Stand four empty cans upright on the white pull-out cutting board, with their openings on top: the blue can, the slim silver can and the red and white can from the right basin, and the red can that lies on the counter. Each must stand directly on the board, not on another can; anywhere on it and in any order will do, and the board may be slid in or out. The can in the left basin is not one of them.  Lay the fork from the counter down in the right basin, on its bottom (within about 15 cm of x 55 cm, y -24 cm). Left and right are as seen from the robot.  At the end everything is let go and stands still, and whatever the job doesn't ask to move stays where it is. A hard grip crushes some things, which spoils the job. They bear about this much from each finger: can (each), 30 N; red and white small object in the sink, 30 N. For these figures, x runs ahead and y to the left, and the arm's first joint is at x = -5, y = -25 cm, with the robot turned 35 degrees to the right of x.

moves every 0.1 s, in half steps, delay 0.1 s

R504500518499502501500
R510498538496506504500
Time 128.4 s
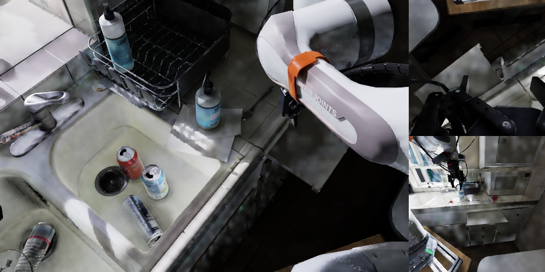C556 R561651359518598489403516479088e571579250

R517498571493510507500
R523496602492512508500
R528498633489514511500
R531500653487516513500
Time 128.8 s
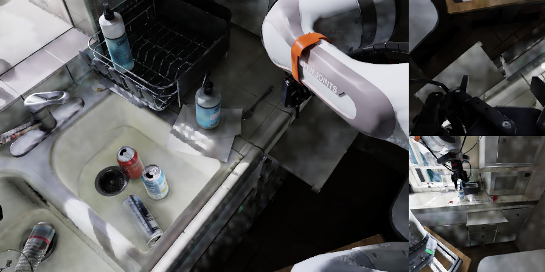C556 R564651367515598485402513484088e570576260

R532506668486514514500
R534512678486514514500
R535520682487512513500
R535524682487510513500
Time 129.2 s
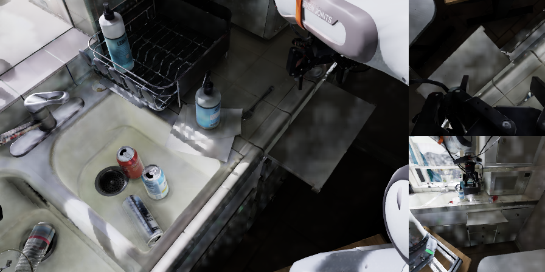C556 R569653389509598480401507492088e568575284

R535532677489508511500
R537534673490508510500
R537540664492506508500
R537544661493506510500
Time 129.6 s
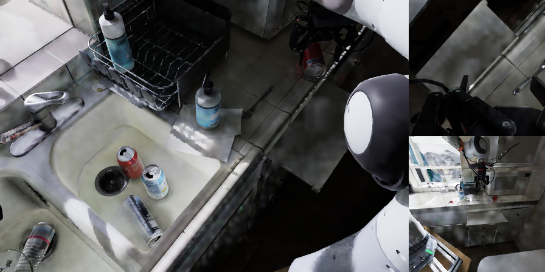C556 R576661416503597477400503497088e568582312

R535550654496506510500
R537554650499506510500
R537556639500504508500
R534556630503504508500
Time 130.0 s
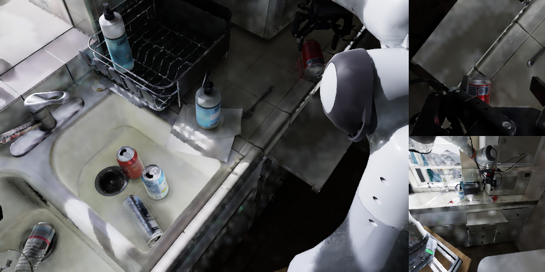C556 R581669434500598478400500501088e569592330

R530552615504504507500
R527546603504504507500
R521538586504502507500
R517530574504502507500
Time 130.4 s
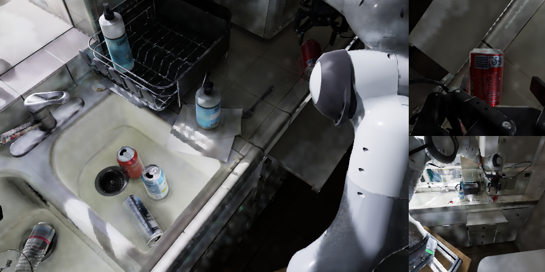C556 R586680450497598481400498505088e572606343

R511520557503500506500
R508512545503500506500
R504504530
R500496517
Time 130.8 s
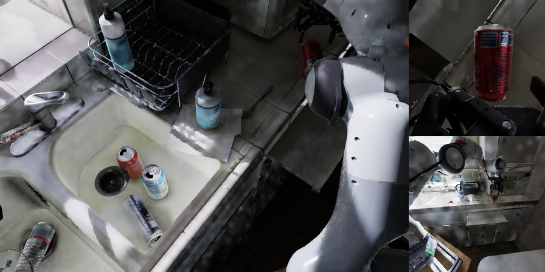C556 R588683456496598483400497506088e573614349

R497492508
R497490503
R496490501
R496490499
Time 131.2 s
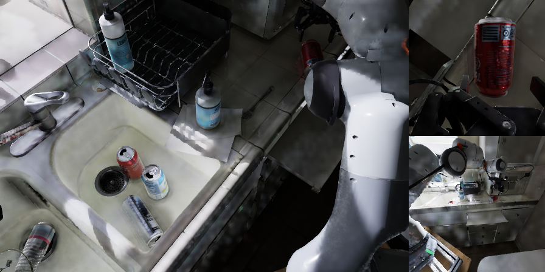C556 R588683457496599483400497506088e574616350

R497492500
hold
hold
hold
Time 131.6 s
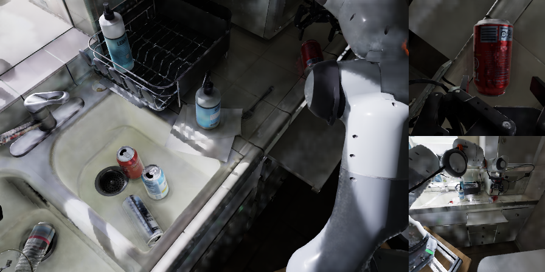C556 R587682457494598483400495505088e574617350

hold
hold
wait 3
R506514489494498500500
R510528479490496501500
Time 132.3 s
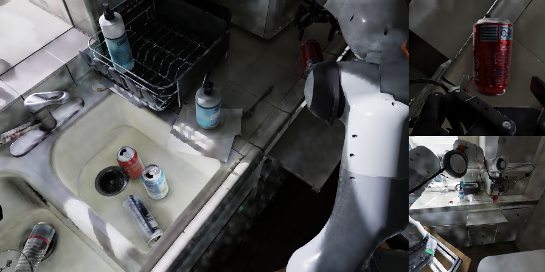C556 R587682456494598482400495505088e574618351

R509552477492496500500
R507570479494496500500
R503574480
R500570483
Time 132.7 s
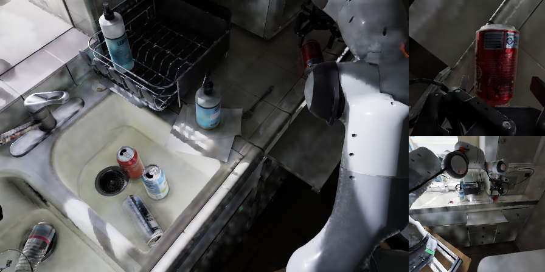C556 R588690453493597477400494503088e575618351

R499556487
R497542486
R497522489
R499508490
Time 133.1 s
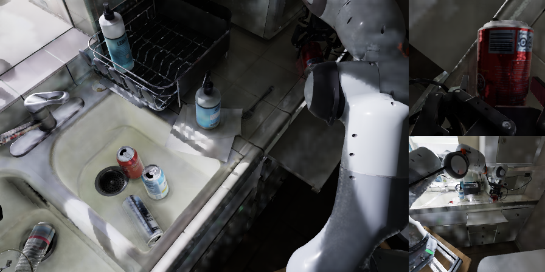C556 R588698453493597477400493503088e575618351

R499498490504500496477
R500496492504500496477
R499496493504500496481
R500500489501500496491
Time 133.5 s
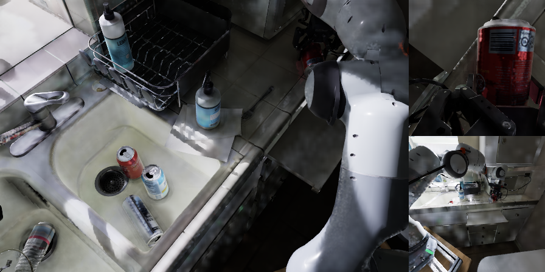C556 R588696454493598480400493503066e574616350

R500510483
R501520482
R504522484
R506518492
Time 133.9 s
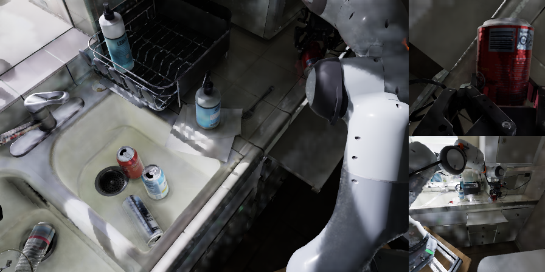C556 R587697452494598479400494502066e574614348

R506510497
R504508499
R503508500
R504490499
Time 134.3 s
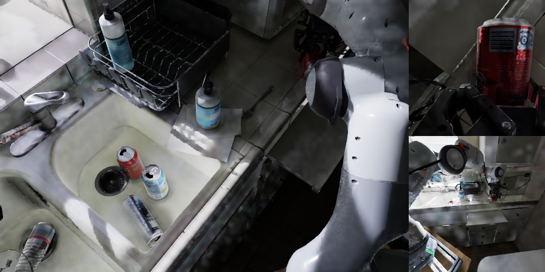C556 R587697451494598479400495502066e574613348

R508474497
R516448490
R518420484
R518404479
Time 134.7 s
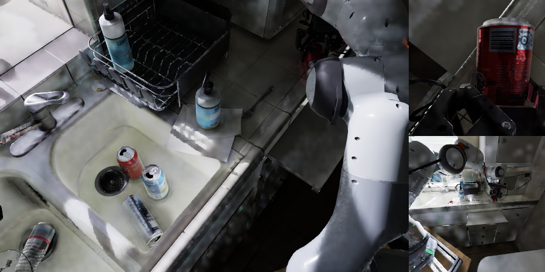C556 R590695451496598479400496503066e574612347

R518396473
R517406475
R517418477497498506500
R510444484497496506500
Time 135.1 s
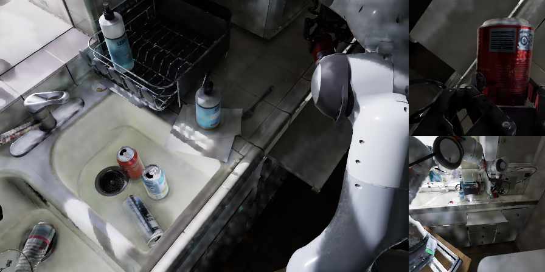C556 R593682448496598480400497505066e574608345

R504464490497496506500
R501478496497496506500
R497482497497496506500
R499482499497494506500
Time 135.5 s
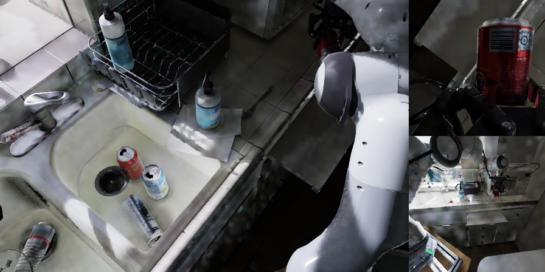C556 R594680447496598479400497505066e575606344

R499482499499494504500
R499484501499496504500
R497488506
R497494506
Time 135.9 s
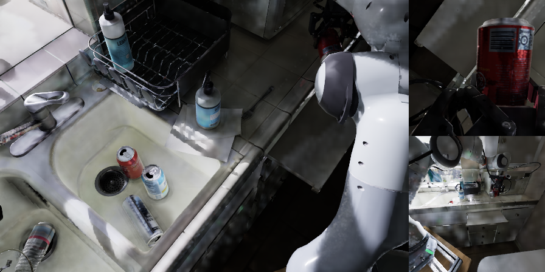C556 R594677446495597478400495503066e575607344

R497502508
R497506506
R499508504
R497504503
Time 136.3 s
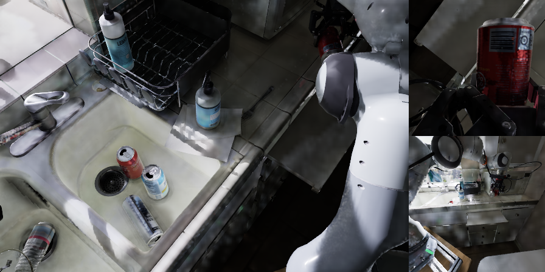C556 R594678447494597478400495503066e576608344

hold
hold
hold
hold
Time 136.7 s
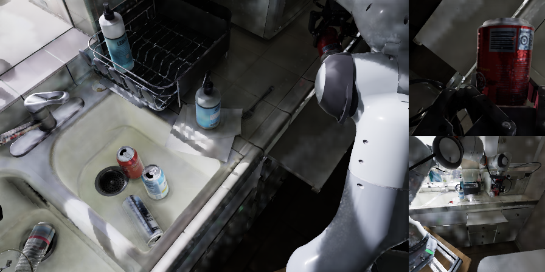C556 R594678447495597478400495503066e576608345

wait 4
R503486500501498501500
R508470500506494503500
R525472506514482509500
R541476510523470514500
R561494516537460523500
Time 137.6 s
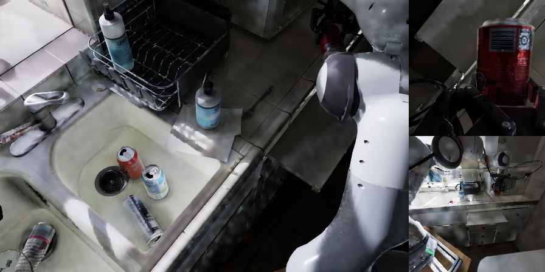C556 R596675448493598482400492496066e578607343

R572512516545452528500
R576528506552450533500
R575534496558450535500
R562542486564454535500
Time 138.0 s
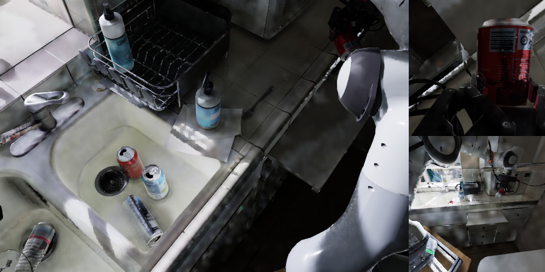C556 R610678453475597505409478465066e586602337

R554544477566460535500
R541548468569466535500
R531552460569470535500
R521554453568476534500
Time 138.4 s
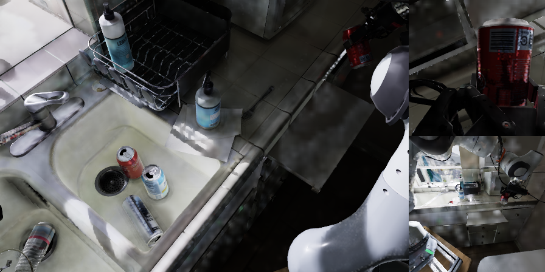C556 R617684451450582530423475441066e595598329

R516556451568480534500
R509554446566486533500
R503554446566490533500
R496554445565492531500
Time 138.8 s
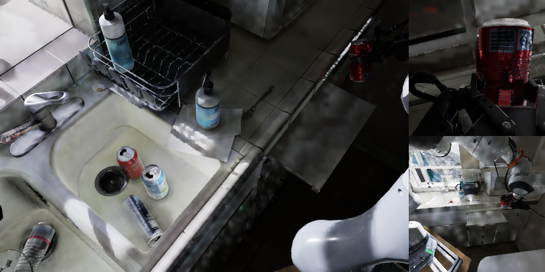C556 R620690446435559547432482429066e604599324

R489552443562492531500
R486550449558494527500
R484550453552496524500
R484556465538498518500
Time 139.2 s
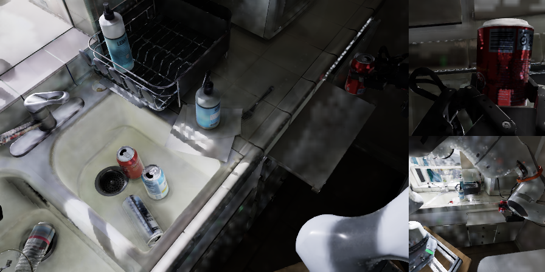C556 R619696439425531559437494423066e613603322

R484562473527498513500
R484560484516498507500
R486552491508498503500
R490534496
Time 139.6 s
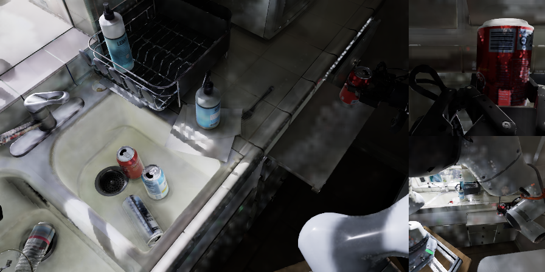C556 R618704436423519561437499422066e619609322

R494520497
R497512497
R497510497
R496510496
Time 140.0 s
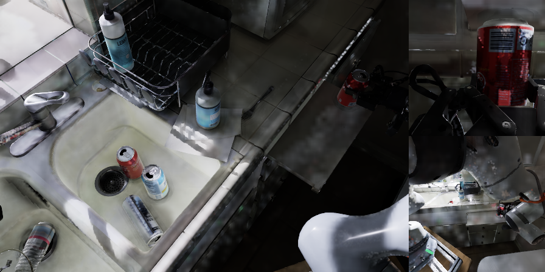C556 R618705436423519561437500422066e620611322

R494512494
R494512494
R496510496
R497506494
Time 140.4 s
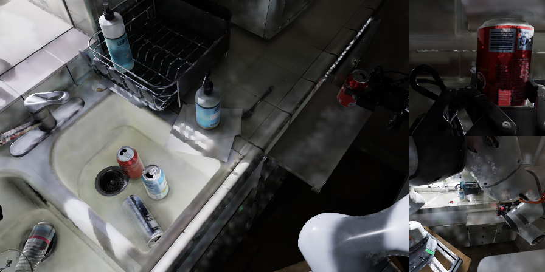C556 R618706436423519561438500422066e620611322

R499502496
hold
hold
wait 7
R497500497499500499522
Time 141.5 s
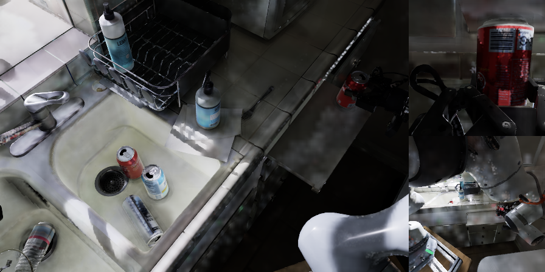C556 R618707436423518561438500422066e620611322

R497500497499500499522
R499500499499500499519
R500500500499500499510
hold
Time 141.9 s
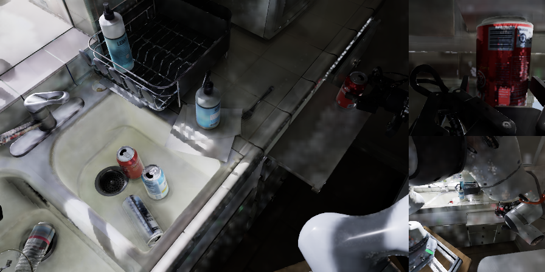C556 R617706435423519561438500422088e620611322

hold
R500504500
R500504500
R501504501
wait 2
R518490487
R535478473
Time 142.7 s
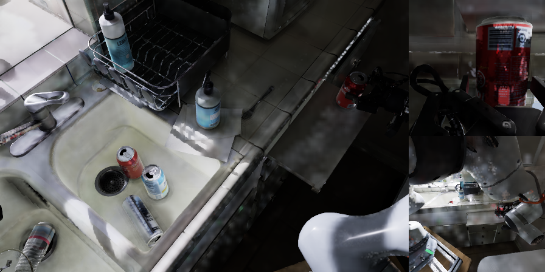C556 R617707435423519561438500422088e620610322

R548462466493500493500
R552446462486498489500
R527430479468494473500
R500420497453490459500
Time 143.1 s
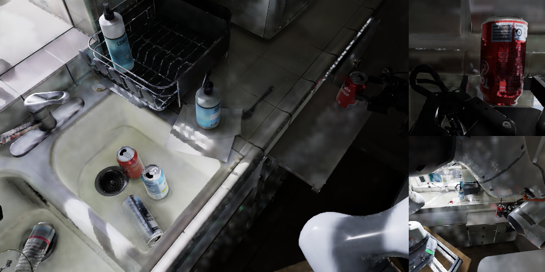C556 R626701430425531558439500421088e615604319

R463422517439492442500
R436424530432494429500
R405436521434500425500
R388448507436506425500
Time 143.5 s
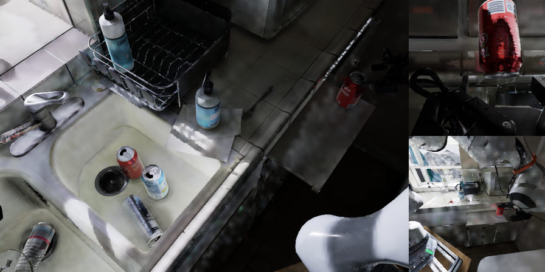C556 R619691434437567540443495418088e601593317

R371468476444516429500
R363482453451522433500
R354490425460528441500
R349494408468530448500
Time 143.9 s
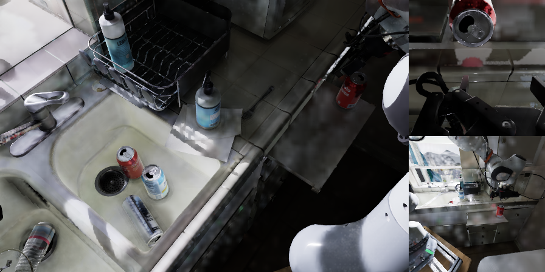C556 R595686430473594519436497423088e580582310

R350492390476532456500
R352490380482532462500
R352486374487530470500
R352482371493528476500
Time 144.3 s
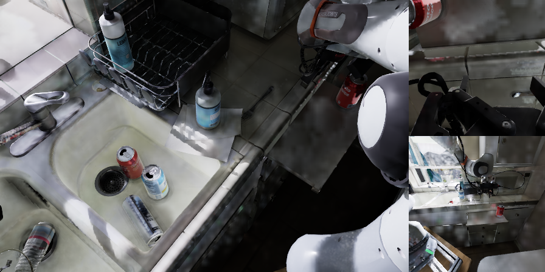C556 R573685417492599511428502431088e569576299

R350480373496524482500
R350478373499522484500
R350474375500518492500
R349472377500514494500
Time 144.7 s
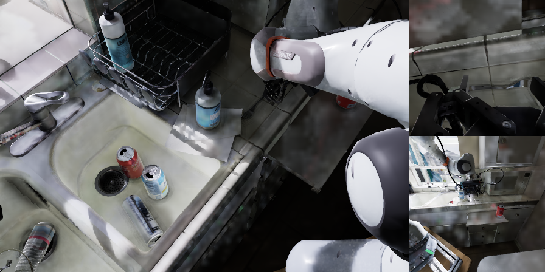C556 R549682400501599511423508437088e561574282

R347468378499512499500
R340466380499512501500
R337464382497510506500
R335464385497508508500
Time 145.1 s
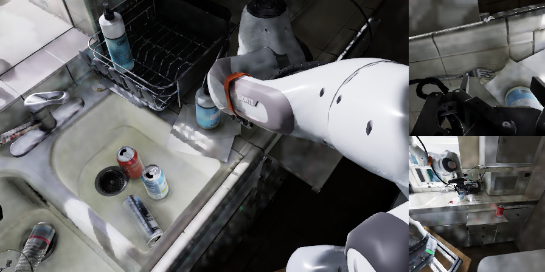C556 R525678384503599513422510439088e558575268

R335462391499504510500
R336464395497504511500
R340464402496502513500
R345464406496502513500
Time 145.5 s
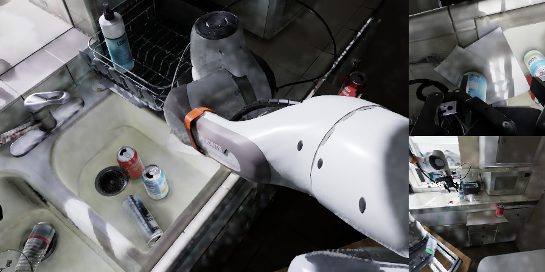C556 R501673370499599516422509438088e557577259

R352464416493502513500
R359464423493502513500
R374466433490502513500
R386470442489500511500
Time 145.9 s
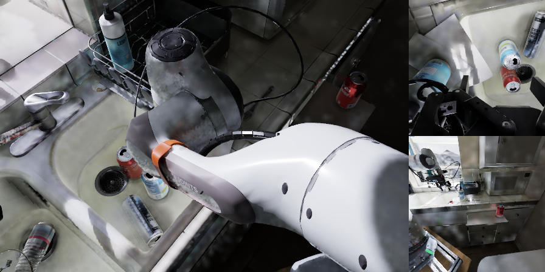C556 R482669359494598518423507437088e558577255

R402474450489500511500
R414480456487502510500
R436486467487502507500
R452490477486504506500
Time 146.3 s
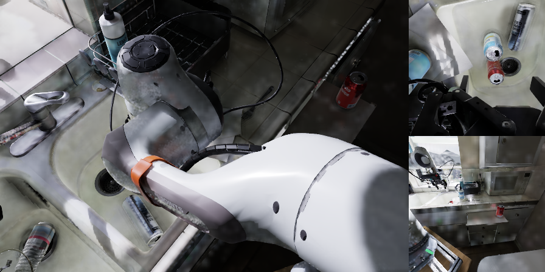C556 R473667354491598519424505436088e557578255

R466492483487504504500
R472492486487504504500
R473492484487504504500
R475492486487504504500
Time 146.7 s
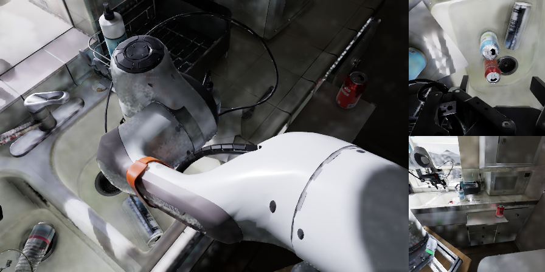C556 R471666354490598518423504436088e557577257

R477494486489502503500
R483496491492502503500
R490498493
R497500497
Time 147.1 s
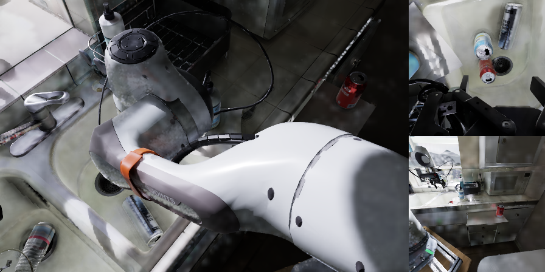C556 R468666352489598514423500437088e557577259

hold
R504500499
R506498500
R506498500
R506500500
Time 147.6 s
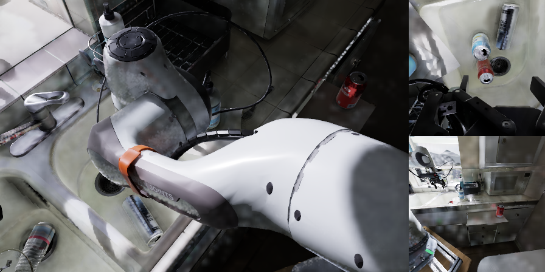C556 R468666352489599513423499437088e557576259

R506500500
R506500500
R506500500
R504500499
R497518506499508496500
R492536511496516493500
R483566523490528490500
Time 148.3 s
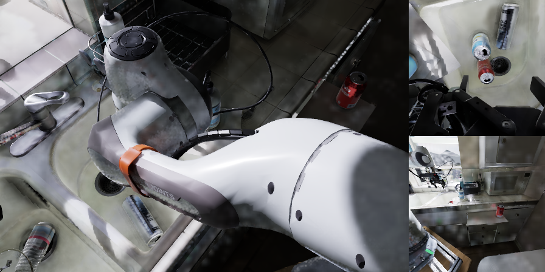C556 R468667352489599512421499439088e556576261

R473588535487538487500
R463610548487546490500
R450622555489550497500
R443634554493552504500
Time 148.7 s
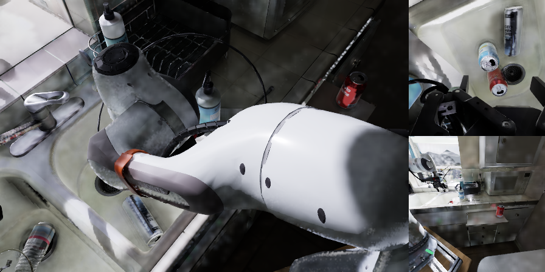C556 R468683355502600510408505461088e552576277

R442640549499550510500
R443636540503546511500
R448630532506544514500
R455612523510538513500
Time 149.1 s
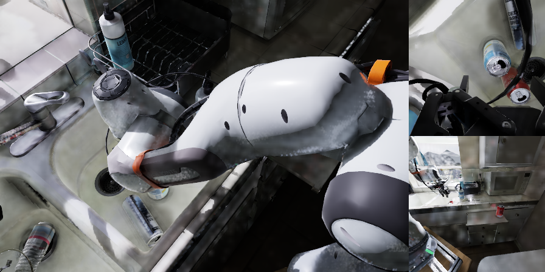C556 R466700360504599512402506483088e550577296

R460594514513532510500
R466572508516524507500
R469552506518520504500
R472534506518514504500
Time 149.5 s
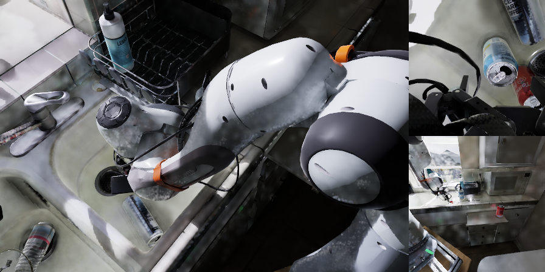C556 R465714362507598520400507500088e548582308

R473524504517510503500
R473514504511506506500
R476508504506502506500
R477506506503500506500
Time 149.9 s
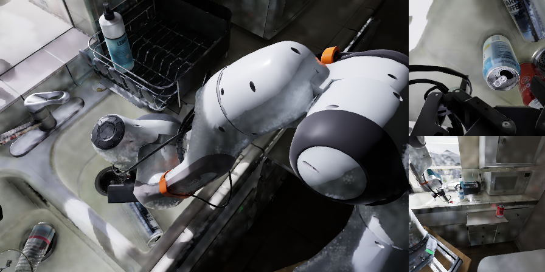C556 R464716362508596525400507505088e546582310

R479504507501498504500
R477504506501498504500
R476504504500496506500
R479506501
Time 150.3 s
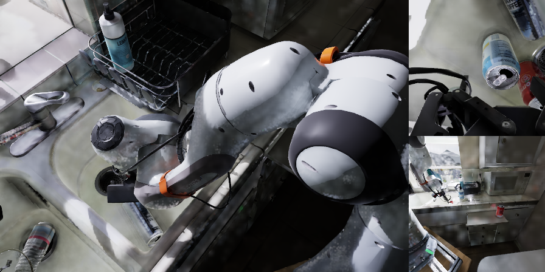C556 R463716362508596526400507504088e546583310

R484506501
R490504501
R494502500
hold
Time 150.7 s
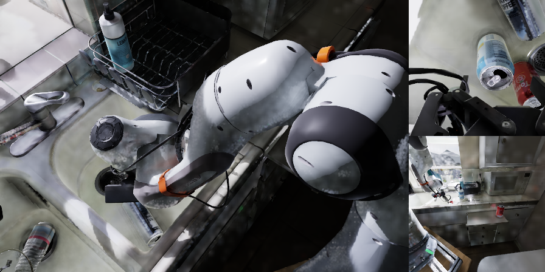C556 R462717363506597525400505504088e546583311

hold
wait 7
R506510506492500500500
R506524511482502501500
R507548516482502501500
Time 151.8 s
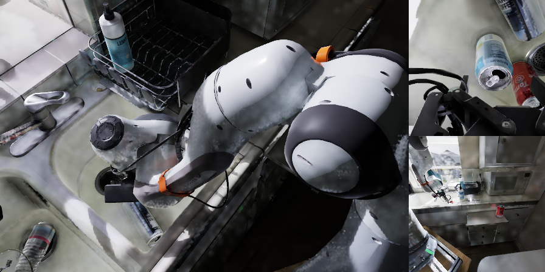C556 R462717363506597523400505505088e545585314

R504570518484500501500
R501578516487498501500
R496578513490496501500
R492566508493496501500
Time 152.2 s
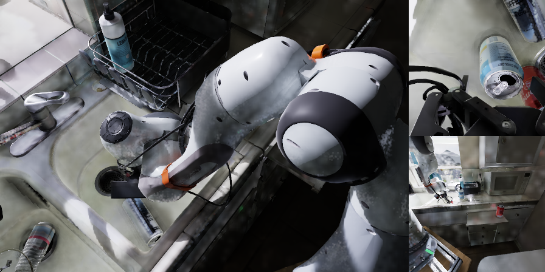C556 R464726365506598519400505504088e545588319

R487552507
R487534504
R489518503
R492510503500502500475
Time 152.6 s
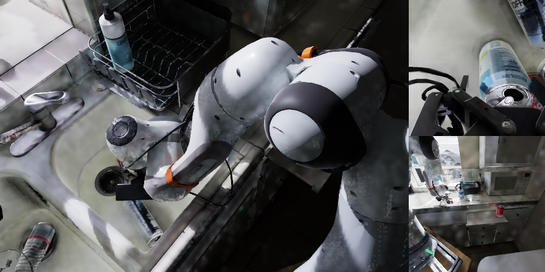C556 R464731366505598517400505503087e543591323

R492506503500502500475
R494504503500502500478
R494506503500502500488
R497506503
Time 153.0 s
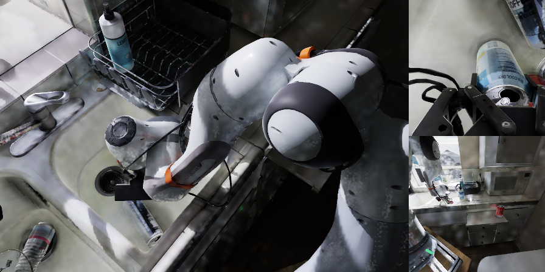C556 R463731366505598518400504504063e543592324

R499506501
R500506500
R500504500
hold
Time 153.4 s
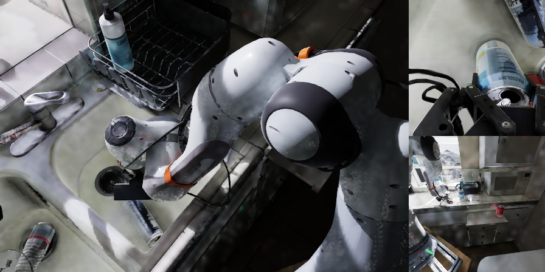C556 R462732366505598517400504504063e543592324

hold
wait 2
R506474497
R507450496
R513416490
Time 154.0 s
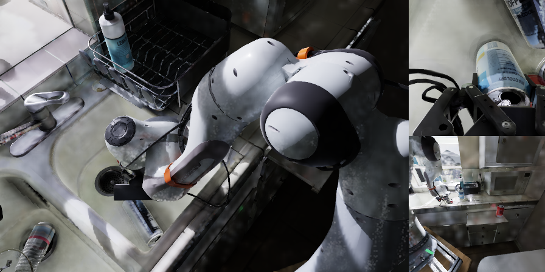C556 R462732366505598517400504504063e543591323

R521386487
R531380486
R544386484501496496500
R545422483501494493500
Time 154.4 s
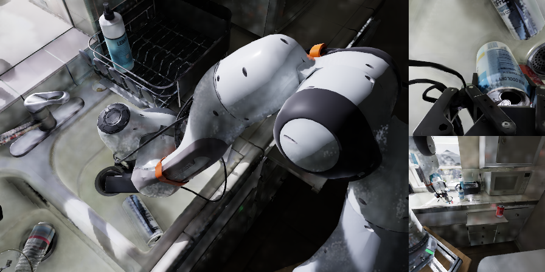C556 R460718366503599517400502506063e545586317

R544454484501494493500
R540478486500496494500
R534490489497496494500
R530492490496496496500
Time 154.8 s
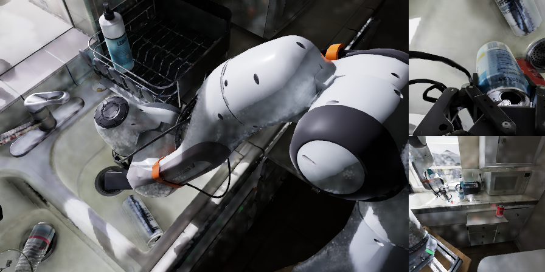C556 R462713365504598518400503506063e547583310

R527490493497496497500
R523490494
R516490496
R507492496
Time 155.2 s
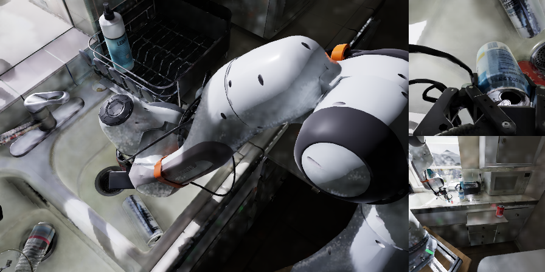C556 R465712364505598517400504504063e548582309

R503496497
hold
hold
R497504503
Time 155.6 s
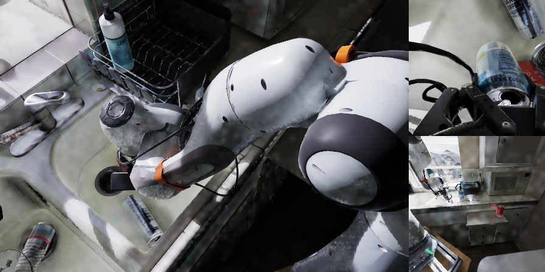C556 R466712364505598518400505504063e549581307

R496504501
R496504501
R496504501
R496504501
R496502501
R496502501
R500482500499500499500
R504460496497502497500
R520428489492504494500
R535400482492506492500
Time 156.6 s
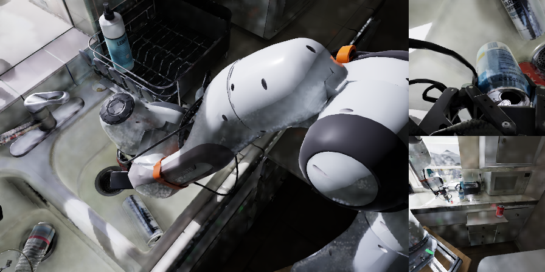C556 R466710363506599514400505505063e549580304

R562372475489508486500
R582354469487508484500
R606346470487508484500
R620346476487510484500
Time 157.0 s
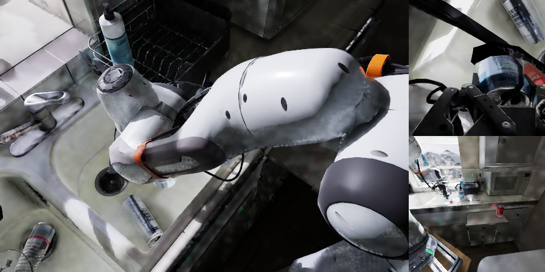C556 R475692358512599503401512508063e552576289

R640360493492508489500
R651376507493508493500
R664402526497506497500
R674424536
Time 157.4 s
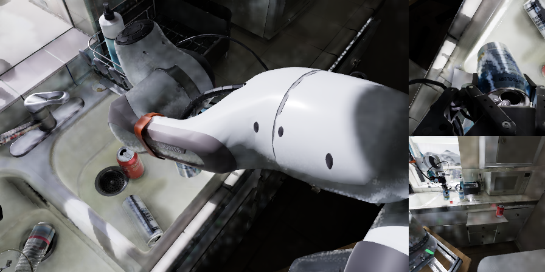C556 R495673359517599497402517511063e555575272

R682452547
R684470551501502501500
R684490560503502503500
R684502565
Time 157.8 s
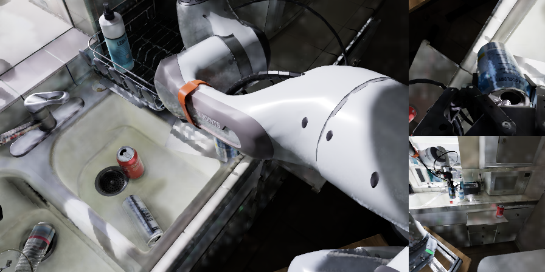C556 R521667368515599495402515513063e558575264

R682516575507500499500
R678526582510498499500
R671538586513498499500
R667546591513498499500
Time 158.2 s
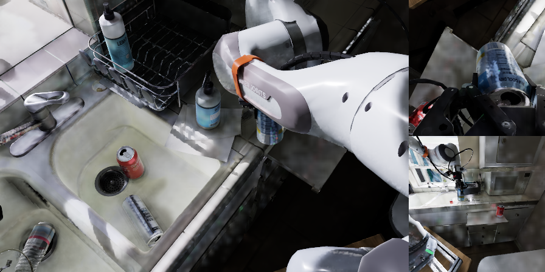C556 R551670380513599497402513514063e560575267

R663556595513498499500
R660562598511498500500
R655570599513498501500
R651574601514498503500
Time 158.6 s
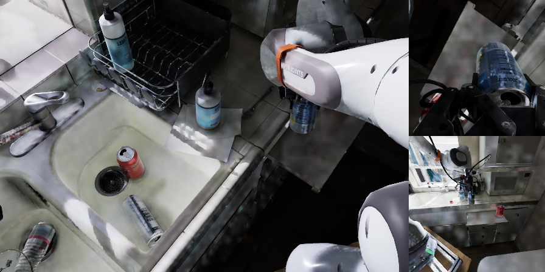C556 R574679392511599502402510515063e564574277

R643576603516498504500
R637576606517498506500
R624576605517498506500
R613578602518498507500
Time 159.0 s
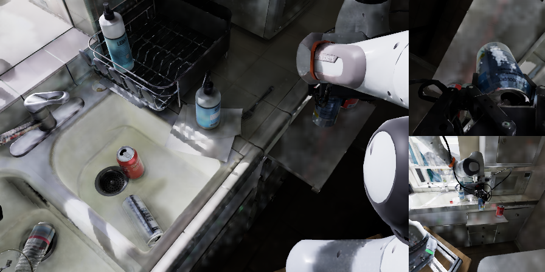C556 R592688402508599509401506515063e568575289

R595576592518498507500
R582574585516500507500
R562570568513500504500
R547566555511500503500
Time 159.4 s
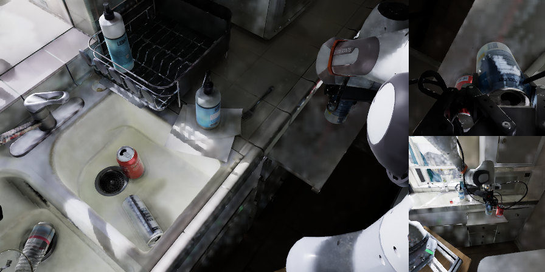C556 R605700412503599515401501516063e574578302

R528556542508498500500
R517548531506498500500
R510528524
R508512520507500499500
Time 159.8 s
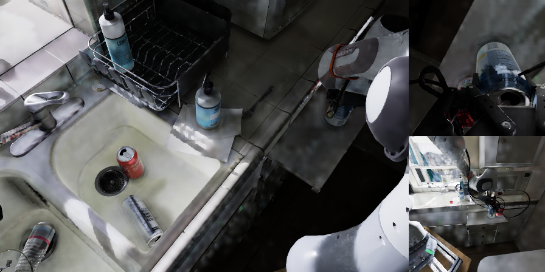C556 R607708414502599516401500515063e577580309

R508500520507500499500
R507498516
R508498514
R508498514
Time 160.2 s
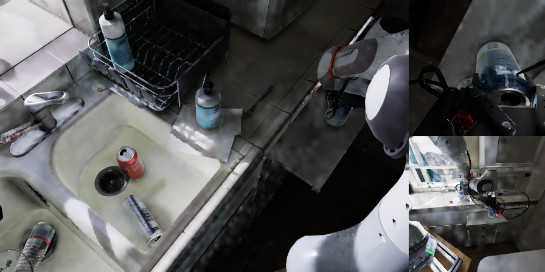C556 R607708415502598517401500515063e577581311

R506500511
R506502508
R504502504
hold
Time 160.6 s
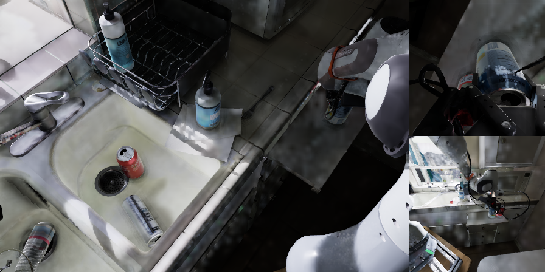C556 R608708417503598519401500515063e577581311

hold
hold
hold
hold
R499500499500500500525
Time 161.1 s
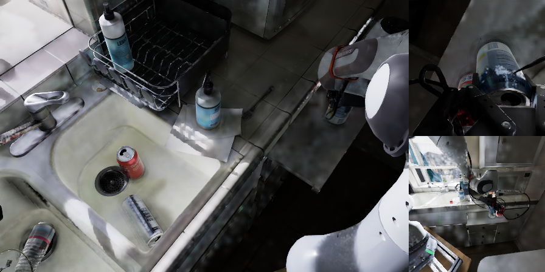C556 R608708417503598519401500515063e577581311

R499500499500500500525
R499500499500500500522
R499500499500500500513
hold
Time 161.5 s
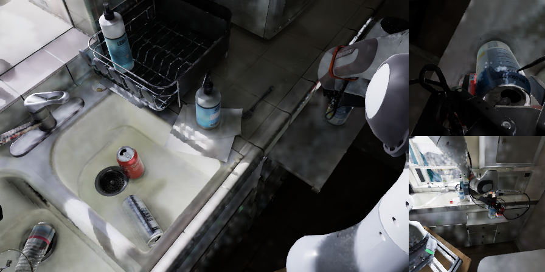C556 R608708417503598519401500515088e577581311

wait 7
R497476494
R497452489
R490424470497500497500
R482404450493498496500
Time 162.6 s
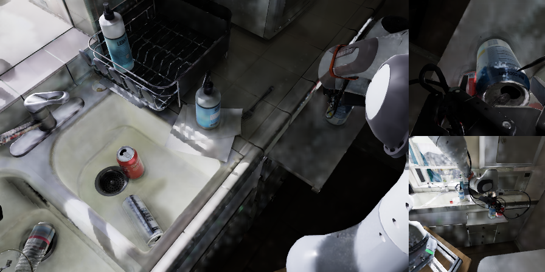C556 R609705417503598520401500515088e576580308

R458402412487496490500
R436408383484494484500
R403426360482494482500
R377440349482492482500
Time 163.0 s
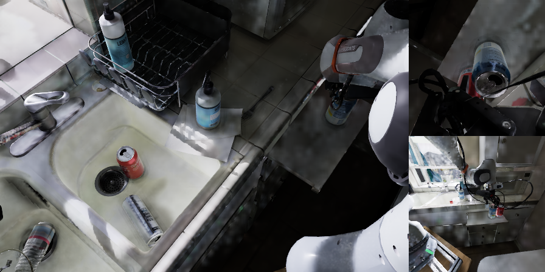C556 R602692408507599516401505510088e572576295

R354454351483488486493
R343462357484486487493
R339470367486484489495
R339476375487484490500
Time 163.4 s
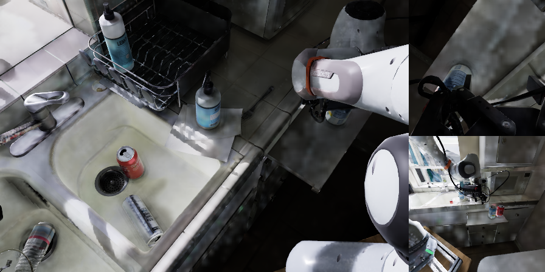C556 R578687391510599509401510499081e565574277

R336482384490484493500
R335486391490484496500
R333490395489484497500
R333492401487482499500
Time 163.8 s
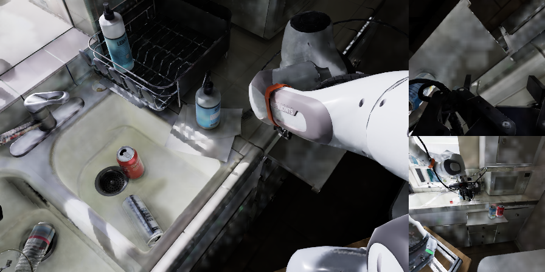C556 R551685377510599506402511485081e562575265

R333496406486482500500
R333500412484482499500
R332508416483482500500
R328514423483482500500
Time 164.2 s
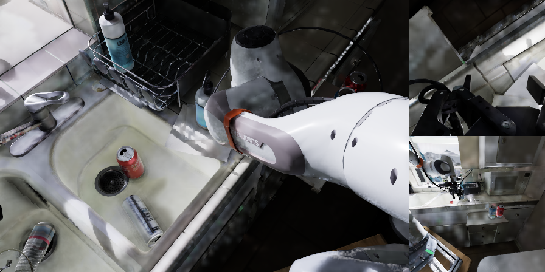C556 R524686365508600502404508472081e562575262

R328530432482482501500
R326544436480482503500
R330564443479482504500
R332580450482484507500
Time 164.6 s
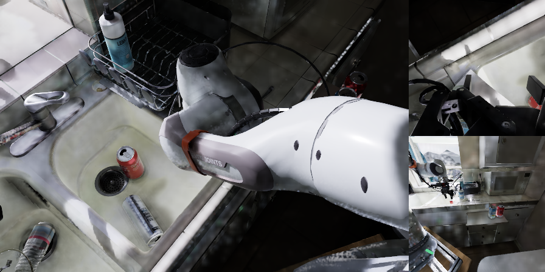C556 R499691354506600496409504458081e559575270

R339600460483484508500
R344612463484486510500
R359618469487488510500
R370622474490490510500
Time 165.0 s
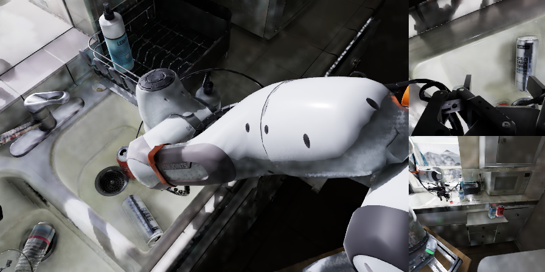C556 R477705347500599490414495449081e553576288

R385616481490492510500
R397612484492492508500
R412600489494494508500
R422590490496496507500
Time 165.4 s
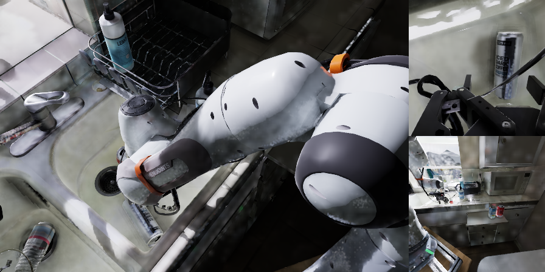C556 R463721343495599486419488443081e545582306

R438574494
R449560497499500504500
R465538501
R477520506
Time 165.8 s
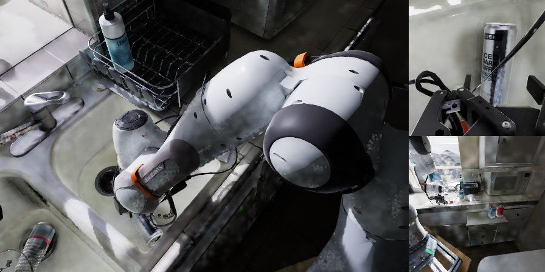C556 R456731342491598483421483442081e540587315

R487508507
R492502508504504496500
R493500507504504496500
R494502506504504496500
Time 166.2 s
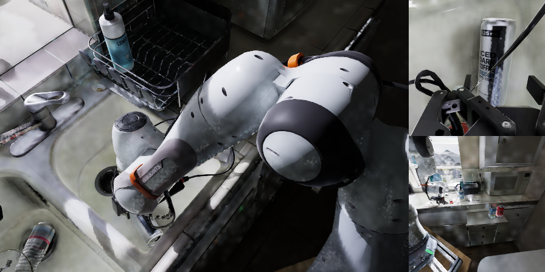C556 R455731342491598483420483442081e539589317

R497502503
hold
hold
hold
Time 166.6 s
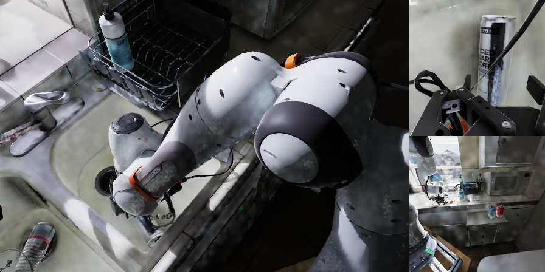C556 R454732343492598485419484443081e538589317

hold
hold
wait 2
R499524496
R494550494
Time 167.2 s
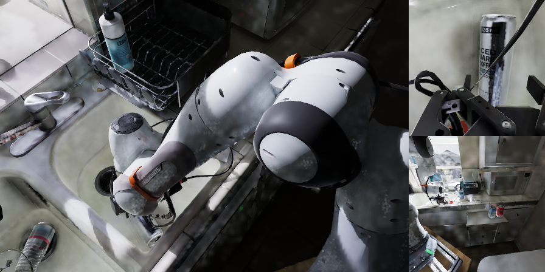C556 R454732343492599485419485443081e537590318

R492574492
R486588489
R484580490
R483568491
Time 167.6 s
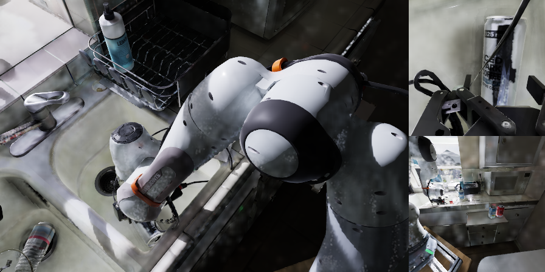C556 R455743341494599484419486443081e534594322

R484542499
R486520503
R487504504501500504475
R489498506501500504475
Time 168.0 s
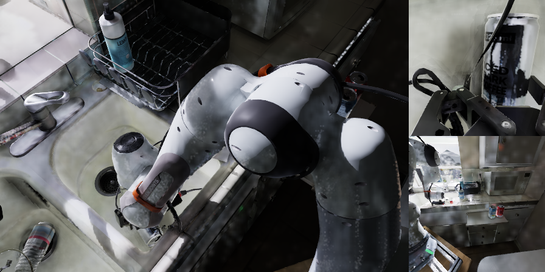C556 R454748340494598483419486443078e531598325

R492498503501500504478
R493498501501500504488
hold
hold
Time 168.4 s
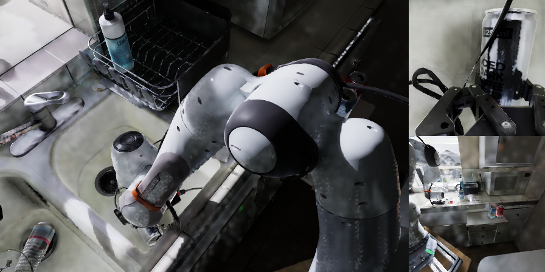C556 R452748341493598484419485443056e531598325

R501502496
R504502496
R504502496
R504502496
R504500496
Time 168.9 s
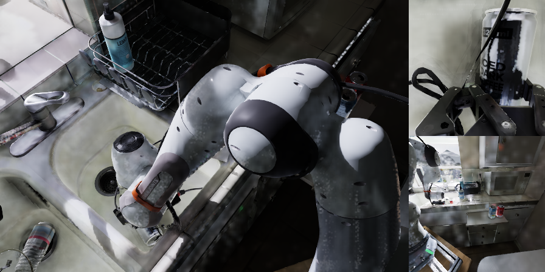C556 R452748341492598484419484443056e531598325

R503500497
R501476499
R499452501
R494418506
R493388513
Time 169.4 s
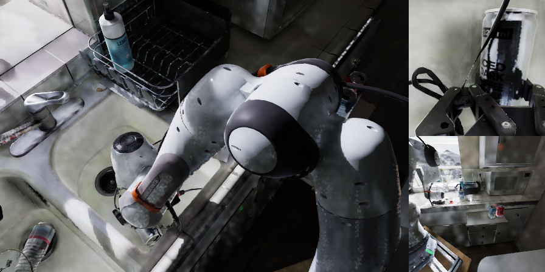C556 R450745341491598485420484443056e532597323

R497380514
R501386516
R506418508
R508448506496498496500
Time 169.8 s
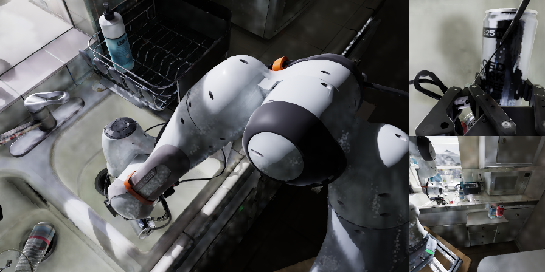C556 R448731343490599486419484443056e535591319

R510472501496498496500
R508482500494498497500
R508486500494498497500
R508486500494498497500
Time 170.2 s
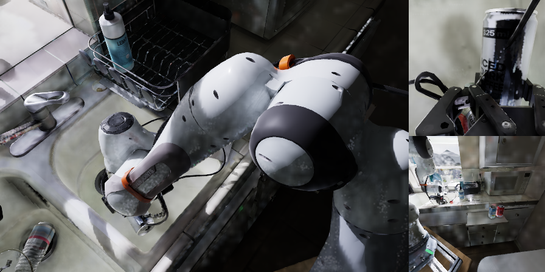C556 R449730343491599486419484443056e537590317

R507484501
R503486503
R499488501
R497494500
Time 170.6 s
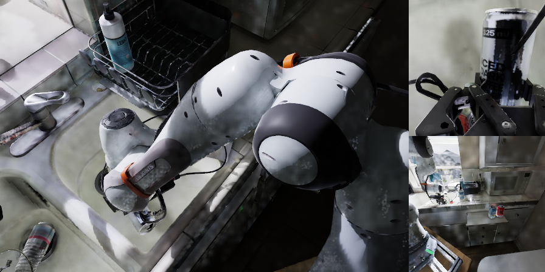C556 R450728343492598484419484443056e538589317

hold
hold
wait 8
R504480501499504499500
R510458501499508499500
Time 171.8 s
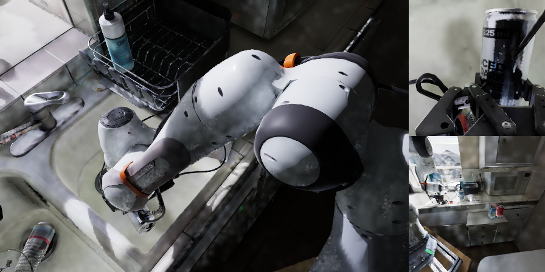C556 R450727343492598484419484443056e538588315

R527424504494526494500
R545394509493540490500
R569368513489556489500
R588356514487568487500
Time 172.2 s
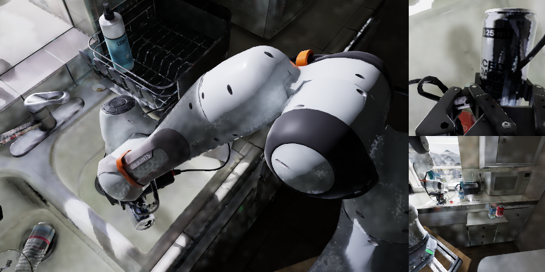C556 R454714344491597478409483461056e544583307

R610356514483576489500
R629364513480582489500
R650378514477584491500
R663390519475584494500
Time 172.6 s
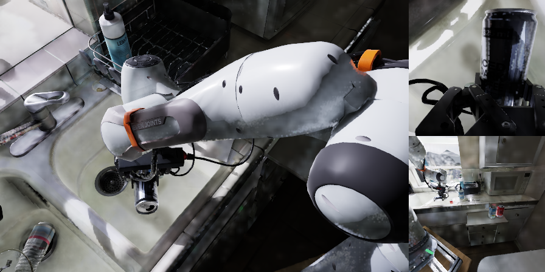C556 R470693348484594469401484500056e553576292

R674408524472582500500
R677420527470580504500
R678436534466578508500
R677448538465576513500
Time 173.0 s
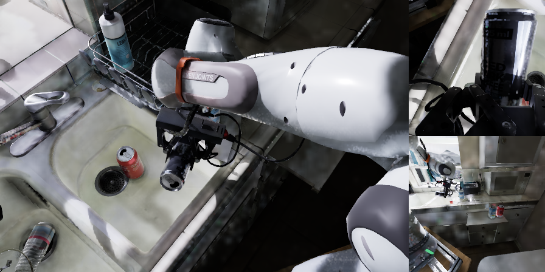C556 R492681353470588463408483534056e560574281

R674464547462572516500
R670476554460570520500
R665492564459568524500
R660504572456566527500
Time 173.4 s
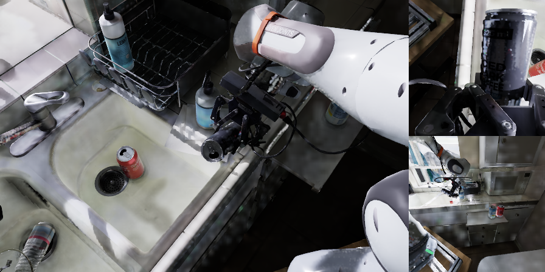C556 R518674361447576462428483567056e565574280

R655518579456562532500
R655526588456560538500
R655538591459558544500
R658548591462558547500
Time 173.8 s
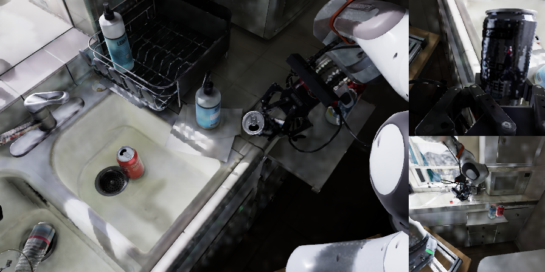C556 R544675373420553473461487591056e573576294

R657562581467558549500
R658572571470558549500
R653582557477556551500
R650586545480556551500
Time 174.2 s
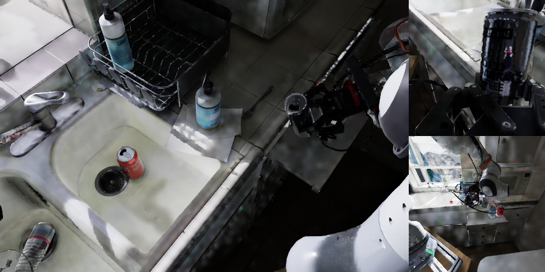C556 R564682382405531493490491599056e583582310

R639590534486552548500
R630592526490548547500
R610590517494542540500
R596590511496536535500
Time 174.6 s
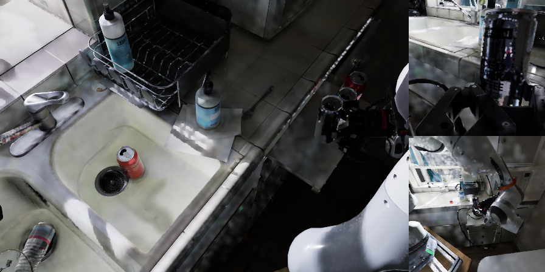C556 R584692387402507520520495598056e597594322

R571586506497524525500
R551582503496516518500
R528572503494508511500
R514562503496502507500
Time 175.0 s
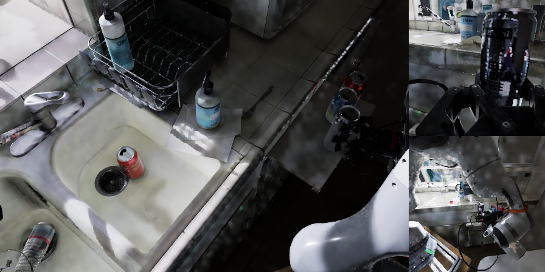C556 R593704388406496533533497594056e607605329

R506544500496498504500
R503528497494498503500
R503518497494498503500
R503514494494498503500
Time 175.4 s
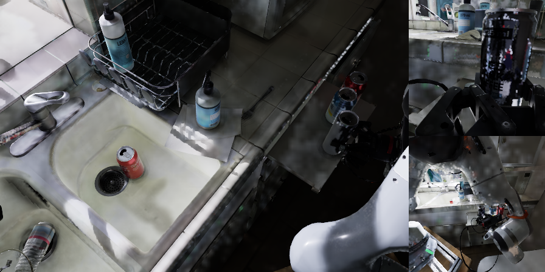C556 R593707388406496532533497594056e609609331

R503512494494498503500
R501514493494498503500
R501514493494498503500
R501510493494498503500
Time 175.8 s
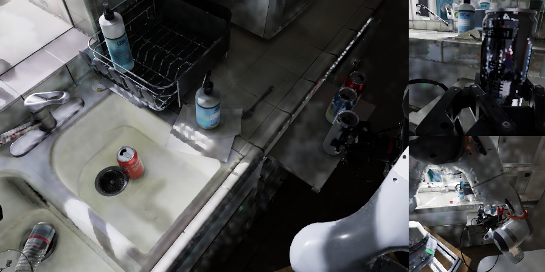C556 R594708388406495533533497594056e609610331

R501506493
R501502496
hold
hold
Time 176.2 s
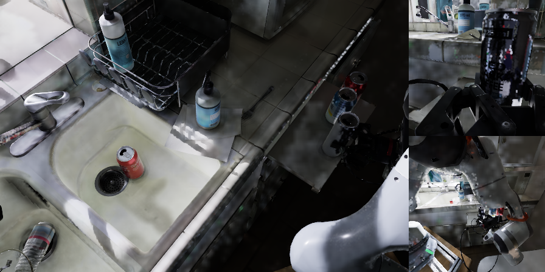C556 R594708388406494532532499595056e610611331

hold
hold
hold
hold
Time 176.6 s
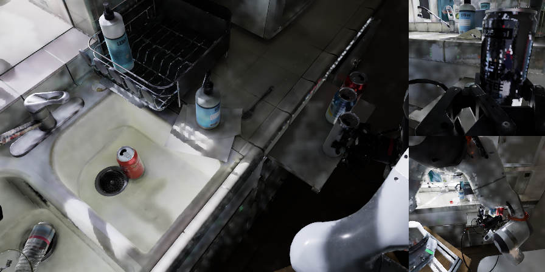C556 R594708388405495532532500595056e610611331

R499500499499502499532
R499500499499502499532
R499500499499502499530
R499500499500502497520
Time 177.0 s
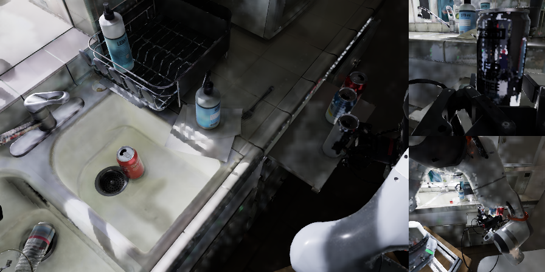C556 R594708388405495532532500595077e610611331

R499500499500502497511
hold
hold
hold
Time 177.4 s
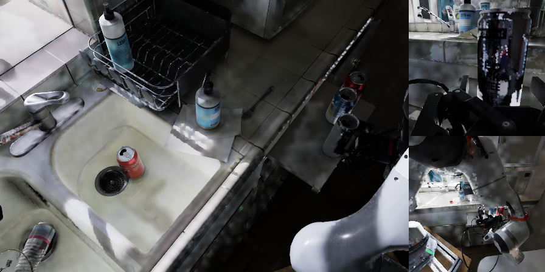C556 R594709388405495532532500595088e610611331

hold
hold
hold
hold
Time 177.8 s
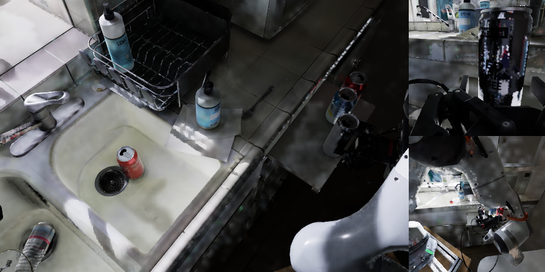C556 R594708387405496532532500595088e610610331

hold
R520496494
R541492487
R564476482497494494500
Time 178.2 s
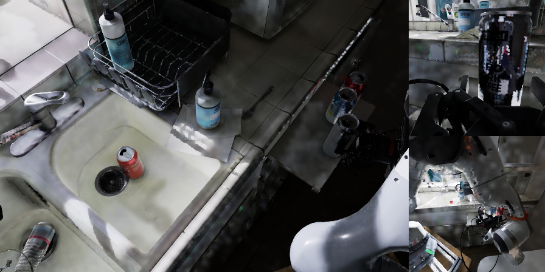C556 R595708387406497533533500594088e610609330

R578458476494488492500
R572424482486472477500
R561396490479460465500
R533376504475446449500
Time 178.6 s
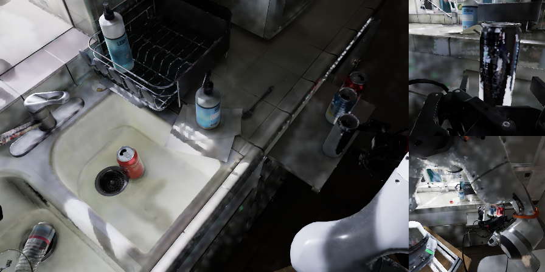C556 R606702383404508526526501597088e608604327

R507366516473438436500
R472380528479434428462
R449400537485434422462
R421430548496436422465
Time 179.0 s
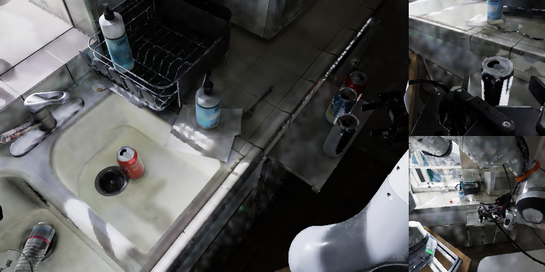C556 R604682386409541494496506600075e596592321

R402452555504438422475
R383476564514440424485
R371490569523442426494
R364508571530444431500
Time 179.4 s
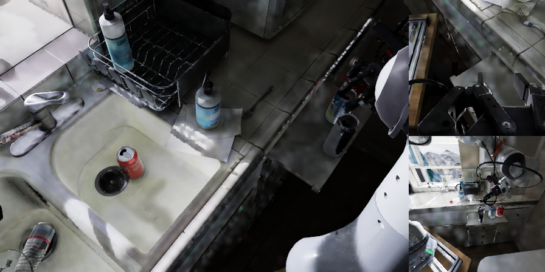C556 R585675397443578472464507593050e579583314

R363518566534446438500
R371528561535450445500
R380534558537454449500
R392536554535460456500
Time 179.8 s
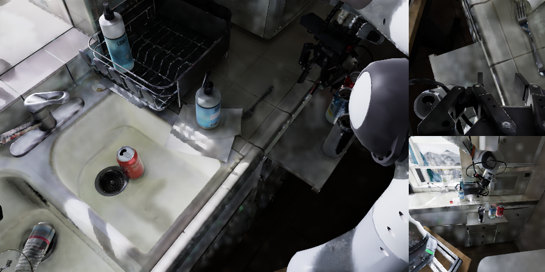C556 R566677407473594478444503583050e570580309

R404536551534462463500
R419534544531468469500
R432532540527472473500
R446526531521478479500
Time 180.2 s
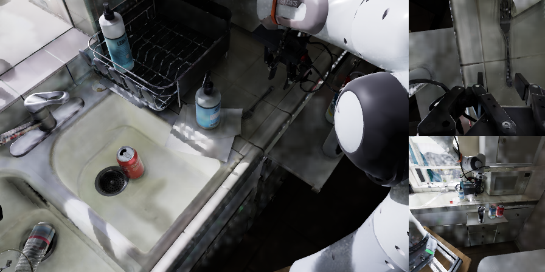C556 R551682415492599493430500571050e565579307

R456522524517482483500
R476516516511488489500
R490512507504494493500
R499510501
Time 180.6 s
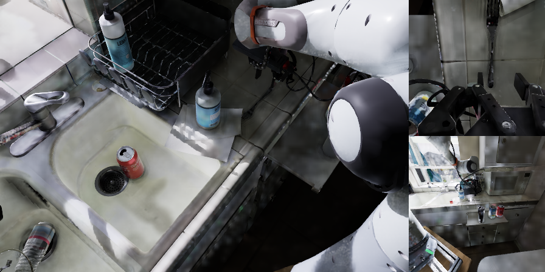C556 R545683419499600501424499565050e563578306

R503508500
R503508500
R503508500
R500508500
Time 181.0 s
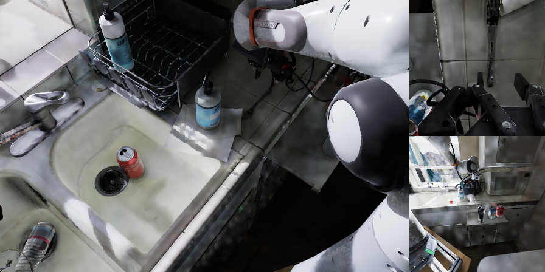C556 R545684418499600501424499565050e563578306

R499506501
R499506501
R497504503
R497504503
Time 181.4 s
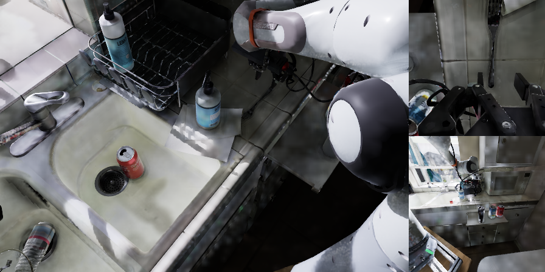C556 R545684418500600500424500565050e563578306

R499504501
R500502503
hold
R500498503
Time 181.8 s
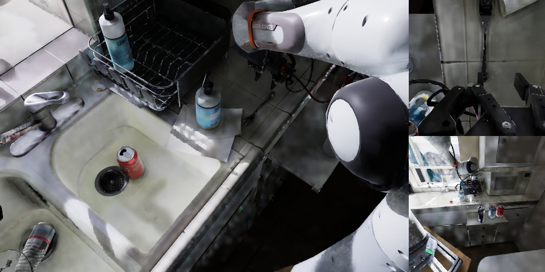C556 R545685418500600500424500565050e563579307

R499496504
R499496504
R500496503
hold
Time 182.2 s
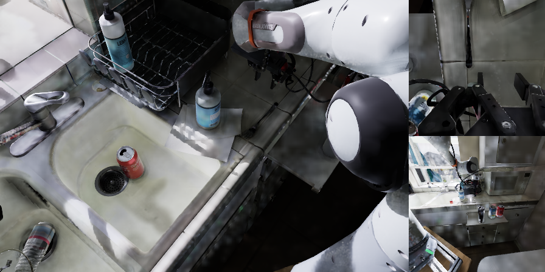C556 R545684419500600500424500565050e563579307

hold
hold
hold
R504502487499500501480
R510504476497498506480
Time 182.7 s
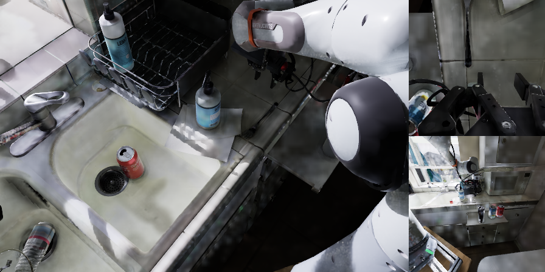C556 R545684419500600500424500565042e563579306

R513512445499496504483
R516520414499496504493
R513534400500496503500
R509542398504496501500
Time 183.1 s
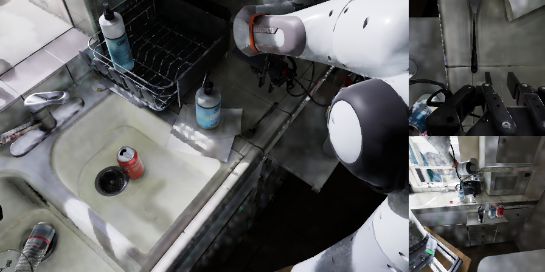C556 R546688412500600497424502565029e563578304

R504554422507496501500
R503566443507496501500
R501562465507496501500
R503554477506498500500
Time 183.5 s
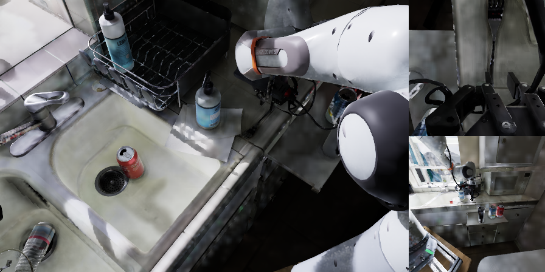C556 R547696404500600498424502564029e564577300

R501536487506498500500
R500520494
R500510497504498501470
R500506497506498503470
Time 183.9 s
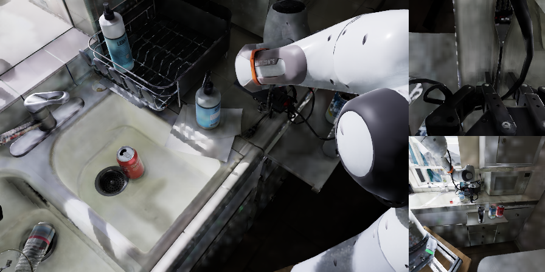C556 R547700403501600498423502564027e564577301

R500504497506498503474
R500504497504498501483
R500504494504498501492
R501504493504498501493
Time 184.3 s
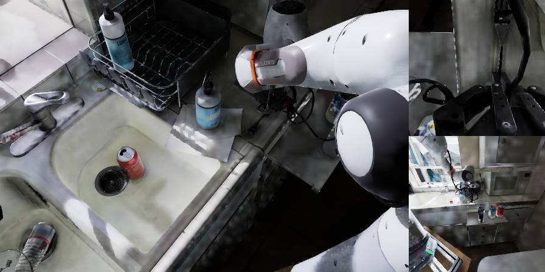C556 R547700403500600499423501564008e564577301

R500504492501498501493
R500504492
R501504493
R501504493
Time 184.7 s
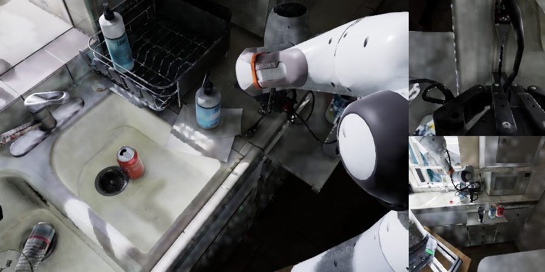C556 R547700403500600501423500564008e564576300

R501504493
R500504494
R501504496
R504486490
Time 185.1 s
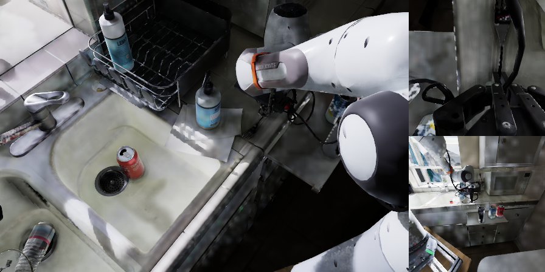C556 R547700402500600501422500563008e564576299

R507468484
R517442472
R524416462
R530398459
R533390456
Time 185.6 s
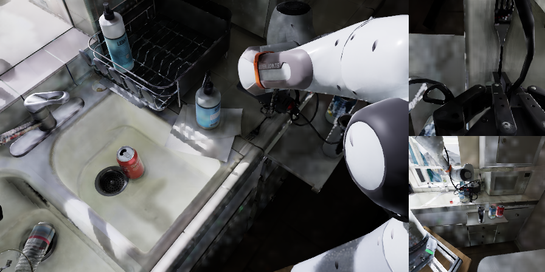C556 R549695398500600499422501563008e565575294

R530400459
R525412463
R518436476
R510456487
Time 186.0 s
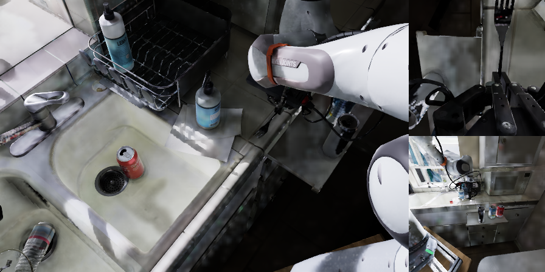C556 R553684393500600499422500563008e567574284

R507470496
R504478501
R504478504
R506478506
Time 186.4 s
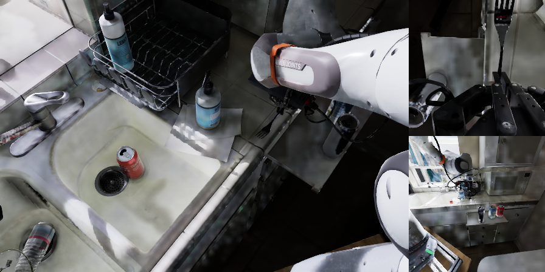C556 R553683391500600499422500563008e568574281

R504478507
R503480506
R501486507
R500494506
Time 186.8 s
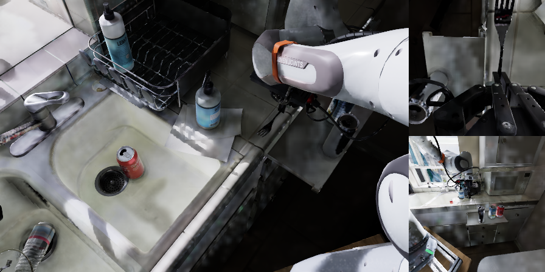C556 R554680392500600500423500563008e568574280

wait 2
R499504501
R499504501
R499504501
R499504501
R499504501
hold
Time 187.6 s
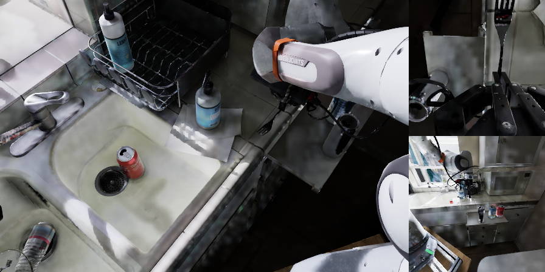C556 R554680392500600499423500563008e568574280

hold
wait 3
R494486497
R489472492501502499493
R465472467
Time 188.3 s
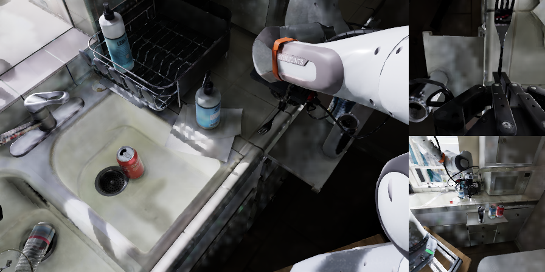C556 R553680392500600500423500563008e568574280

R441474441501504496493
R410484409503506492493
R388496385504510490493
R374508368504512487493
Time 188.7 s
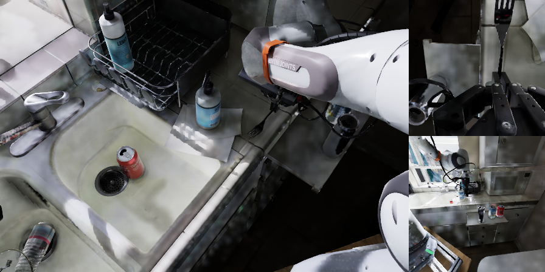C556 R540677383502600499422503563008e567574274

R370516361504512487493
R367524364504514487493
R366530371504514487493
R364540384503514489493
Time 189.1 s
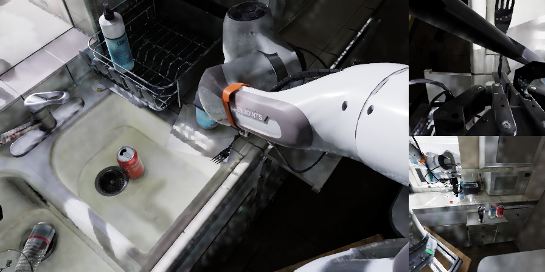C556 R520680367507600499424506565008e565574267

R363548394501514490493
R364564409501514490493
R360580425500514492493
R360600450500512497493
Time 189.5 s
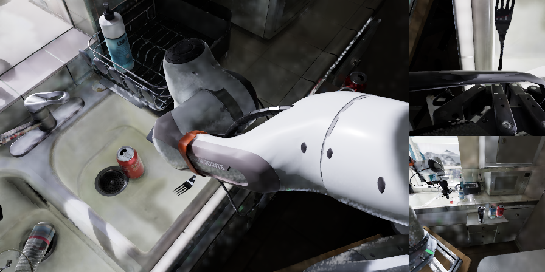C556 R497688350513599499427510568008e561574271

R359616472500512500493
R373634497501510504493
R383646513503510506493
R398654525503510508493
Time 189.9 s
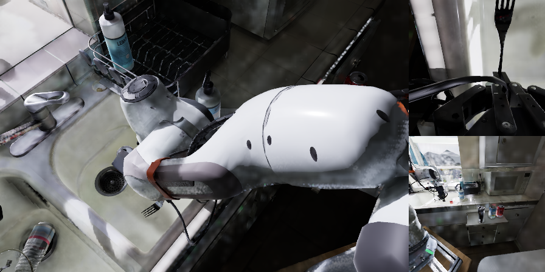C556 R481703348512599499429510570008e553576286

R408658532503512511493
R422654538503512514493
R432648540503510514493
R446634537504510513493
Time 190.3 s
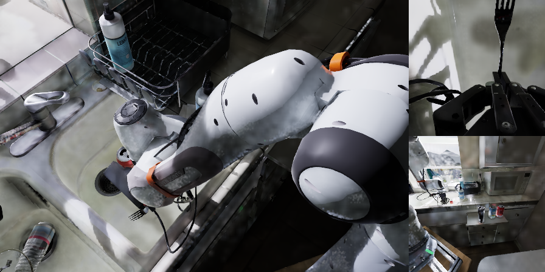C556 R471727354506600499432505573008e544584310

R453622532506508511493
R460604523506506508493
R465588513507504507493
R470568504506504506493
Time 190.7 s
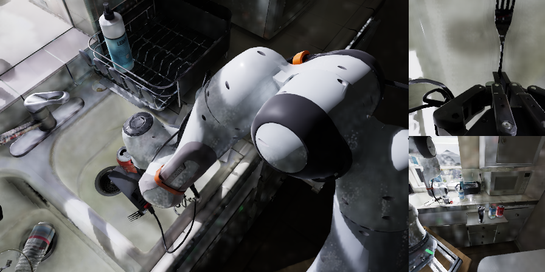C556 R468741358503600498433503574008e538592321

R476552499507504504493
R480530497506502503493
R483514497506502503493
R483502497507502504493
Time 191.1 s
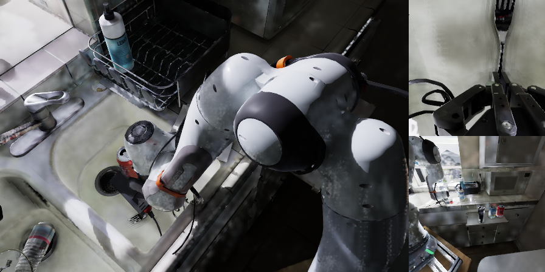C556 R467748358503600498434503575008e535597326

R486498497507502504493
R487498493507502504493
R487498493506502503493
R492498492
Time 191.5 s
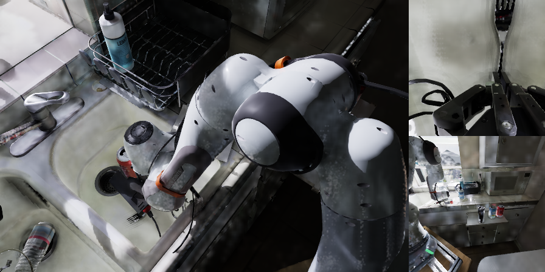C556 R466748359502600500434502575008e534597326

R497500492
R501500496
R506500497
R507498499
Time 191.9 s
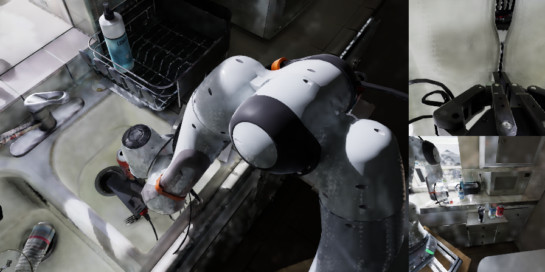C556 R465748358502600501434500575008e534597325

R504498499
R504496499
R503496500
R503496500
R503496500
R503496500
R501496501
hold
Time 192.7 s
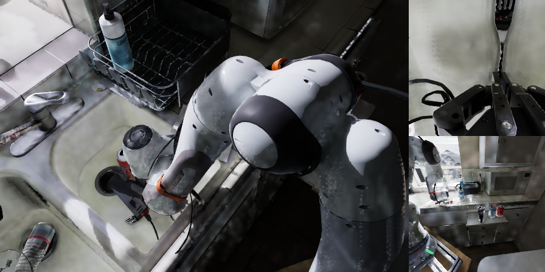C556 R465748358502600501434500575008e534597325

hold
hold
hold
hold
R501500499500500500523
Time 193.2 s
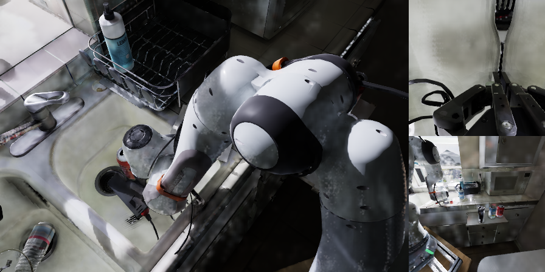C556 R465748358502600501434500575008e534597325

R500500500500500500523
R500500500500498500521
R500500500500498500512
hold
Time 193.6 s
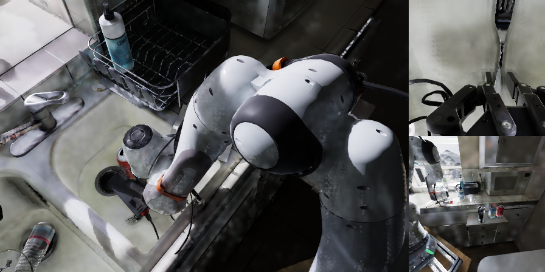C556 R465748358502600501434500575030e534597325

hold
hold
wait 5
R499478499
R500454497500496500500
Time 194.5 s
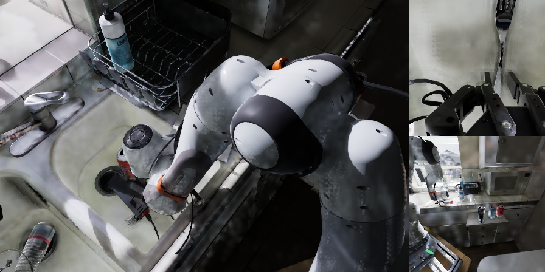C556 R465748358501600501434500575030e534596324

R500432492503478497500
R503420483506462492500
R499414482504442487500
R490412484503428486500
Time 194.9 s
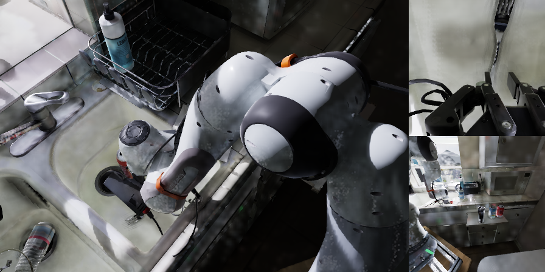C556 R463737357502600505419498558030e538591320

R472412503500416486500
R456414521496412484500
R438422542492410486540
R424430556489410489540
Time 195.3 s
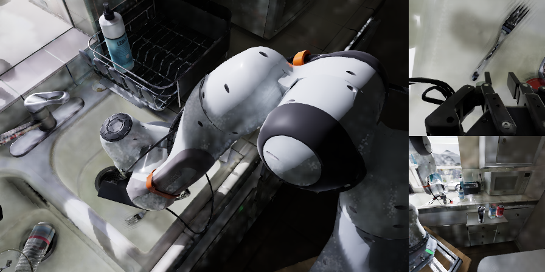C556 R459725359505600508402503521033e540588316

R419450566486414491540
R419468572484418493540
R428490575483426494537
R435502576483432497528
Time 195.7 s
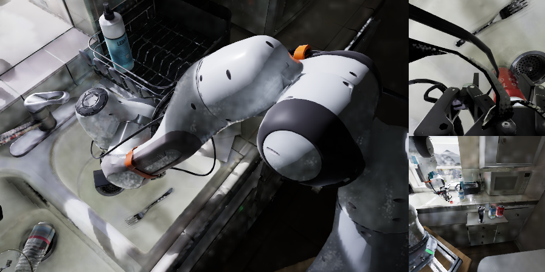C556 R449716370505600508404507473074e539591320

R446510571486440497518
R453512566489448497509
R462512555490458496500
R467512547490466496500
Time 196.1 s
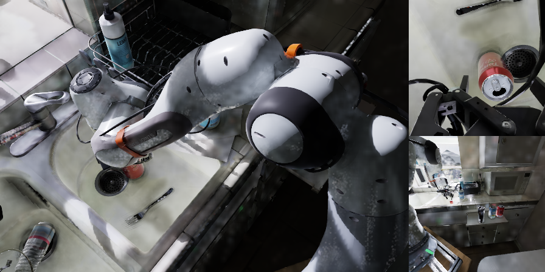C556 R444716379503600506415506448088e537596327

R476510530492480497500
R482510518494490497500
R487510510494496497500
R490508504494498497500
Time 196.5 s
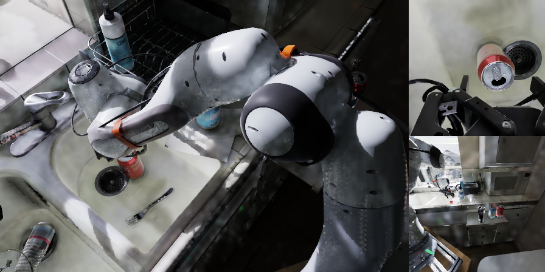C556 R442716382503600505418505442088e536599330

R492508503496500496500
R493506504496500496500
R493506504
R493506504
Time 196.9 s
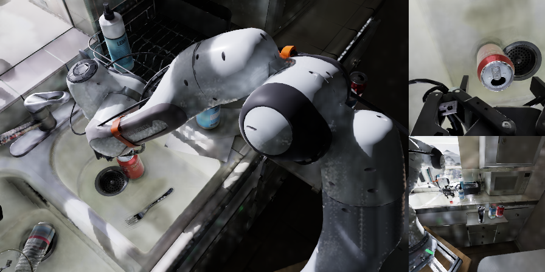C556 R442717382504600503419505442088e536601331

R494506503
R497502500
hold
hold
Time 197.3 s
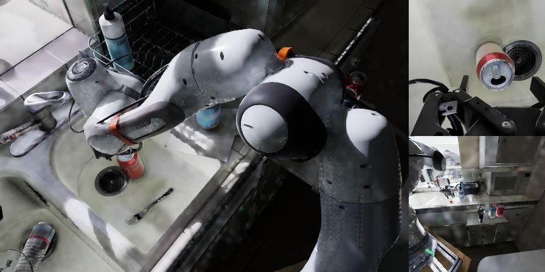C556 R441718382504600502419505442088e535602332

R500496497
hold
hold
R503498500
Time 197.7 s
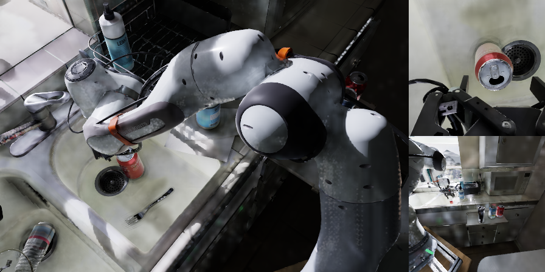C556 R441718382504600502419505442088e535602332

R504498501
R504498501
R504498501
R507524504
R507550507503502497500
R507574504
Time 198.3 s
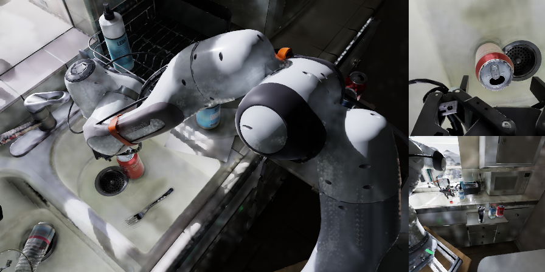C556 R442720383506600504419507441088e534603332

R500592500
R493588499
R489578500499504507500
R486552500500506508500
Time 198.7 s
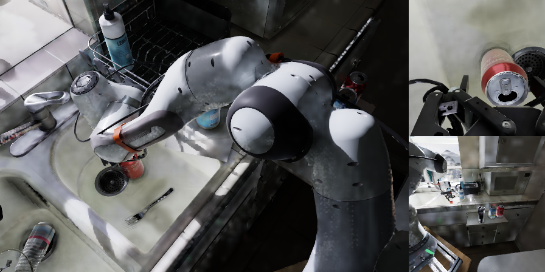C556 R444730383509600503420509441088e532606334

R483532500500506508500
R482518501501506507475
R480512500501504507475
R482510501501504507478
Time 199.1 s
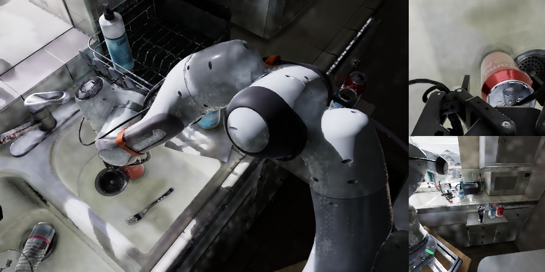C556 R444732383508600503420508441075e532608335

R482510501501506507488
R486512500501504507500
R492512500
R496508499
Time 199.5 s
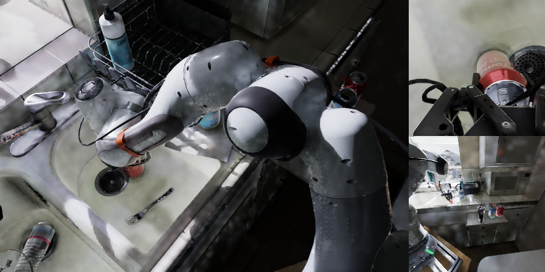C556 R442733383505600504419506442062e531608335

R499504499
hold
hold
hold
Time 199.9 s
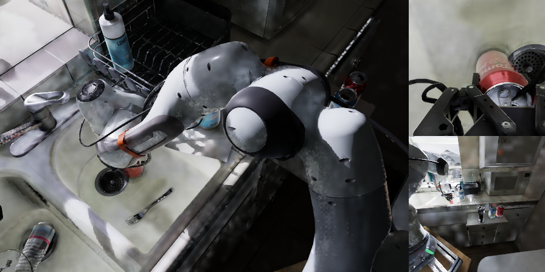C556 R442733383505600504418506442062e532608335

hold
R506474497
R507450496
R513416490
R520388483
R530384476
R540390472496498493500
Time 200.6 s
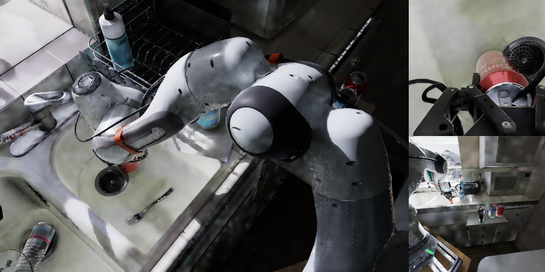C556 R440723384502600506418505444062e533604333

R541424473494498492500
R538456476493496493500
R533480479492496494500
R528492480492494494500
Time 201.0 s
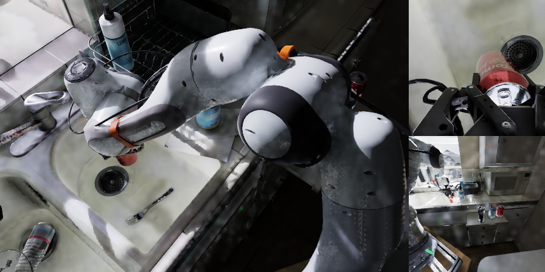C556 R442714383504600507417507445062e536599329

R527492482492494497500
R523490483492494497500
R520488486494496497500
R514488492
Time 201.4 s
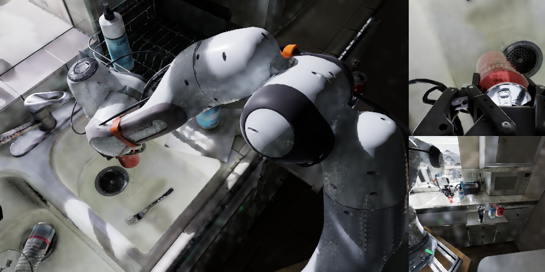C556 R444715381504600504418506443062e537598328

R507490493
R501496496
hold
hold
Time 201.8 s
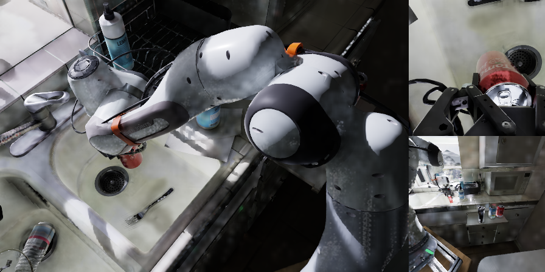C556 R445713380505600504419506442062e537597328

R499502501
R497502503
R497502503
R497502503
R497502503
R497502503
R497502503
R497502503
R500478500
R504452499
R513412490500504503500
R524376482
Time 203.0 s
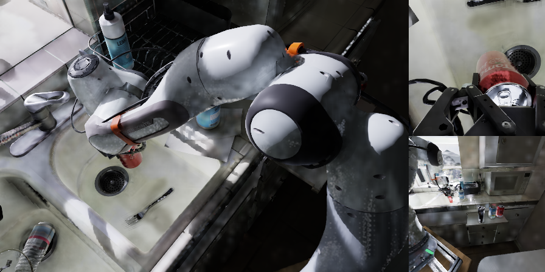C556 R445708380504600503417505444062e540593324

R545346472501506501500
R564332462501508501500
R591334458501512499500
R612342456503514497500
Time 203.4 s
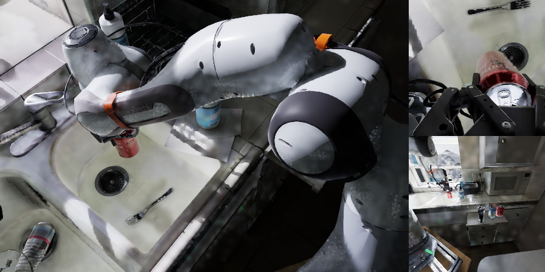C556 R449687377501600501415502448063e545586314

R639366461503518497500
R657386465503522494500
R680414470503526494500
R695432478503530492500
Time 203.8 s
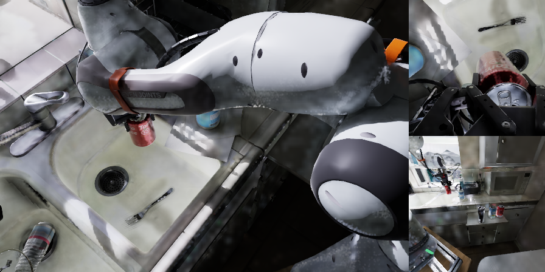C556 R471666372502600499409502459062e553576291

R706456483503532492500
R712470486501534493500
R711488490501536493500
R711500493500536494500
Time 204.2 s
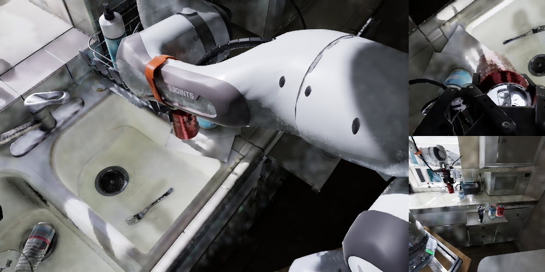C556 R497661372505600498404504474062e557574275

R706514497501536496500
R702524502501536496500
R697536507503538497500
R691546513503536497500
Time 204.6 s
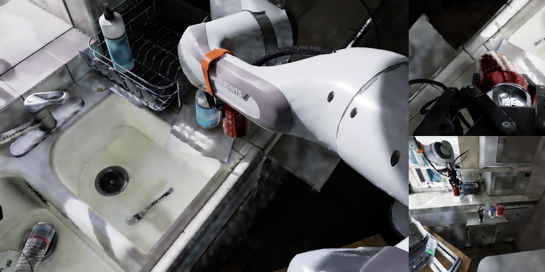C556 R527663373506600495400506494063e559575265

R684560520506536497500
R681572526508534497500
R667590523508532497500
R654602519508530497500
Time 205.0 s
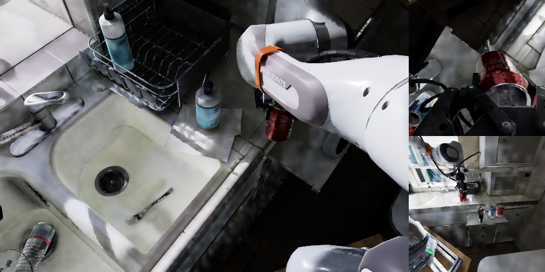C556 R554672375503600495401504514063e560575264

R626616513508526500500
R605626509507522501500
R579628503506518503500
R561624501504514501500
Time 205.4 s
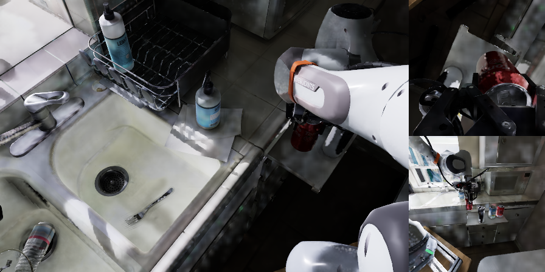C556 R572691375500600497404501529063e562574270

R541610501504508501500
R528598506
R517578509
R513562510
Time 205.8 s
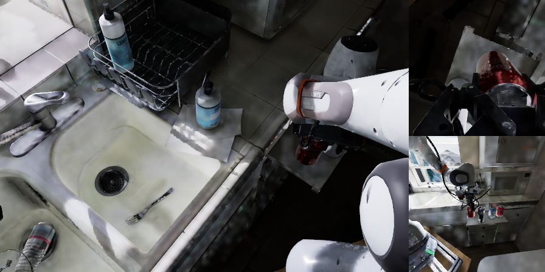C556 R575704374498600497406499533063e563574277

R510540510
R510522510
R510512510504498496500
R511506511504498496500
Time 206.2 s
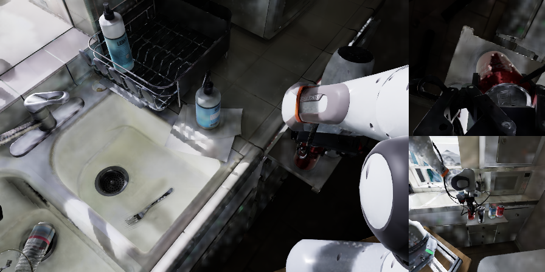C556 R575708374498600497406499533063e565574281

R510506510504498496500
R511506508504498496500
R510506507
R507506504
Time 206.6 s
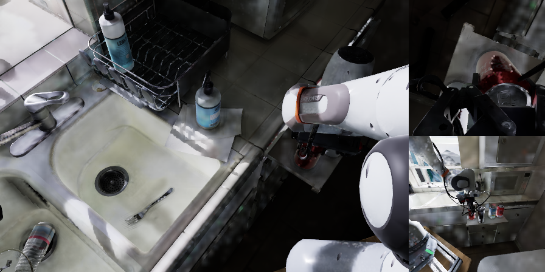C556 R576708375499600499405500532063e565574281

R503504503
hold
hold
hold
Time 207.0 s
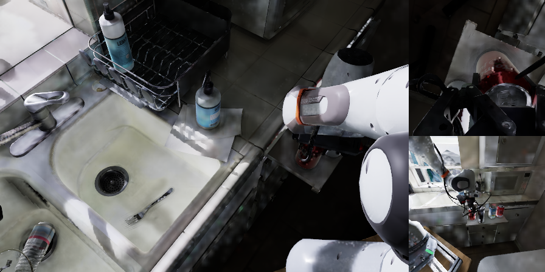C556 R577709376500600499405500532063e565574282

hold
R497498500500500500526
R499498499500500500526
R500498500500500500522
R500498500500502500513
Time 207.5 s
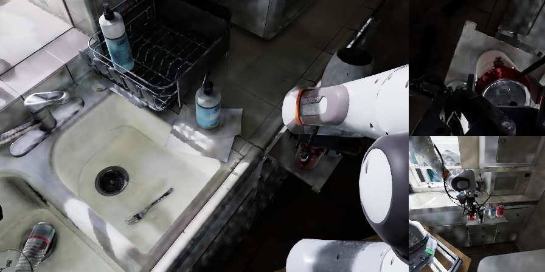C556 R576709376500600499405500532086e565574282

hold
hold
hold
hold
hold
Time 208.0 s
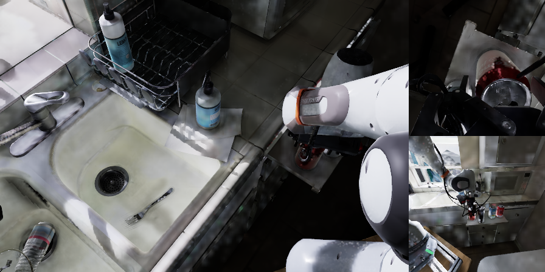C556 R576709376500600499405500532088e565574282

hold
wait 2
R500478500
R500458500
R500428500
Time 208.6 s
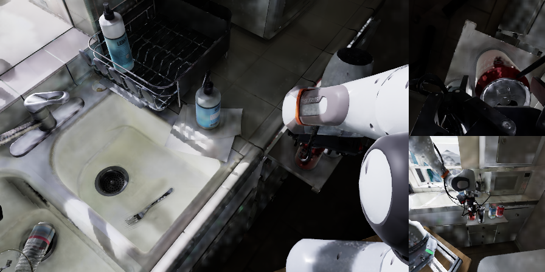C556 R577708376500600500405500532088e564574280

R499406496
R497394494
R497390492
R496400490
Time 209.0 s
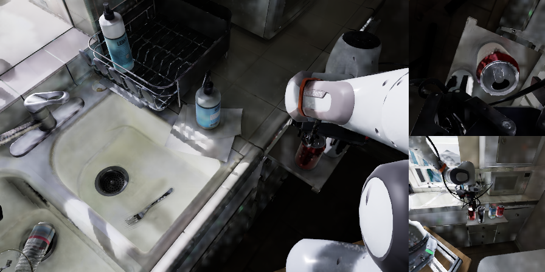C556 R577695377501600500405501533088e562574273

R494412489
R494428489496498504500
R493442490494498506500
R492464492494498506500
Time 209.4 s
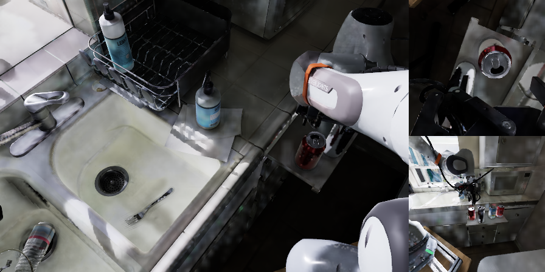C556 R577682377502600501406502533088e560575265

R493480493494498506500
R493490493494498506500
R493496493494498506500
R492496494494498506500
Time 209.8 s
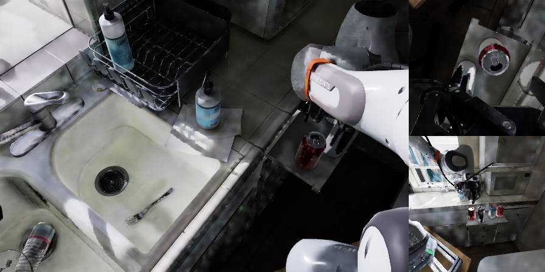C556 R577681377502600501406502533088e560575264

R492496494494498506500
R492496497497498506500
R492496500497496506500
R492500500
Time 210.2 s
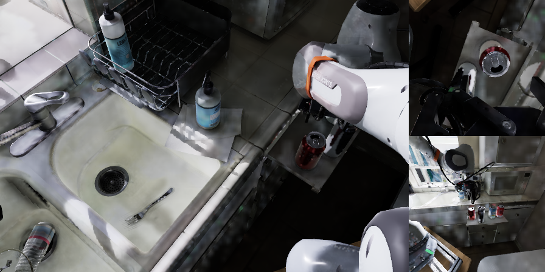C556 R577680376501600499406501533088e561575264

R493502501
R497502503
R500504503
R500502503
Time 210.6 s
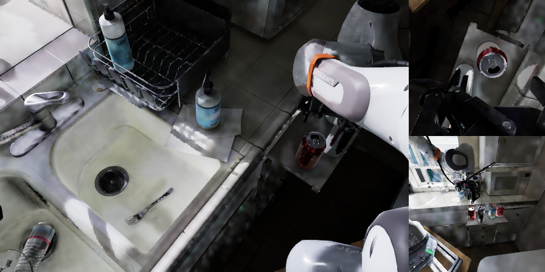C556 R576680376500600498405500532088e561575264

hold
hold
hold
hold
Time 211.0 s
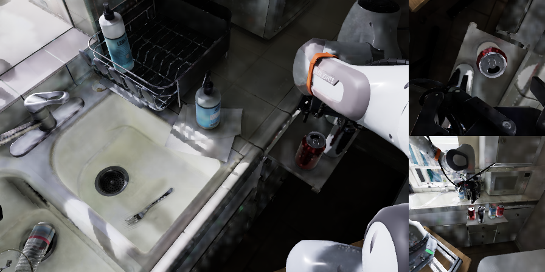C556 R576680376499600498405500532088e561575265

hold
hold
hold
hold
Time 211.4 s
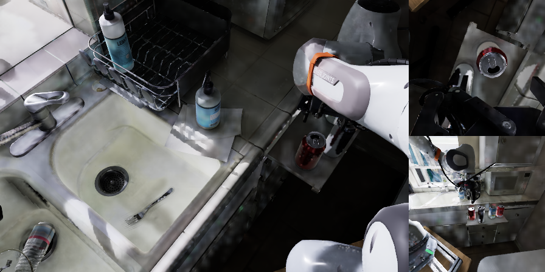C556 R576680376499600498405500532088e561575265

hold
hold
hold
hold
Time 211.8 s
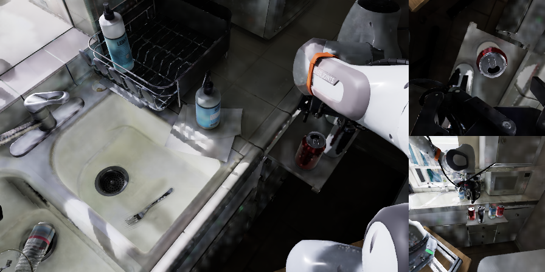C556 R576680376499600498405500532088e561575265

hold
hold
hold
hold
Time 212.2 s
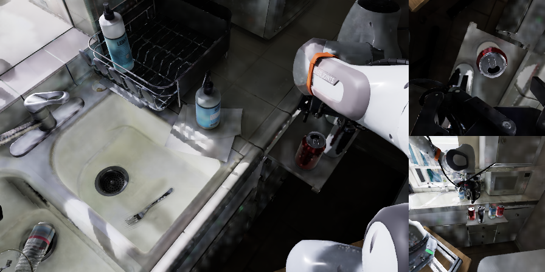C556 R576680376499600498405500532088e561575265

done
